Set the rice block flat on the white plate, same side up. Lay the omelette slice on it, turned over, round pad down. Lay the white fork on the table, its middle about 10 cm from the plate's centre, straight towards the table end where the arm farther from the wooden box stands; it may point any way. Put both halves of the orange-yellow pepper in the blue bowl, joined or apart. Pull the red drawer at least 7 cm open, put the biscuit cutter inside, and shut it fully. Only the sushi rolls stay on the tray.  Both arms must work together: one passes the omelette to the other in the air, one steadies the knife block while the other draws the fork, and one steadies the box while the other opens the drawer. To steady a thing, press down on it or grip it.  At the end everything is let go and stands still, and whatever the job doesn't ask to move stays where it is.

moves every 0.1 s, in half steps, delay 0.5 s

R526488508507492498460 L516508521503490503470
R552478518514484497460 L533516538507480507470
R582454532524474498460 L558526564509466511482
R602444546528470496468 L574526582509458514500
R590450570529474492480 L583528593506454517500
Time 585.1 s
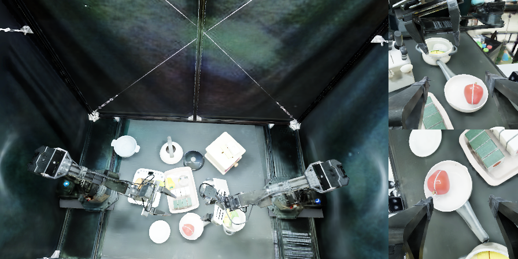C564 R521780280436576491529535589065 L488768283594517470471492405066

R573460589529478486500 L584530597505454518500
R535480612525488476500 L579540582502460521500
R506488623520494470500 L572550567499464524500
R485490604510498474500 L557548539497474521500
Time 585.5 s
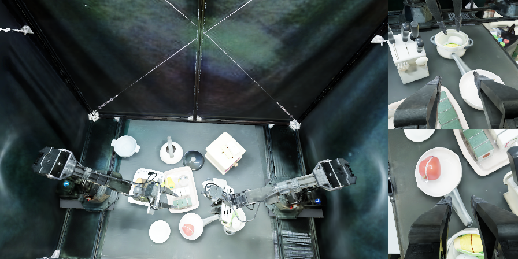C564 R533776284440579492516522596004 L496775293596526486487497401037

R480492580505498480500 L542540520496484516500
R485492540501498490500 L526516508496492507500
R488490516 L516496504
R490490502 L513484501
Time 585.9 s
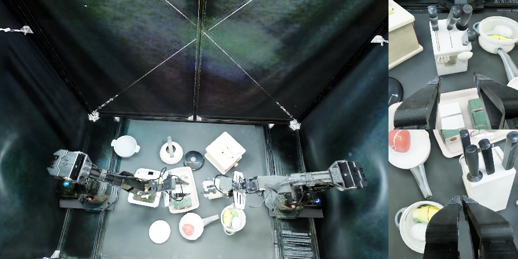C564 R542772303452588500506504600000 L508784307591540511512501401037

R492490500 L510482501
R492490500 L510482501
R492490500 L510482501
R492492500 L507486501
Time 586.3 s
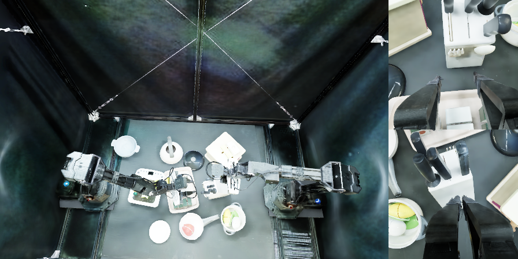C564 R541772313461592502506501600000 L512791310586548516518501402037

R494496500 L504488501
L503490500
L501492501
L501494501
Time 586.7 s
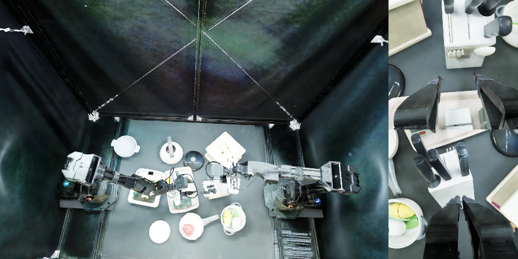C564 R540772313460592501506501600000 L513791310586548516518501402037

L501494499
hold
hold
hold
hold
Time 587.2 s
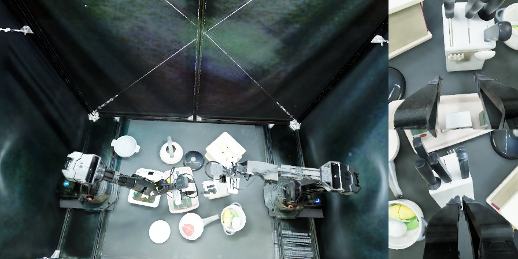C564 R540771313460592501506501600000 L514790310587547517518501402037

R490520502501498496500 L516506504
R479540499500496492500 L531514504
R479546499500496492500 L537526507
R483542498500496494500 L534532510
R491530497 L526528508
R498526496 L519526506
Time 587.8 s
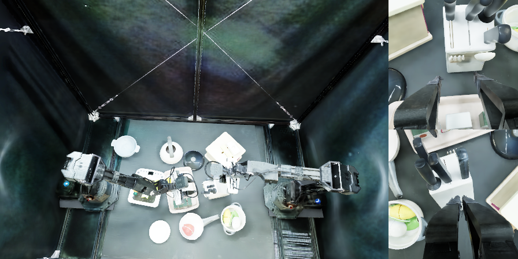C564 R539772313460592501506501600000 L515788310587546516518501402037

R504520496 L517522505
R507514495 L516522506
R510516495 L510520507
R511514494 L504516504
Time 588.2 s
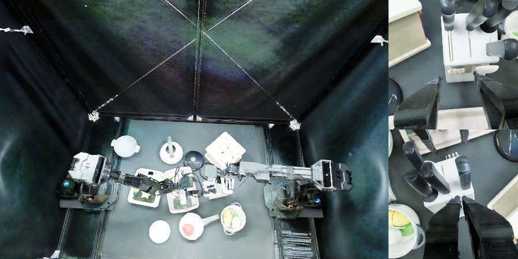C564 R536779314464593501504501600000 L521791311588545516518501402037

R511514494 L502512504
R511514494 L502510504
R511514494 L500510503
R510514495 L500510503
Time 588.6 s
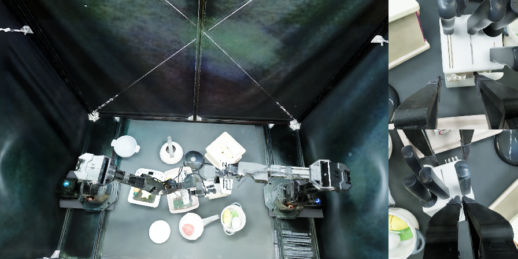C564 R535779314462593501504500600000 L523793311587546516518501402037

R510514495 L499510504
R511514494 L500504503
R511514494
R511514494
R511514494
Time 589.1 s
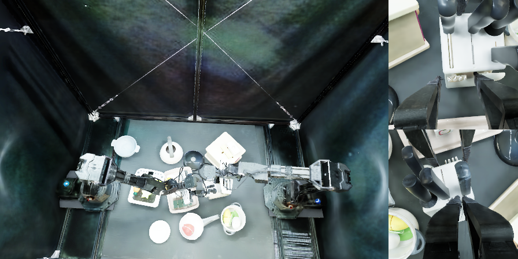C564 R535779314462593501504500600000 L524793311587546516518501402037

R511514494
R511514494 L499502499500500500478
R511514494 L499502499500500500478
R510514495 L499502499500500500488
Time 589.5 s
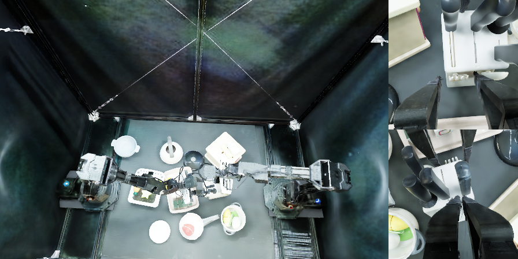C564 R535779314462593501504500600000 L524794312587546517518501402037

R511514494 L499500499500500500492
R511514494 L499502499501500501492
R511514494 L499502499501500501492
R511514494 L489486498
R510514495 L480470495
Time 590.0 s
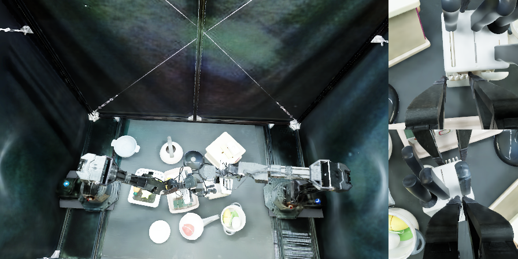C564 R535779314462593501504500600000 L524794312587546517518500402024

R511516494 L473456494
R510514495 L469448493
R510514495 L466446490
R511514494 L464444491
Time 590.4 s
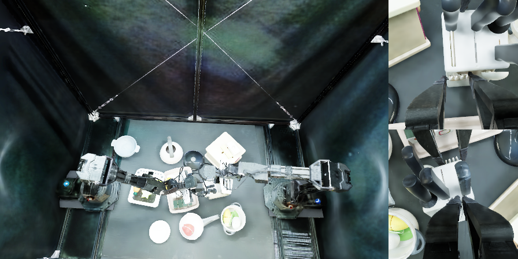C564 R535779314462592501504500600000 L523794312587547517519501402024

R511514494 L463440493
R510514495 L463440490
R511514494 L463446490
R510512495 L464450489
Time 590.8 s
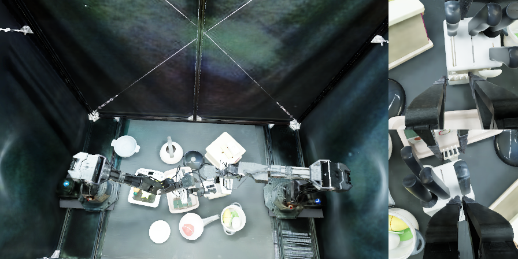C564 R535779314462592501504500600000 L519787311587547518519502402024

R510512493 L458456480494506497490
R508512494 L452460469490512496490
R517480497 L424474438480534504490
R524446498 L396488409472554510490
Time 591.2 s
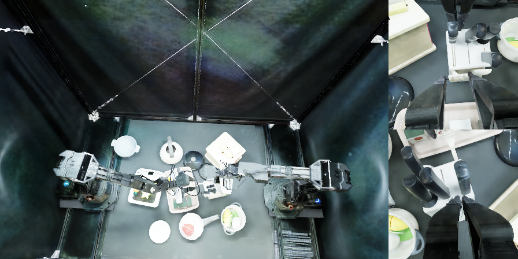C564 R535779314462592501504500600000 L513777310587546518519502402024

R543424524500516500500 L404494406474554511490
R526434527502518507500 L421500432484540515490
R512460525502514507500 L448508460494524516490
R523452537502522507500 L422512446497536524490
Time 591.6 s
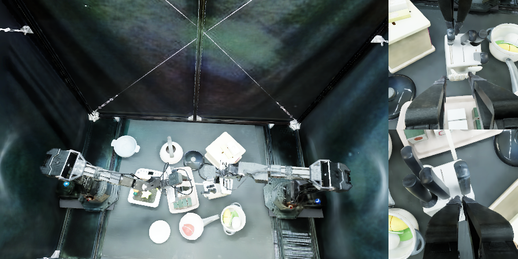C564 R536779313463593501504501600000 L505770306588546509512497401023

R546456568505548507500 L392512422507552537490
R565464598506572508500 L370512402512562549490
R572482608506580508500 L372508400526562554490
R578494607505580507500 L377502403536560552490
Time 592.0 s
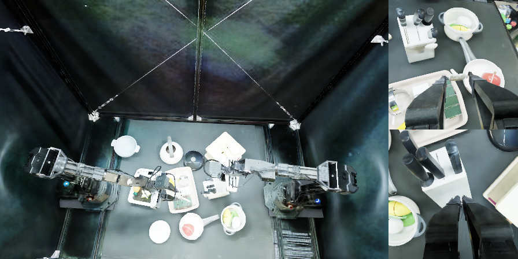C564 R541772316465594503509501600000 L492768293584551480489481402023

R576496603505578507500 L389498414550554546490
R573496601507578507500 L398498422558552537490
R560496583507562507500 L421500441555542526490
R548496563506548505500 L440500456544530517490
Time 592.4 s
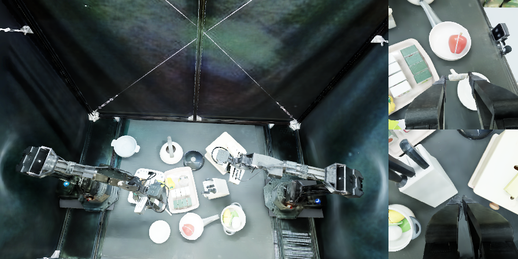C564 R550768329466593516544500590000 L472771278558572461464479409023

R528494537504528504500 L469500477526516508490
R513496518503512500500 L490498490513508504490
R506496505
R504494504
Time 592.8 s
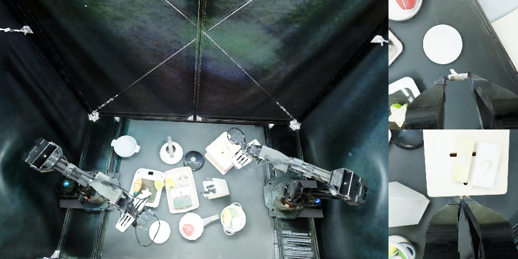C564 R562768345474591532579501561000 L453770264527593473441494419023

R503496506 L501500496
R502496504 L501500496
R502496504
R500496503
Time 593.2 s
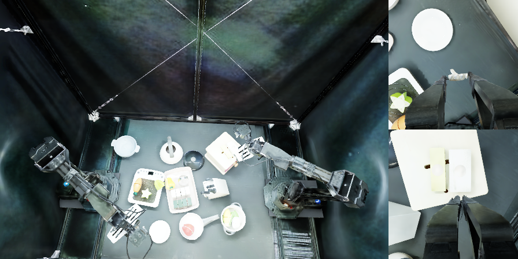C564 R565768349477591536585501552000 L449770262522596482436501423023

R500496503
R501496501
hold
hold
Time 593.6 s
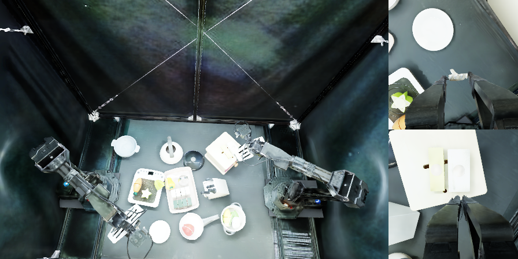C564 R565768350478590536585500552000 L450770262522596483436501423023

hold
hold
R500500500499500501540 L496514496513508509490
R499500501500500503540 L497528494526516519490
R497500500500500500540 L493548493544528532490
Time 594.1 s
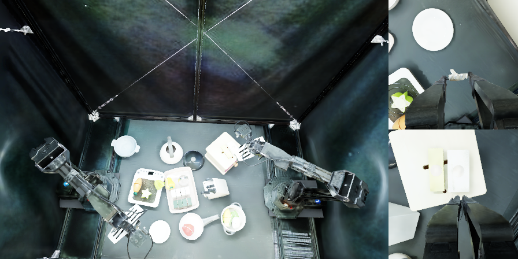C564 R566767350478590537586500552000 L450770262522596483436501423023

R499500499500500500528 L494556492555534540490
R499502499500500500515 L493558490560536544490
R500502500500500500505 L491558492561536546490
L491556495561534546490
L493556496563532547490
R485518522496500496500 L496568499544522532490
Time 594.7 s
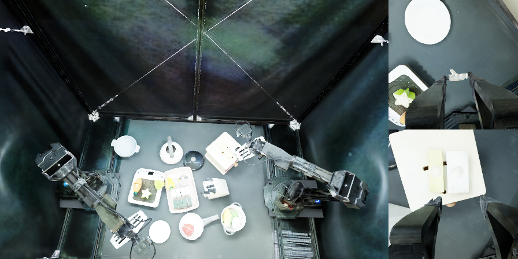C564 R566767350477590537586501551053 L449777260503600503426505433023

R471534546491500495500 L497582500523514519490
R468546555491502495500 L501578499509506508490
R474552552493502496500 L503570497
R483548530 L503550494
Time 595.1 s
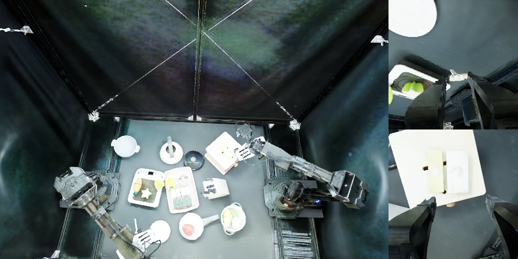C564 R566767350477590537586501551058 L448788258480589541412502452023

R491544513 L503538494
R499538504 L504530493
R504540501 L505526491
R506528500 L504514493
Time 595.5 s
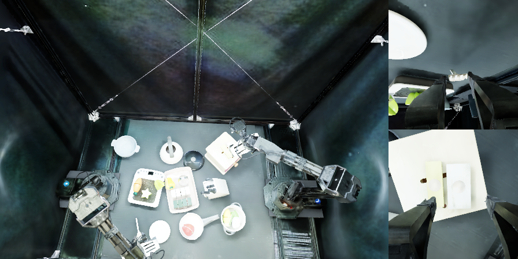C564 R561775357481593533586500550058 L448803257475582551410499457024

R507518498 L503502497
R507510498 L500496500
R507508498 L500494500
R507508498 L499494499
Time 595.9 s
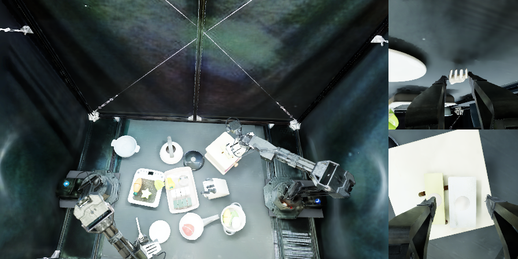C564 R559780359479592532586501551058 L449810255475582552409499458023

R507508498 L497492500
R506506500 L499492501
L499494501
L499492501
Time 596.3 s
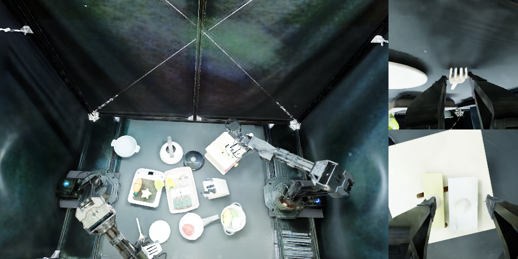C564 R559782359480592532586501551058 L449811255475582552409499458023

L499494501
L499494501
hold
hold
hold
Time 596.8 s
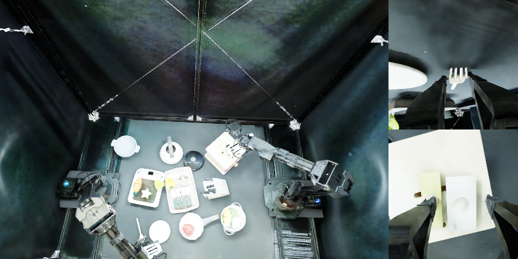C564 R560782359480593532586501551058 L449811254475582552409499458023

hold
R500500500500502500469 L499500501500500500514
R499502499499500499469 L500500500500500500509
R500500500500500500481 L500500500500500500506
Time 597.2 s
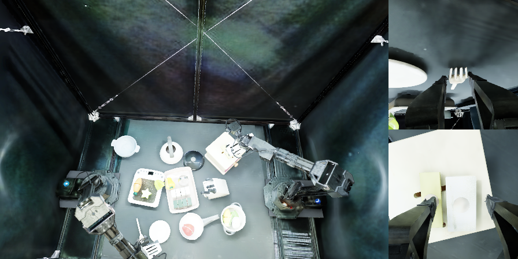C564 R560782359480593532586501551058 L449810255475582551409499457023

R500498500500500500492
R499498499500500500492
R499500499500500500492
R494466497 L500464500
R491438495 L500426500
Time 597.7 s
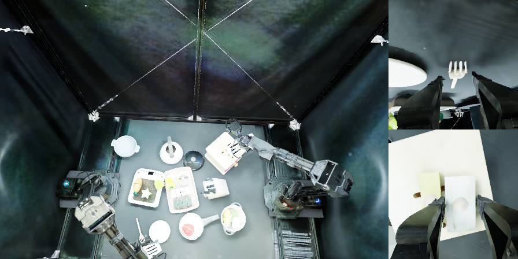C564 R560783359481593532586501550036 L449810255475582551409499458033

R445440471500482500490 L503380511
R400454446500464500490 L505354518
R367482423499450499490 L510370548477486481500
R357498416497448497490 L514398573456470465500
R355506415497450497490 L518428598446456455500
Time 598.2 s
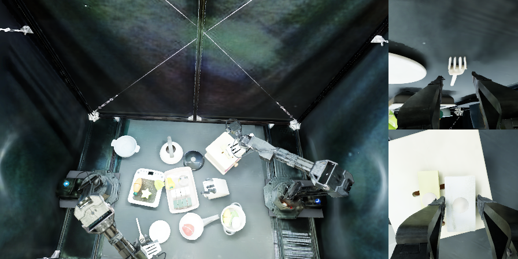C564 R561780359483594530587500549036 L448805255475582552410500457033

R352506415500454497490 L515446610447450454500
R356508408499456499490 L514456606452448452500
R361506403500456500490 L512462601456446451500
R369508395499456501490 L514464597461446450500
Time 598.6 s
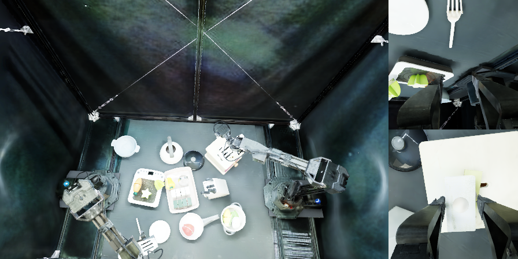C564 R542777348478595524573499569036 L448783261480590540412502452033

R375510387500458503490 L515464593463444449500
R385510377499458504490 L516466591467444447500
R393512368499458504490 L518468593471442446500
R400512364499458504490 L516468594475442447500
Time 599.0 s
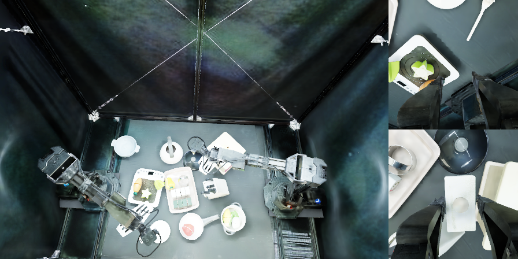C564 R518781333477596517552498585036 L450772280503600507433507426033

R406512361497458506490 L518466596480442448500
R404510359497460509490 L519472580484450458500
R406508361498462511490 L517482564489460468500
R407508359498464514490 L516496536495480485500
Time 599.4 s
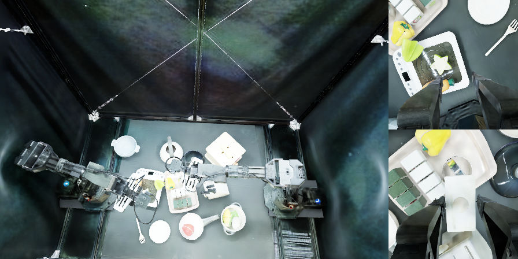C564 R499786313475596510529498596036 L451764296538592492465506407033

R410504359496466519490 L513504518498492496500
R425496384496472519490 L513510507
R440488409495478517490 L512512505
R461476448496488513490 L512512505
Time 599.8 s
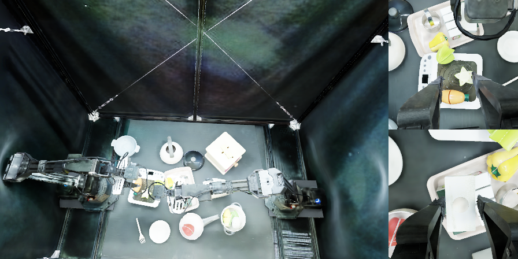C564 R483794290473596502506499600036 L452757310565576499496502400033

R478468477498494511490 L512512505500498506500
R488462489497498509490 L510510504
R488460495497498509490 L507506504
R490462493497498509490 L506500503
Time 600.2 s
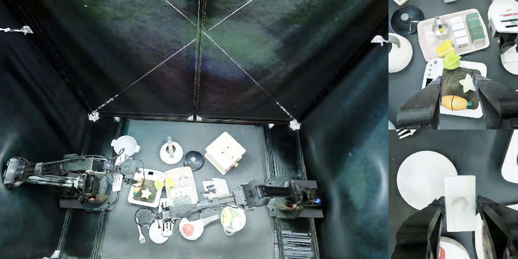C564 R471800270468595496488500599036 L452756312568573500500500400033

R490462496497498509490 L503496500
R493466496499500507490 L501494499
R493466496499500507490 L500496500
R496470499 L501494499
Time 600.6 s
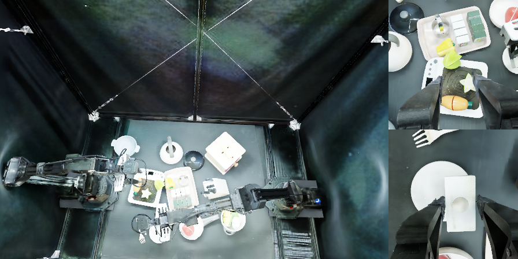C564 R470801268467594495487501599036 L453758312566575501500500400033

R497476497
R497482500
R500494500
hold
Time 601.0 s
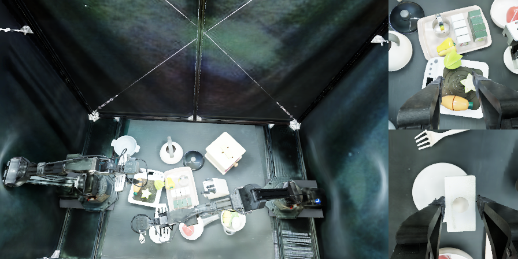C564 R469799267466594495486501599036 L454758312566575501500500400033

hold
hold
hold
hold
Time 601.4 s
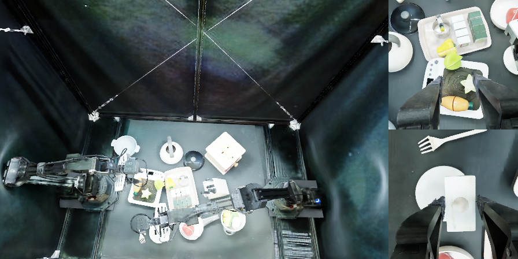C564 R468796267464593494486501599036 L454758312566575501500500400033

R503518479
R505538456
R508560456
R510586466
R510588490501500493490
R509582503503502491490
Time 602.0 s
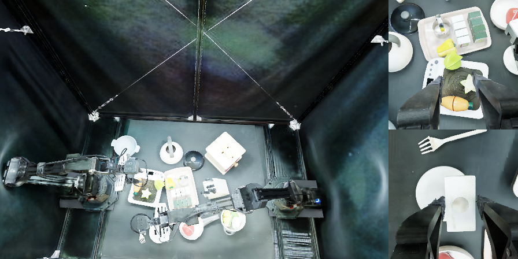C564 R468796267463593494486501599036 L454758312566575501500500400033

R509566505503502491490
R510554507503502491490
R509548508501502493490
R510546507503502491490
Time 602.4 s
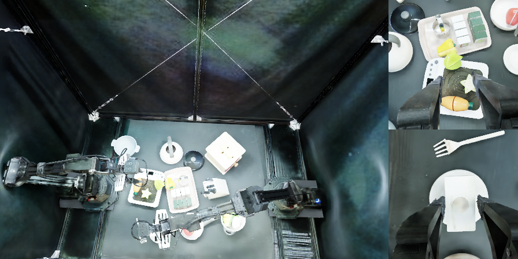C564 R468801260460591493485501599036 L454758312566575501500500400033

R510544507503502491490
R509540505501502493490
R507532504
R504520504
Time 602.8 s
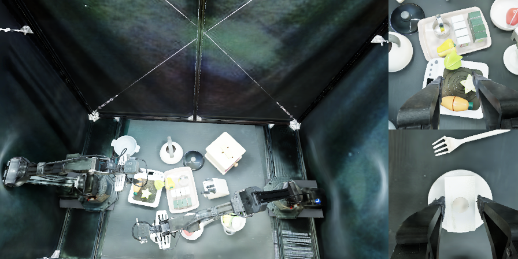C564 R468804261461592493485501599036 L454758312566575501500500400033

R504512501
R501506501
R501506501
R501506501
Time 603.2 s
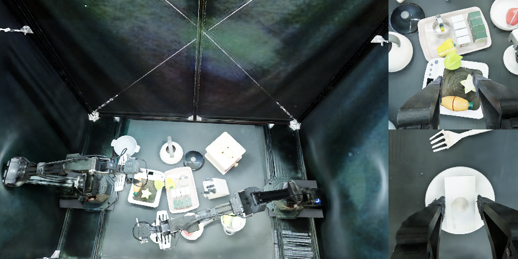C564 R469808261463593494486501599036 L454758312566575501500500400033

R501504501501500499514
R501502501501500499510
R501504501501500499507
R499496499
R499494499
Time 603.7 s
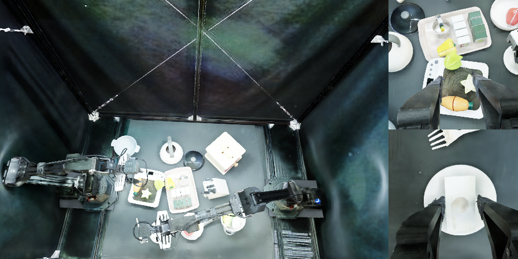C564 R469808261463593494486501599036 L454758312566575501500500400033

R499494499
R497460500
R497426500
R515396528499506499500
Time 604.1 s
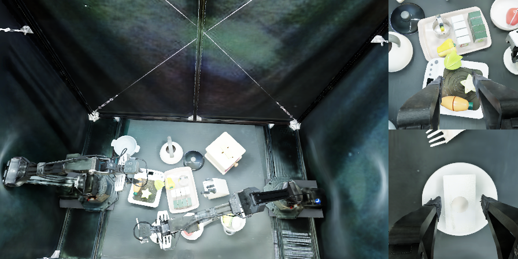C564 R469810261464593494486501599046 L454758312566575501500500400033

R532380557497510497500
R553390598497522494500
R569416629498530487500
R580442640498534485500
R584448638498534485500
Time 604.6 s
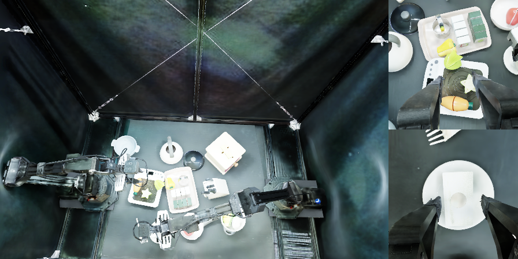C564 R471805262467594496487500599046 L454758312566575501500500400033

R587450633497536486500
R585450628497538489500
R588454628495540490500
R591458628495540490500
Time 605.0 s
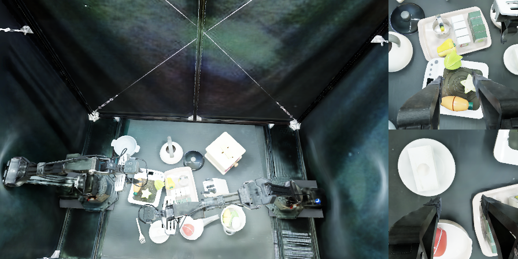C564 R482792282475597499503501600046 L454758312566575501500500400033

R599458622495540490500
R608460616495542490500
R617464603495542490500
R624466596495542490500
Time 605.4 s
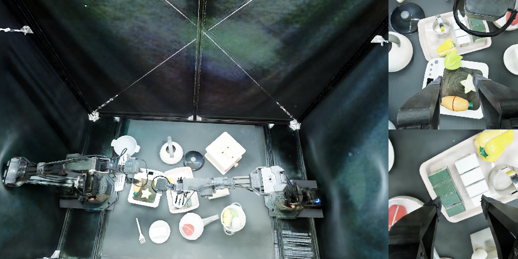C564 R497786305484599503526502597046 L454758312566575501500500400033

R632470584494544492500
R637472578494544492500
R637474576494546492500
R636476571493548493500
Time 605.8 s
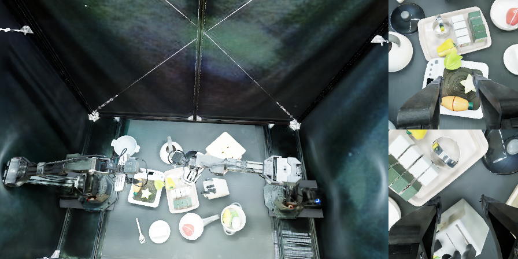C564 R515780326491600503550502586046 L454758312566575501500500400033

R611484557494542495500
R586488542496534496500
R546496518497518497500
R521500503499506499500
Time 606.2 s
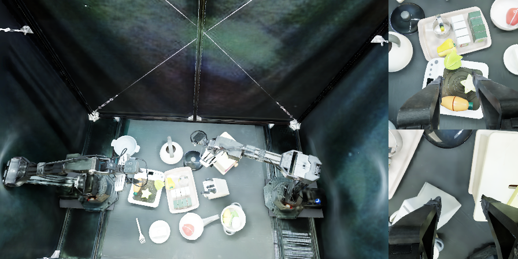C564 R538775342497600502572501569046 L454758312566575501500500400033

R506504497
R503504494
R500504497
R500504497
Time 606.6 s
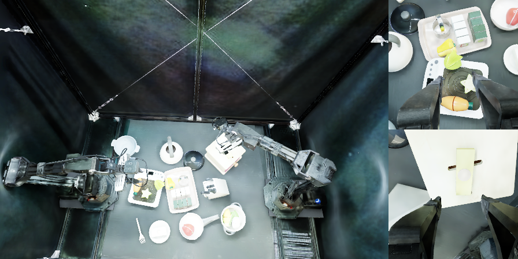C564 R554772351499600500586501551046 L454758312566575501500500400033

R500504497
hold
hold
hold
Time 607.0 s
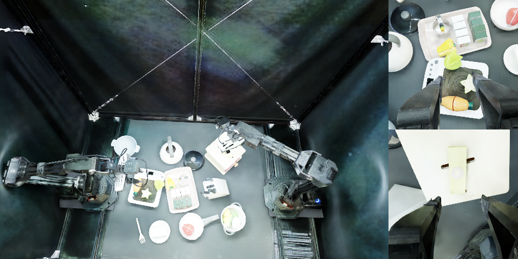C564 R555772350499600500586501551046 L454758312566575501500500400033

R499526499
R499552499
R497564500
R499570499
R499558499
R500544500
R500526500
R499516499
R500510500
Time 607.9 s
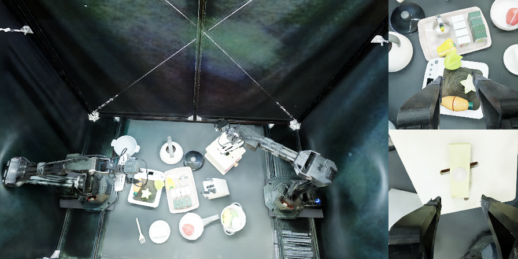C564 R554780350499600500586501551046 L454758312566575501500500400033

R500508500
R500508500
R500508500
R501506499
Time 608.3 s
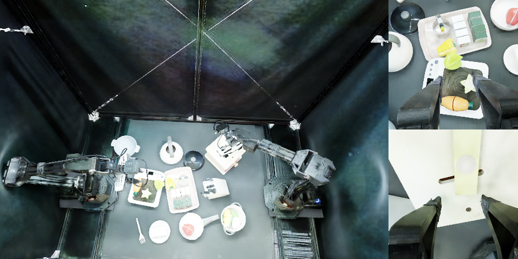C564 R554785350499600500586501551046 L454758312566575501500500400033

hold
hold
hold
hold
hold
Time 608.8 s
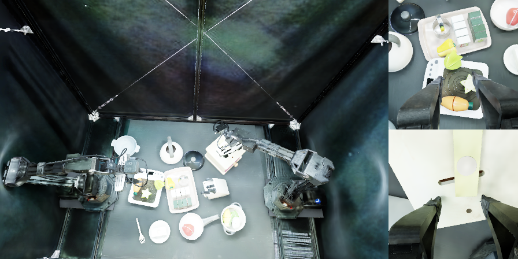C564 R554786350499600500586501551046 L454758312566575501500500400033

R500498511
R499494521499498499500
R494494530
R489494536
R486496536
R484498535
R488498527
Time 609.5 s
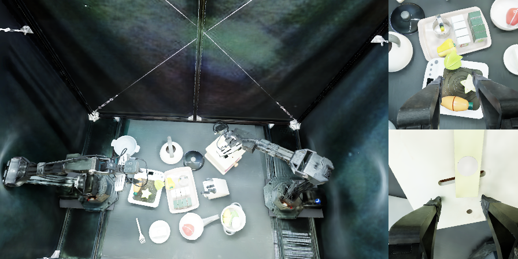C564 R554786350501600499585500552046 L454758312566575501500500400033

R494498519
R496496513
R499496513
R499498513
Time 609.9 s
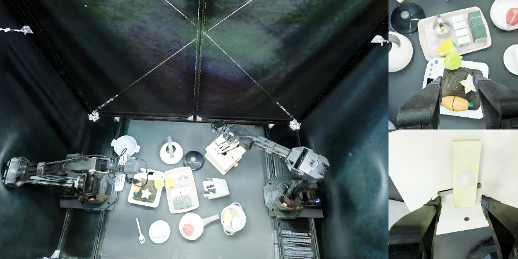C564 R552786354501600498585500553046 L454758312566575501501500400033

R499498513
R499496510
R500498508
hold
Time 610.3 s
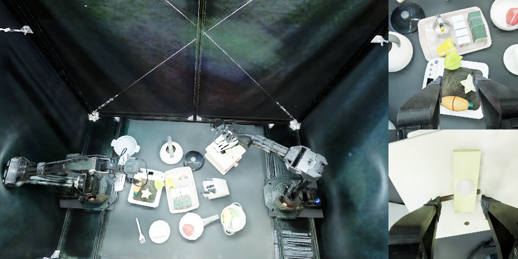C564 R552786356501600498585500553046 L454758312566575501500500400033

R499498501
R500498500
hold
R500498500501500501472 L500500500500500500511
R500496500501500501472 L500500500500500500511
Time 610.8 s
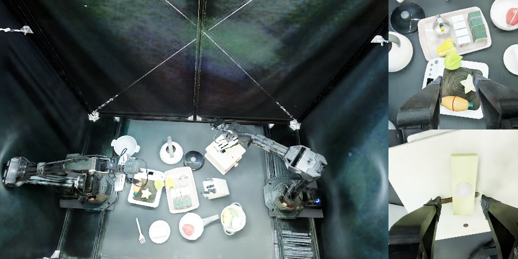C564 R552786357500600499585501552046 L454758312566575501501500400033

R500466497500500500483 L500500500500500500507
R501436496500500500493
R490416490507496510493
R478410482516492521493
R463426469531482537490
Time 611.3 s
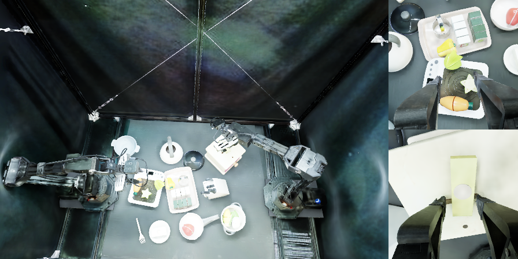C564 R552786357500600499585501552025 L454758312566575501501500400042

R450442457543472551490
R444458445547464558490 L516494501502500486500
R443464441546462559490 L528490502503500473500
R443468438543462559490 L547484502504498457500
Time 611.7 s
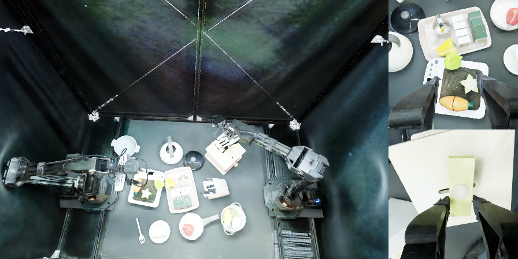C564 R551776357497600502585502553025 L454758312566575501501500400043

R441468437540462559490 L555482502502498448500
R440470436537464557490 L562478501504500446500
R441470434536464555490 L564476502504500446500
R442470433532464554490 L564478502504500452500
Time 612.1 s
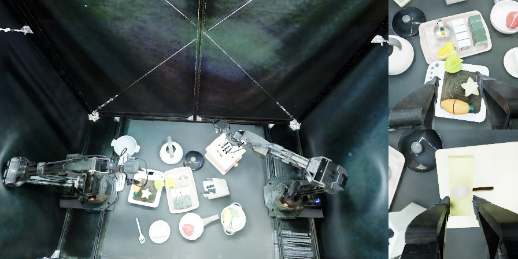C564 R542768350463590524572511569025 L457756313572570501500501400043

R442470433530466553490 L564480502501500455500
R442470436526468551490 L564482502501502457500
R442472433525470550490 L562482503500502459500
R442478430522470547490 L562482506499502460500
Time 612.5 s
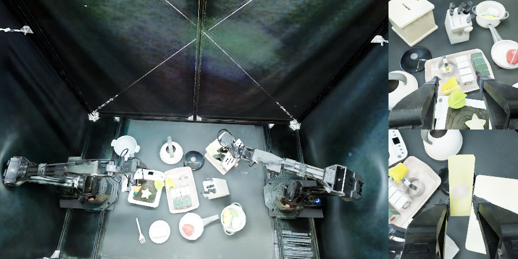C564 R532762340430564531551514585025 L468751313590543503502503400043

R444478431519470547490 L560478509499502460500
R446480431517472546490 L558478508499504460500
R449482434516472545490 L555478508497504462500
R458486442511478538490 L544478508497504468500
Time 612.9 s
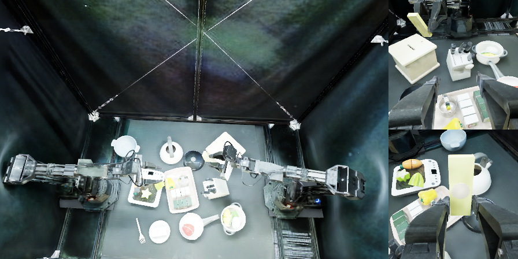C564 R521755330408532525529509595025 L480747312599517501501503400043

R469492454507482528490 L534476507498504473500
R482496470503488517490 L517480508499500483500
R491496483500494508490 L506486508500498492500
R495500490 L499488507
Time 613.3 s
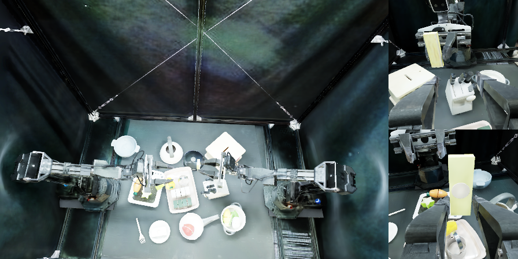C564 R511749320401501511511503599025 L491744312600494498498502400043

R495500490 L497490506
R495500490 L497492506
R497500492 L497490506
R498500493 L497492506
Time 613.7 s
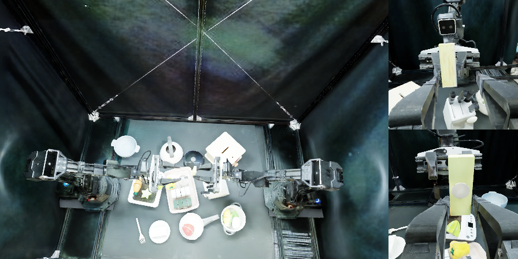C564 R508748315401489504504500600025 L496742313599484496496501400043

R498500496 L497492506
L497496503
L499496501
L499496501
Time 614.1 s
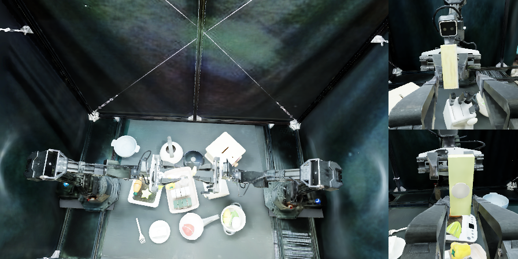C564 R508748315401488504504500600025 L496742313599483496496500400043

hold
hold
hold
hold
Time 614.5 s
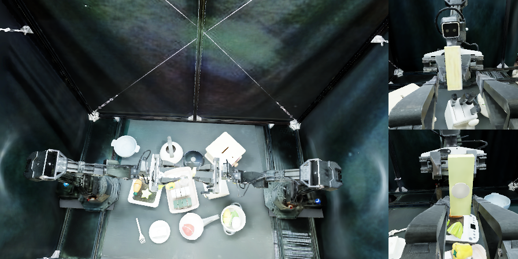C564 R507748314401488504503501600025 L496741313598482497497501400043

R500500500500500500504 L524500501
R500500500500500500490 L548498504
R500500500500500500493 L564496502
R500500500500500500493 L567494502
R500500500500500500493 L554496498
L541498494
L524498492
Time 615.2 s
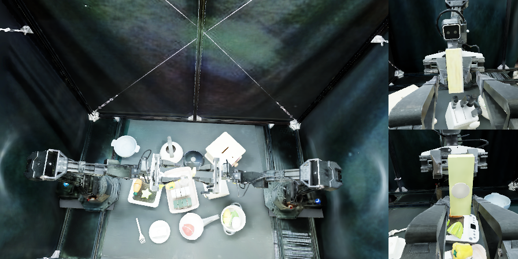C564 R507748314401488504503501600025 L499740314598482497497501400043

L512504492
L507502490
L503504491
L503504491
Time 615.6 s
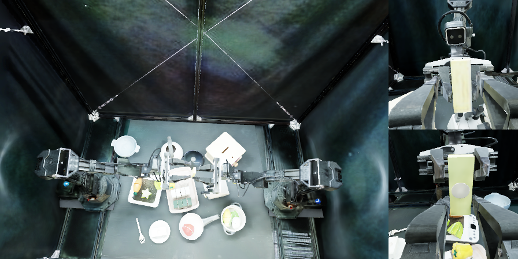C564 R507748314401488504503501600025 L508739315598482498498501400043

L503502491
L503504491
L501502496
L501502496
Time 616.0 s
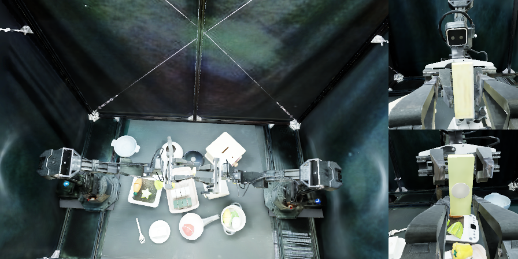C564 R507748314401488504503501600025 L509739315598482498498501400043

hold
hold
hold
L499498499500500500474
L500498500500502500474
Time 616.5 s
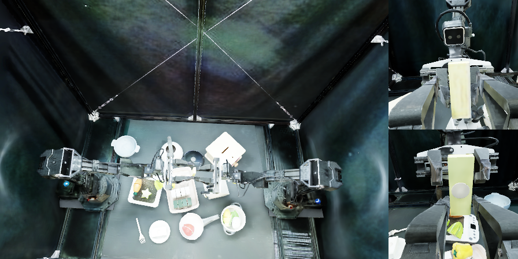C564 R507748314401488504503501600025 L510739314598482497497501400043

L500498500500500500484
L499500501500500500492
L499500501500500500492
L499500501500500500492
hold
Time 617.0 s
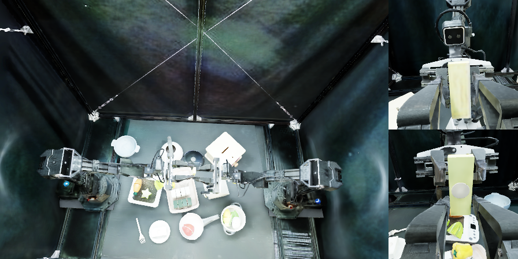C564 R507748314401488504504501600025 L510739314598483497497501400025

hold
hold
hold
R500500500500500500518
R500500500500500500518
R500500500500500500513
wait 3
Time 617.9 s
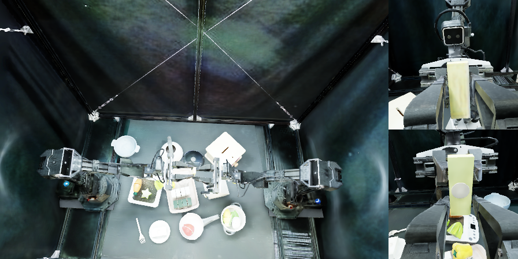C564 R507748314401488504504501600029 L510739314598483497497501400025

hold
R533502500
R566508499
R607518514495508487500
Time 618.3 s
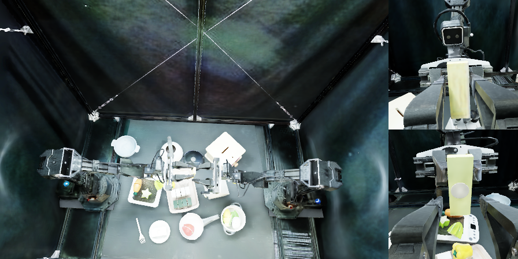C564 R507748314401488504503501600042 L510739314598483497497501400025

R627526533489516476500
R636536550485526467500 L486516479493506513490
R637546556483532462500 L470532459485510527490
R635550557480536465500 L449558428479516546490
R634554559479540467500 L438576405475520556490
R630558557478542468500 L430586394477520563490
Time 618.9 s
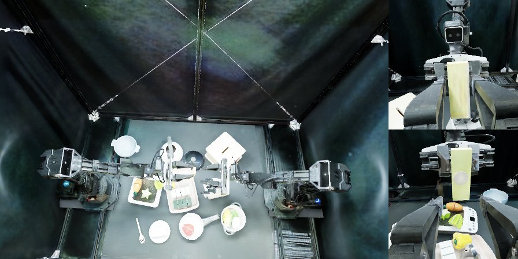C564 R522749315400493506506502600042 L510739314598483497497501400025

R627562555475544468500 L428590395480520566490
R608582548469544460500 L427594397486516568490
R593598540463542452500 L427596402491514571490
R566608529461534439500 L428596404497510574490
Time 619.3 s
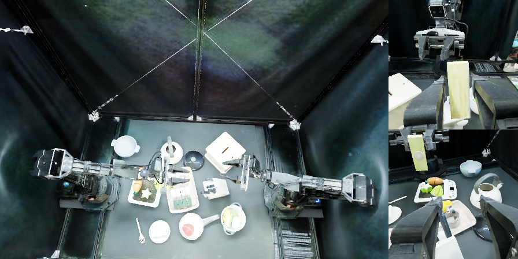C564 R544754324404513525526509596042 L503746305600504492492486401025

R548604522462528432500 L431588404503506573490
R529596516465524429500 L433590408517504573490
R520590511468518429500 L434592412524502574490
R512572505475512441500 L436590416534500569490
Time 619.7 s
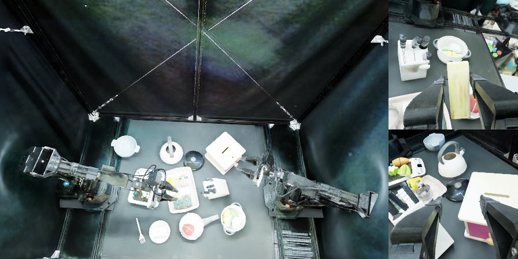C564 R564765332418537543552517584042 L490762289589541481493471405025

R512556505481512453500 L439586422539496564490
R509532503488508472500 L451568435539498550490
R504514501495504487500 L463552452532498536490
R503508503500502494500 L481528474521500519490
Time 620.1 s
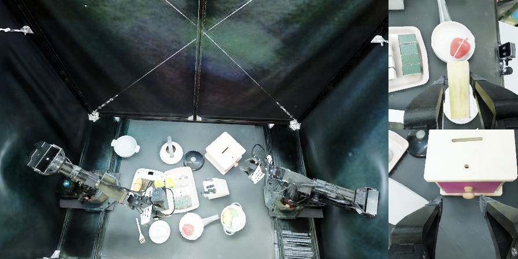C564 R570782335447574541569510572042 L477777273561577483506474404025

R503506503 L494512489510500507490
R503504503 L501502496
R503504500 L501500496
R501502501
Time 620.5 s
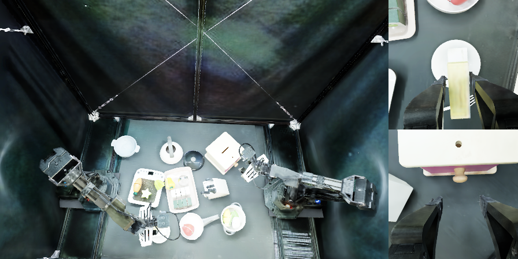C564 R571788335464586536573502568042 L468790262533594501514497401025

hold
L500500497
L500500497
hold
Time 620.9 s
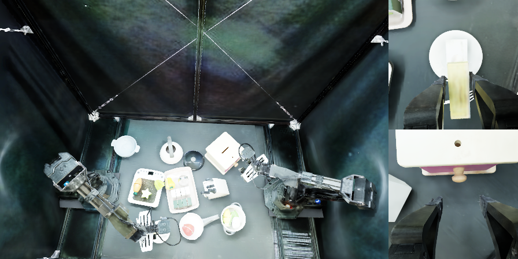C564 R571788335465587536573501568042 L467791261530595505515500401025

hold
hold
hold
R490524510 L523518502
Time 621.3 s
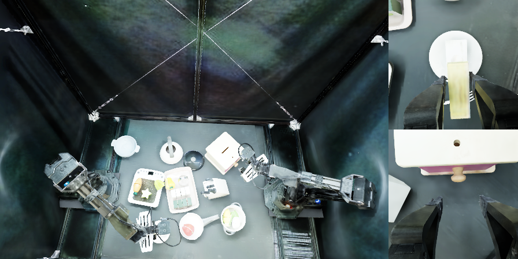C564 R572788335466587536573500568042 L467791260530595506514501401025

R481550521499498499500 L545538504
R481558526 L546556507
R488560525 L533564512
R494552519 L514552508
R496548516 L503542508
R505534510 L498526511
R509518505 L498516511
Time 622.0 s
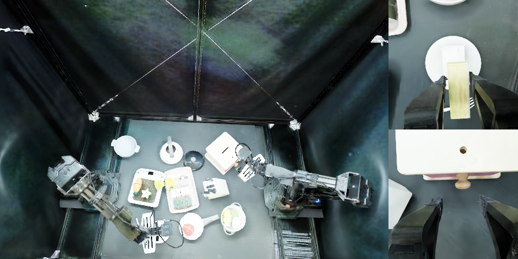C564 R567793338465587536573501569042 L472797260530595506514501401025

R513512501 L498508511
R514508499 L496506513
R513508498 L496508513
R513508501 L496506513
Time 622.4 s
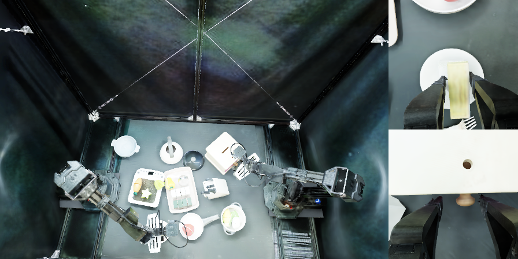C564 R565800341465587536572501569042 L474803259531595505513501401025

R510506501 L497504509
R506502500 L499502504
hold
hold
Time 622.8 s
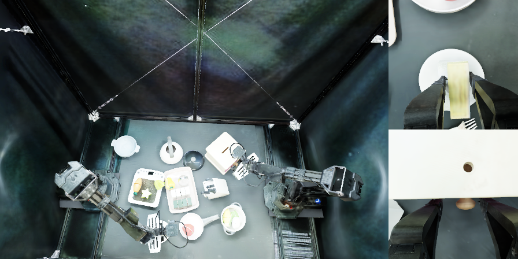C564 R565801341465587536572501569042 L474804260531595505513501401025

L499500504
hold
hold
hold
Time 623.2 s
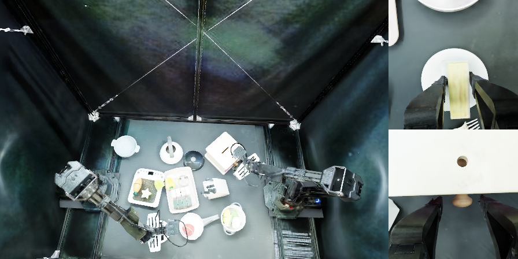C564 R566802341466587536573501568042 L474805261530595505514501401025

hold
R500500500500500500473 L500500500500502500514
R501500499500500500473 L500500500500502500512
R500500500500500500484 L500498497500502500508
R500500500500500500492 L500496494
R500500500500500500492 L500496494
R500500500500500500492 L500496494
L500464494
L501430496
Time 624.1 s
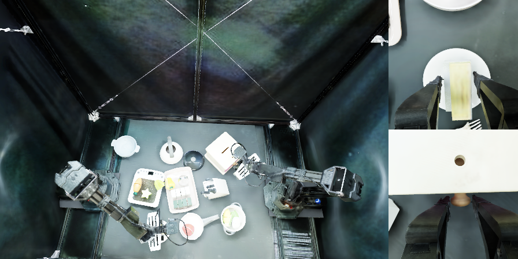C564 R566802341466587536573501568024 L474805261530595506514502401036

L518402522499498499500
L534392548499494499500
L557418591499484501500
L572446622500476503500
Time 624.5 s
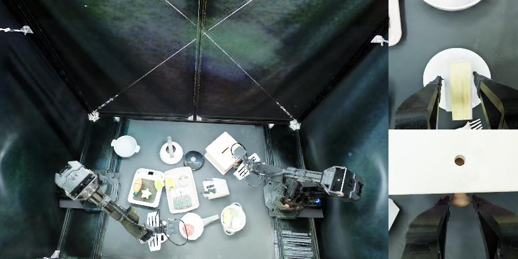C564 R566802341466587536573501568024 L473804262529595506514502401036

L577466634500474506500
L576470636500474506500
L576476633499478504500
L576478633499480504500
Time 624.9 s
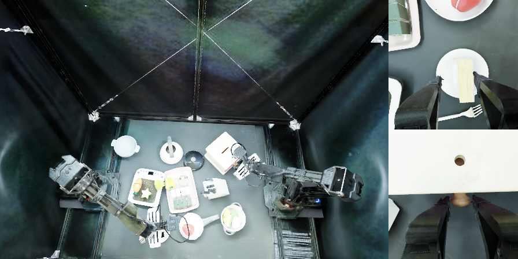C564 R566802341466587536573501568024 L478789269528596507515503401036

L580478631499484501500
L583478631499484501500
L588480631499488499500
L591480628497492497500
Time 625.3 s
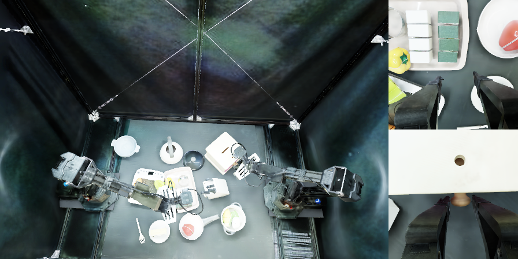C564 R566802341466587536573501568024 L490783293524596511529504404036

L598480624498496493500
L602482622498498490500
L606482618501502487500
L609482615501504484500
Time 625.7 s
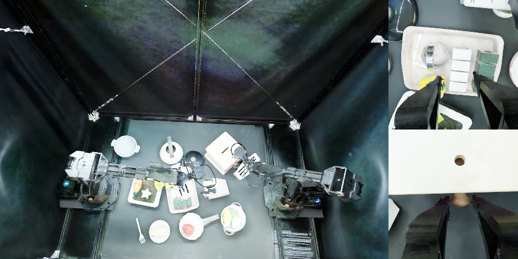C564 R566802341466587536573501568024 L504779316521597512537504407036

L607482611504508481500
L605480608506508479500
L578502581506506481500
L553524555505504483500
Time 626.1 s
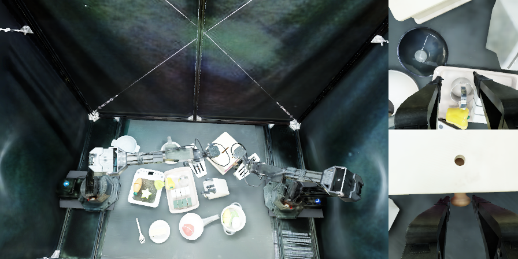C564 R566802341466587536573501568024 L520777337525596511537502407036

L532540524502504489500
L519546509501502493500
L507542501
L504532501
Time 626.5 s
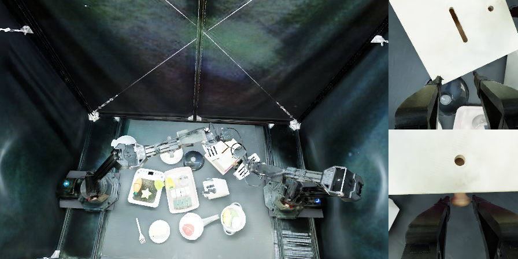C564 R566802341466587536573501568024 L537777355534593513532501405036

L501516501
L500514500
R516500482 L497514500
R534500463 L497514500
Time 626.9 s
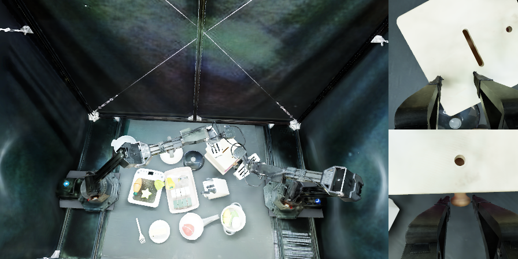C564 R566802341466587536573501568024 L541785358538592513530501405036

R546500450 L499512499
R550500446 L499514499
R553500446 L499512499
R553500446 L499514499
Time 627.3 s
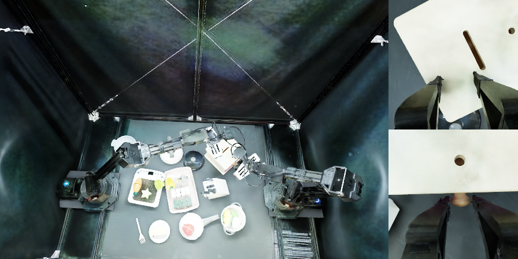C564 R567802340466587536573501568024 L541785358540591514530501405036

R546502453 L497512500
R540500460 L497512500
R523502478 L497514500
R511502491 L497512497
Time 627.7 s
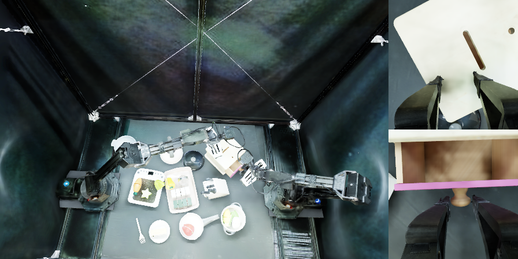C564 R576802331466587535573501569024 L542785358540591514530501405036

L497512500
L497514500
L497514497
L497512497
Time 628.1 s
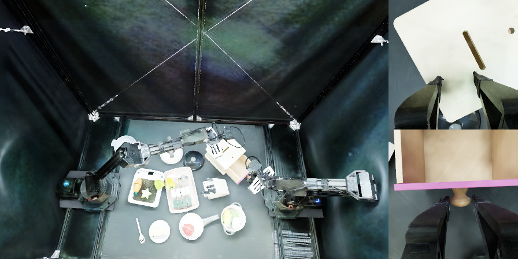C564 R583802324465587535573501569024 L542785358540591514530501405036

L497514500
L497516500
L497514497
L496516499
L497512497
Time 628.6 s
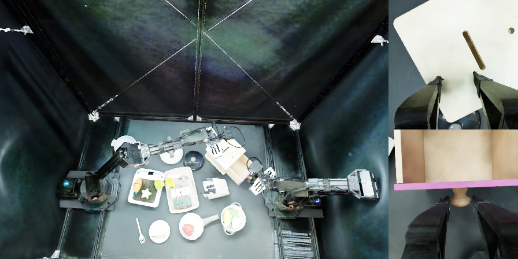C564 R583802323465587535573501569024 L542785358540591514530501405036

L497514500
R500500500500500500514 L497516500
R500500500500500500513 L497512500
R500500500500498500509 L496514499
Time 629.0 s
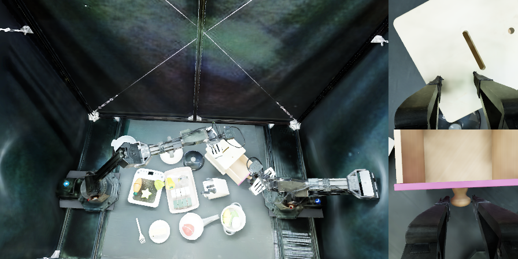C564 R583802323465587536573501569024 L542785358540591514530501405036

L496514499
L497514497
L497514500
R503476497497500497500 L496478499
R507452493494500495500 L493446499
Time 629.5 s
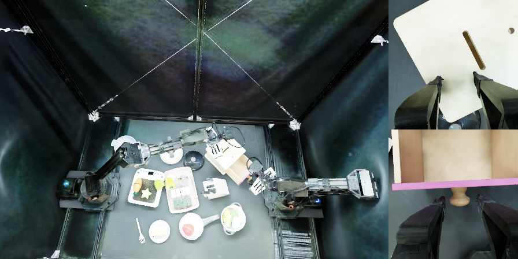C564 R583802323466587536573501568036 L542785358540591514530501405036

R509408487488502492500 L460426499494480503500
R511378483484502488500 L428416498489460503500
R480378489482494478500 L391430494488440508500
R446392499482486470500 L368444495486430512500
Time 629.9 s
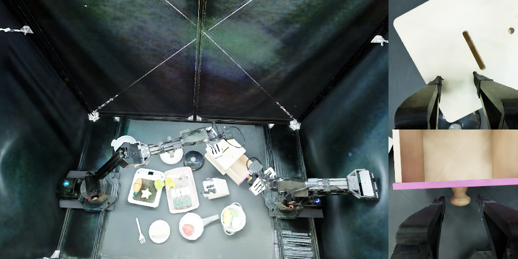C564 R583801323467588535572500569036 L541785358539591513530501405036

R413434515483480462500 L356462497489424515500
R393468524486478459500 L353470497492424514500
R372488532486472465500 L351474496496422513500
R358494535486466471500 L351478496499422510500
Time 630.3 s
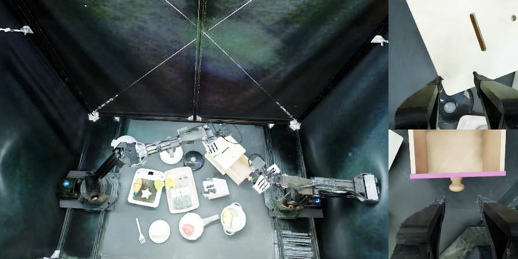C564 R585784321475593528571498570036 L530777357530594514550497413036

R351494540486464479500 L348480496503422508500
R351494540488462486500 L348482496506422508500
R348494528487458493500 L348486496510420507500
R346494516486452498500 L350490497513422507500
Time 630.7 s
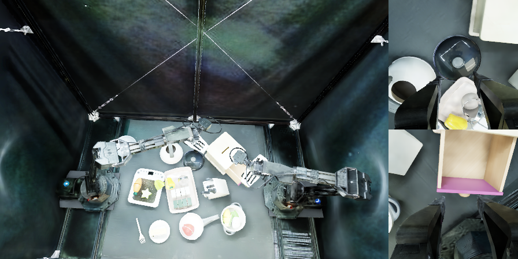C564 R568777324496599516558489581036 L505774355512598518585500447036

R345496493487446502500 L351492496516424504500
R346496475487442505500 L356492497518426501500
R351496449489438509500 L382496497517440499500
R357496433488436510500 L407500498514454499500
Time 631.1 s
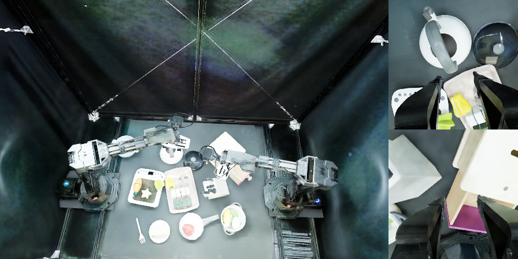C564 R542779331507599509534490594036 L480771353497597523600505494036

R386490441492448512500 L446502502507474501500
R412486448495460512500 L475504504503488503500
R449476469498478511500 L490506505502494504500
R475468483499490510500 L494506503
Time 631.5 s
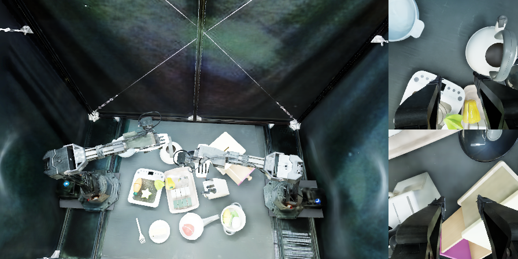C564 R517783330507600503500497600036 L456769352486595529592502539036

R490466490497496509500 L494506503
R491464492497496509500 L494506503
R493466493499498507500 L496506502
R493466493500498508500 L497504500
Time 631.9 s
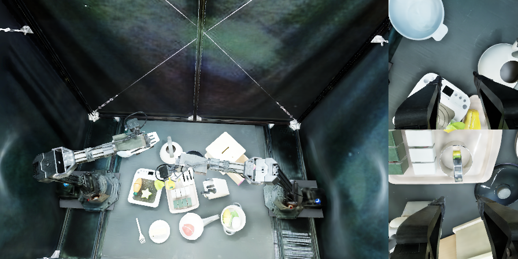C564 R501787322504600500474501597036 L450768352484594530588500548036

R496472496499500507500
R495474493500498506500
R497474497
R499480499
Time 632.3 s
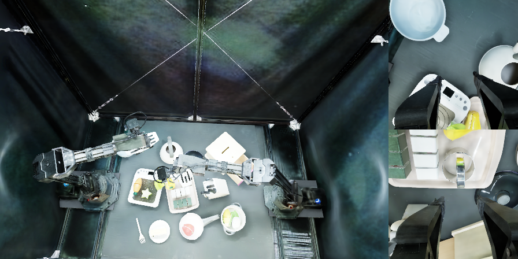C564 R500786322504600499473502596036 L449769352483594530587500549036

R500490497
hold
hold
hold
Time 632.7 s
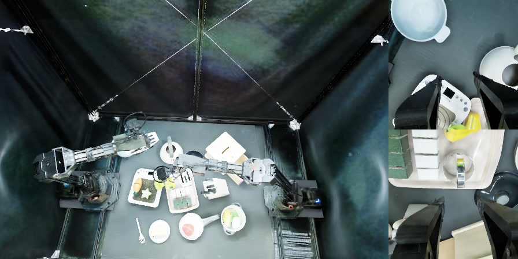C564 R499784322502600499472501596036 L449769352482594530587501549036

hold
R500526500
R496550502
R499572501500498500500
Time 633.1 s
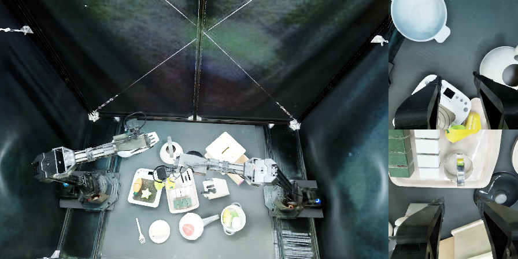C564 R499782321501600499472501596036 L449769352482594530587501549036

R501588501
R503582500
R506570500498500493500
R508554500498500493500
R508544500498500493500
R508534500498500493500
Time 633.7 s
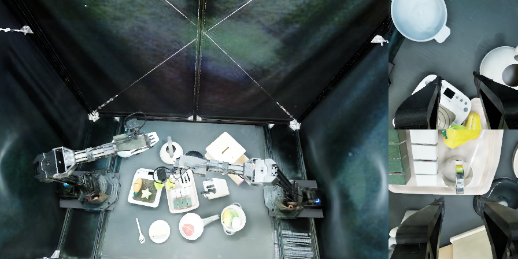C564 R498790321498600500471499596036 L449769352482594530587501549036

R508532500498500493500
R508532500498500493500
R508530500498500493500
R507526501498500493500
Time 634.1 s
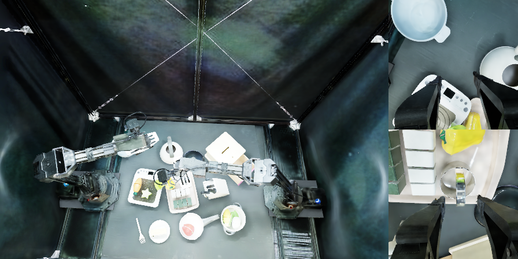C564 R498794322497600500471499596036 L449769352482594530587501549036

R506516500
R504508501
hold
hold
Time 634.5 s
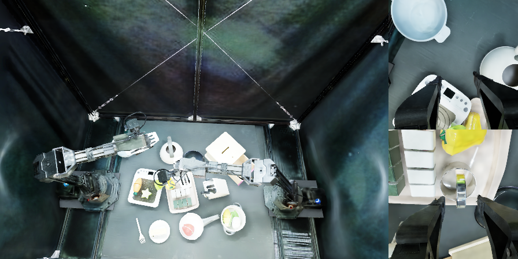C564 R498796321498600500471500596036 L449769352482594530587501549036

hold
hold
R500500500500500500471 L501500501500500500521
R500500500500500500471 L501500501500500500521
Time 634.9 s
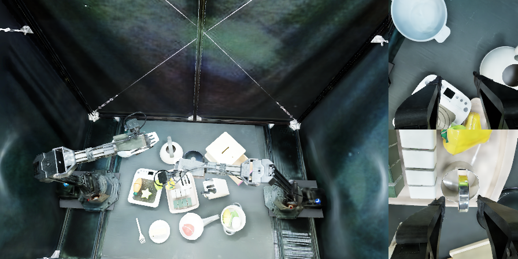C564 R499798321500600499470501596036 L449769352482594530587501549036

R500500500500500500483 L500500500500500500512
hold
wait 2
R500466500
R499430501
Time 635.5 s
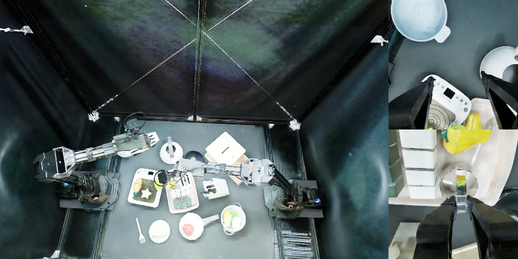C564 R499798321500600499470501596011 L449769352482594530587501549056

R507384507500504503490
R516350509502506507490
R553346528503526511490
R588358543503546514490
R619390551503558511490 L518508481497502497500
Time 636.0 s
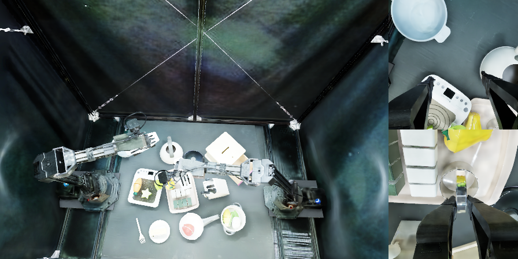C564 R500796321503600499470502596011 L449769352482594530587501549056

R635414552500562508490 L537518460493504496500
R646446540500562503490 L565534432488508495500
R653466530500562500490 L583540413487508493500
R654486520500562497490 L594542404487506491500
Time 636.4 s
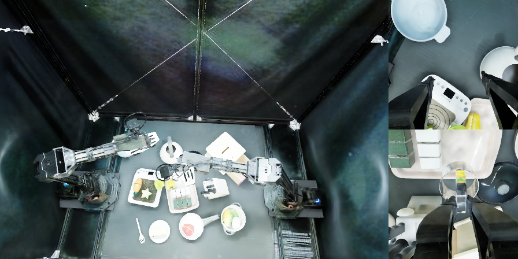C564 R508775324501600499482501598011 L449769352482594530587501549056

R655500515498562496490 L595544400484502491500
R653510514500566497490 L593542403484500491500
R652512516500568500490 L590538406486498492500
R622510512501558501490 L574530424488496492500
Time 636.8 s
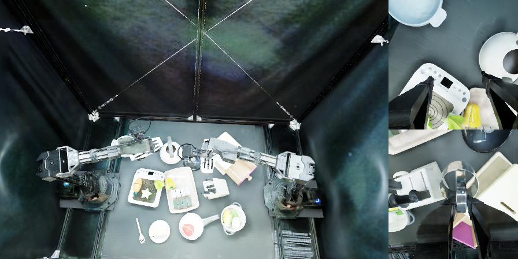C564 R533764331500600499521501598011 L457774343485595525588501548056

R594510511501546501490 L559522440490496493500
R550510505501526501490 L534510466493498496500
R520506502500512500490 L518502484
R503506503 L510496493
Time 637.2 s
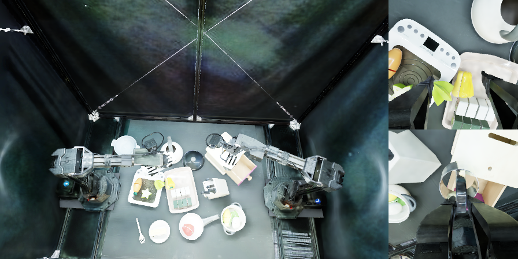C564 R560765334501600499557501582011 L473782327489598517588501548056

R499506501 L507494495
R499506501 L506494497
R499504501 L504496496
R500504503 L503498497
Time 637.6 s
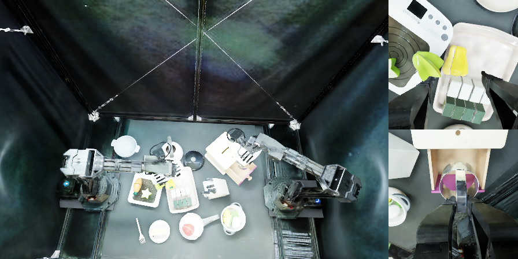C564 R572765335499600500572501569011 L479786320491599513587502549056

R499504501
R499504501
hold
hold
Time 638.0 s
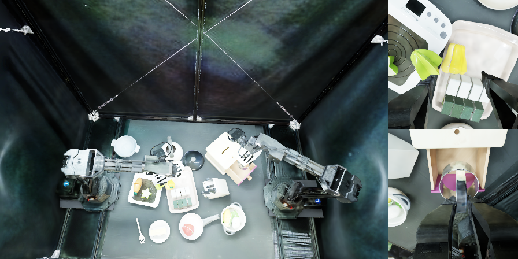C564 R572765335499600499572501569011 L480785319491599513587501549056

hold
hold
hold
R501530501 L511510488505496513507
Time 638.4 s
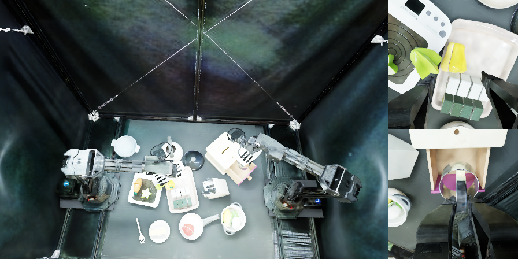C564 R572766335499600499573501569011 L480785319492599512587501549056

R503558500 L522522479508492529507
R503578500 L530534468514490541505
R503582500 L534538466520488546500
R503586500 L526544472518488539500
R501586499 L515546481517490532500
R500576500 L497548500512494517500
R503566500 L482550513507496507500
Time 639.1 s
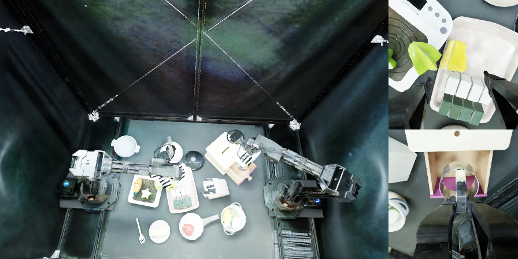C564 R572774335499600499573501569011 L484789316477596516584511553063

R503548500 L477546519
R501534499 L471544519
R501518499 L474534519
R501508499 L477528519
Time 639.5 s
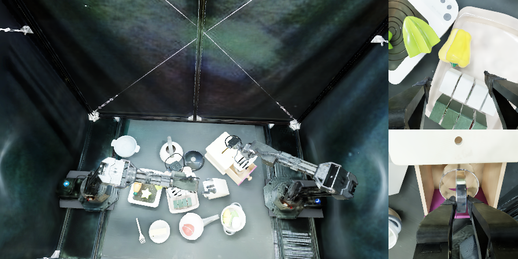C564 R572788335499600499573501568011 L487797312458588523577522560063

R503502497 L481522521
R503502497 L479520519
L482514516
R503502497 L488506513
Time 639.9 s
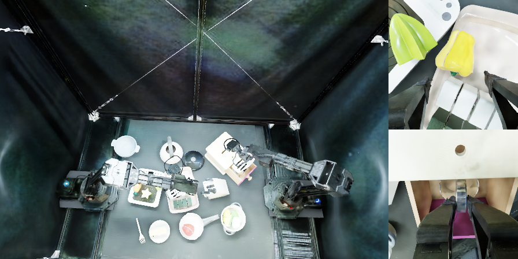C564 R572795335499600499573501568011 L484805313458587524578521559063

L492500512
L490498510
L491498513
L492498512
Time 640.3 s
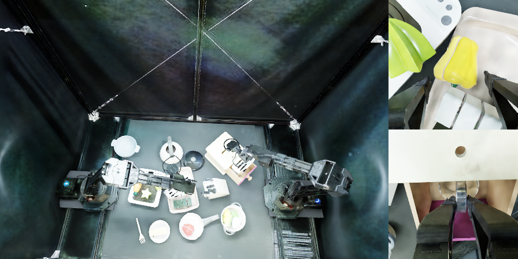C564 R572795335499600499573501568011 L482809314458587524577521560063

L495498509
L497496506
L497496503
L500494500
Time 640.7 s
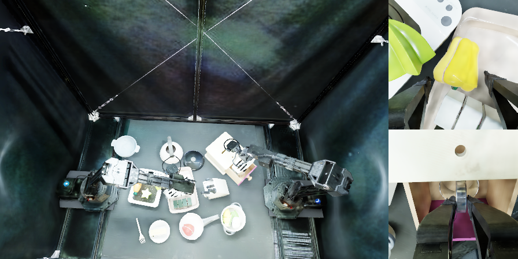C564 R572795335499600499573501568011 L482809314457587524577522560063

L501494499
L501496501
hold
hold
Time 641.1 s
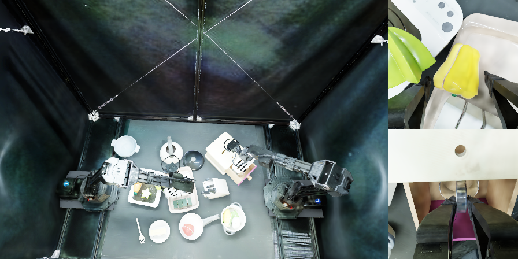C564 R572795335499600499573501568011 L481810316456587524577522560063

hold
hold
hold
R500498500500502500514 L501500499499500499493
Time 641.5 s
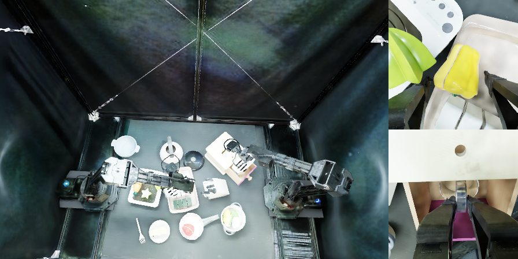C564 R572795335499600499573501568011 L481809316457587524577521561063

R500498500500502500509 L500500500499500499493
R500498500500502500507 L500500500500500500486
L499502499499500501486
L499502499499500501487
L500500497499500501490
L500500500500500500490
L500500500500502500493
hold
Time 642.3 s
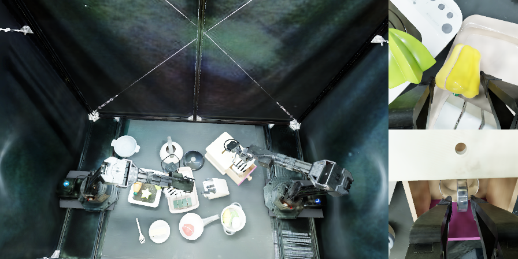C564 R572795335500600499573501568020 L481809316457587524577521561051

R500466503 L514486505
R500434503 L529468507
R511424488513506501500 L530440512498508490490
R526430475525510499500 L525424515496514480490
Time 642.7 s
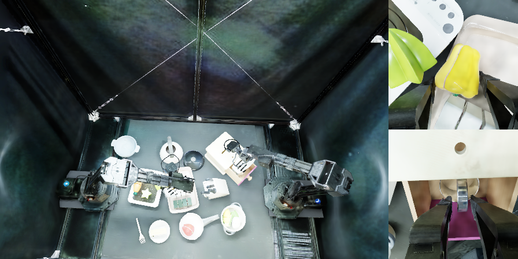C564 R572795335500600499574501568020 L481809316457587523576522561050

R541456456538508503500 L511388526496526466490
R552484444543504504500 L499364537495536455490
R556500446543494518500 L446404564497532470490
R557508447542486528500 L401456583501526490490
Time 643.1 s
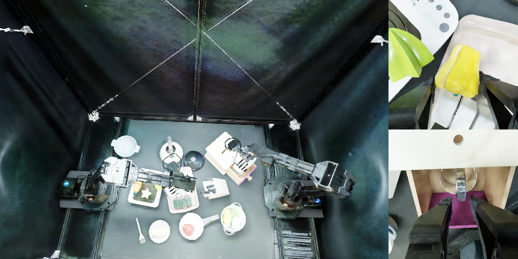C564 R574788334501600500575499566020 L484804316458588524578521559050

R541512462531480543500 L375498597503516503490
R524518474520474552500 L369512597502512507490
R518560487511482535500 L368518596502506504490
R515602490506490514500 L366520594
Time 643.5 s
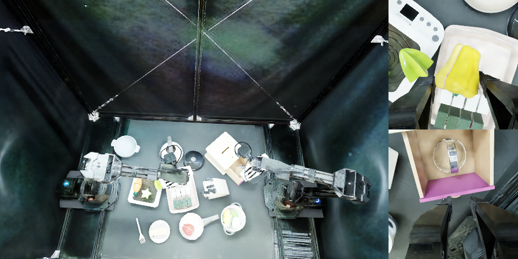C564 R581782325496597524579488560020 L483784322482595526591506542050

R508606494504494498500 L365522593503496503490
R506590500504496496500 L365524593504490504490
R504556504503498494500 L368524590504486504490
R503528503503498494500 L370524590503482506490
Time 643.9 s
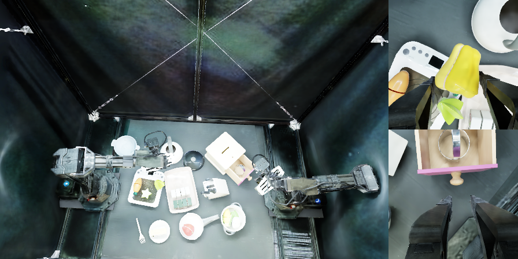C564 R587785318466587535574502567020 L460784339483595527594507534050

R503512503504498496500 L394520573502484504490
R506508505503500494500 L417518557500486506490
R504508504503498494500 L456514530500494506490
R504506504503498494500 L482512513
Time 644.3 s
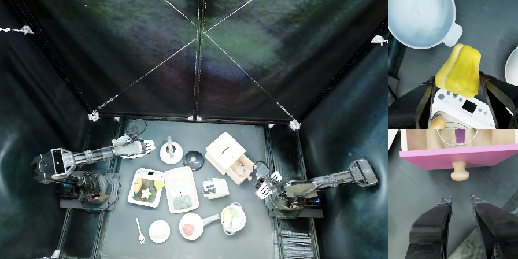C564 R588800317464587534573503568020 L436786355481594528592507539050

R504506504 L499510504
R503504503 L500510503
L499508501
L499510501
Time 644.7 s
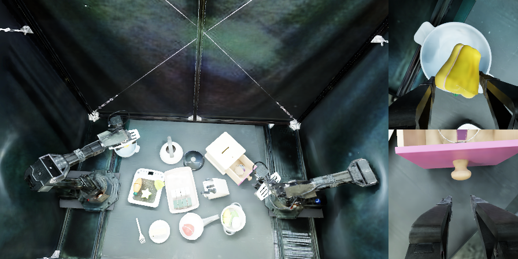C564 R588801317464587535573503568020 L420788365477594527587507548050

L501508501
L500506500
hold
hold
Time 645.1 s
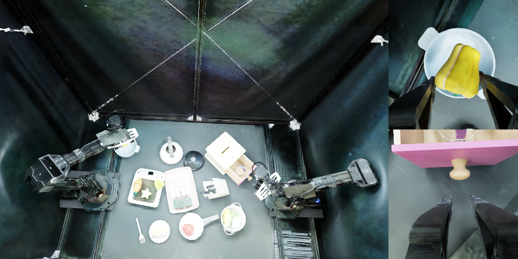C564 R588802318465587535573501569020 L420788366477593527588507548050

hold
hold
R495500506 L501534501
R489500512 L500568503
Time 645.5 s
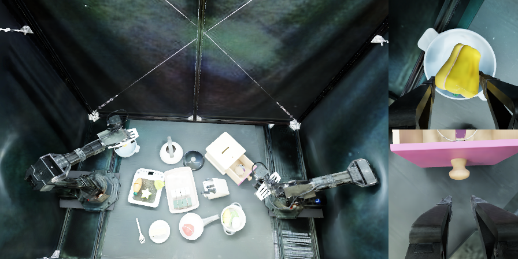C564 R588802318466587535573501569020 L420788366476593527588509547050

R484500518 L501588501
R478498518 L499592501
R472494518 L499572501
R470492518 L497554500
R459490530497502506500 L496528499
R450490539497502506500 L496512499
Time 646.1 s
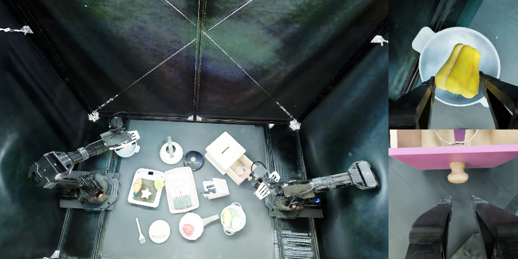C564 R588803320467587536572499569020 L420798366476593527588509546050

R437488553499504507500 L497502500
R430488561499502507500 L496502499
R427488561499500507500 L496502499
R430486561500502508500 L496502499
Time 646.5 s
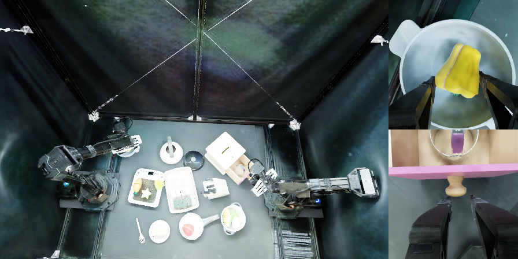C564 R584803323467588535572499570020 L420808366477593527589509545050

R442486547500502508500
R452484534502502507500
R468484520502502507500
R478484509502500507500
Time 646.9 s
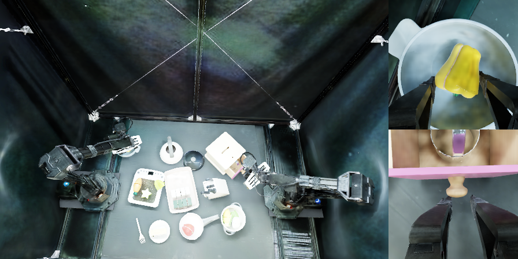C564 R575804333468588535572499569020 L420808366477593527589509546050

R485486505502500507500
R485484505502500507500
R486484503502502507500
R486486503502502507500
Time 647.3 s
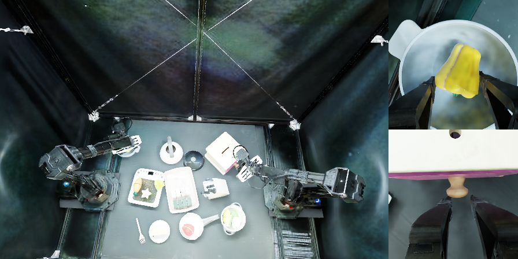C564 R569804339468588535573499569020 L420809366477593527588509546050

R487486502500500506500
R490488502
R492490503
R496492502
R497496503
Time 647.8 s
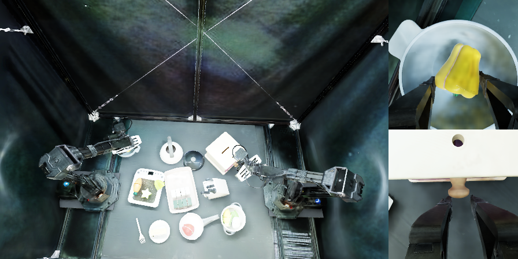C564 R569803339468588535573499569020 L420809366477593527588509546050

R499496501
hold
hold
hold
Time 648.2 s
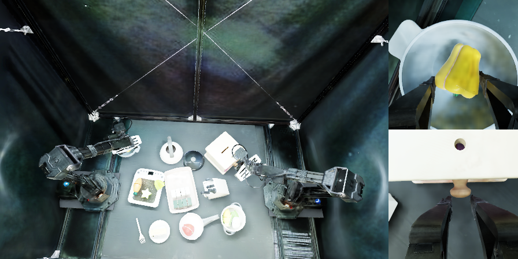C564 R568802339466587535573501569020 L420809366477593527588509547050

hold
hold
L500500500501500499514
L500500500501500499512
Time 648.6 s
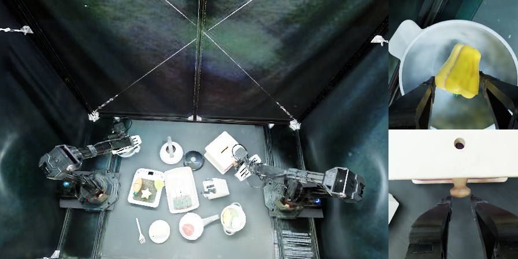C564 R567802340466587535573501569020 L420809366477593527588509547050

L501498501501500499508
L503496503
L503498503
L503498503
R515498484 L503462503
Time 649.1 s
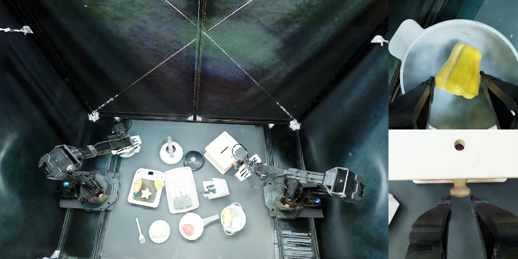C564 R567802340466587535573501569020 L419809366476593527588509547059

R530494471 L503426503
R531466469 L503382503
R526446472 L504354504
R515442484 L504368504
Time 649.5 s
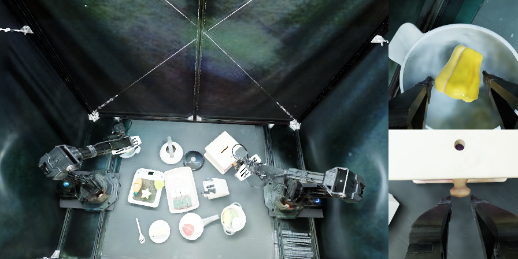C564 R567802340466587535573501569020 L420809366477593527588509547059

R505450488 L506392503
R501474490 L506438503
R500492492 L506468503
R501504493 L507486504
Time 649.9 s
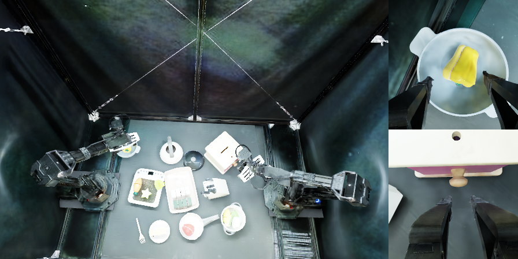C564 R571795337465586536573501569020 L419792366476593527588509547060

R500506494 L507492504
R498506493 L507492504
R500506494 L507492504
R500506494 L506494505
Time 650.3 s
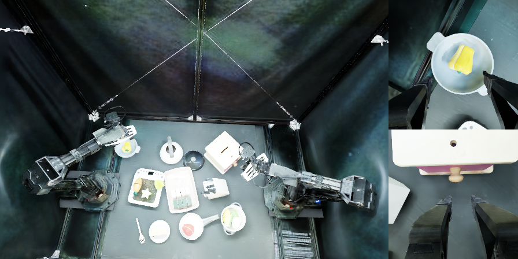C564 R572788336465586536573501568020 L419780366476593526587509548060

R500506497 L503496503
hold
hold
hold
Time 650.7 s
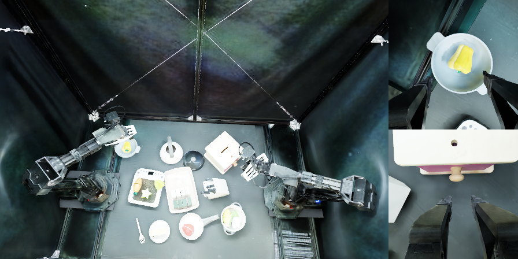C564 R571788336465587536573501569020 L419779366477593527588508548060

hold
hold
hold
hold
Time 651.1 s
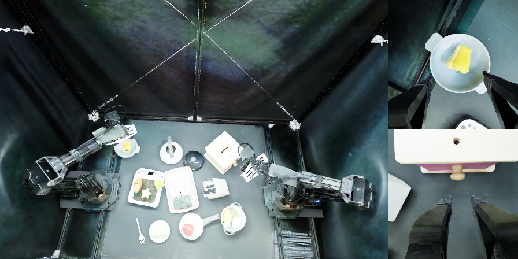C564 R571788335465587535573501569020 L420779366477593527588508547060

hold
hold
hold
hold
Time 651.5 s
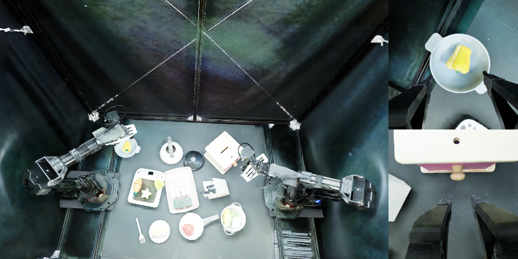C564 R571788335466587535573501569020 L420779366477593527588508547060

hold
hold
hold
hold
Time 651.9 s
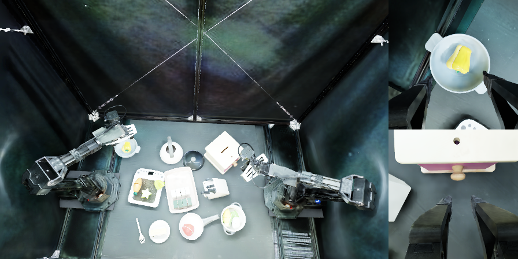C564 R571788335465587535572501569020 L420779366477593527588508547060

done
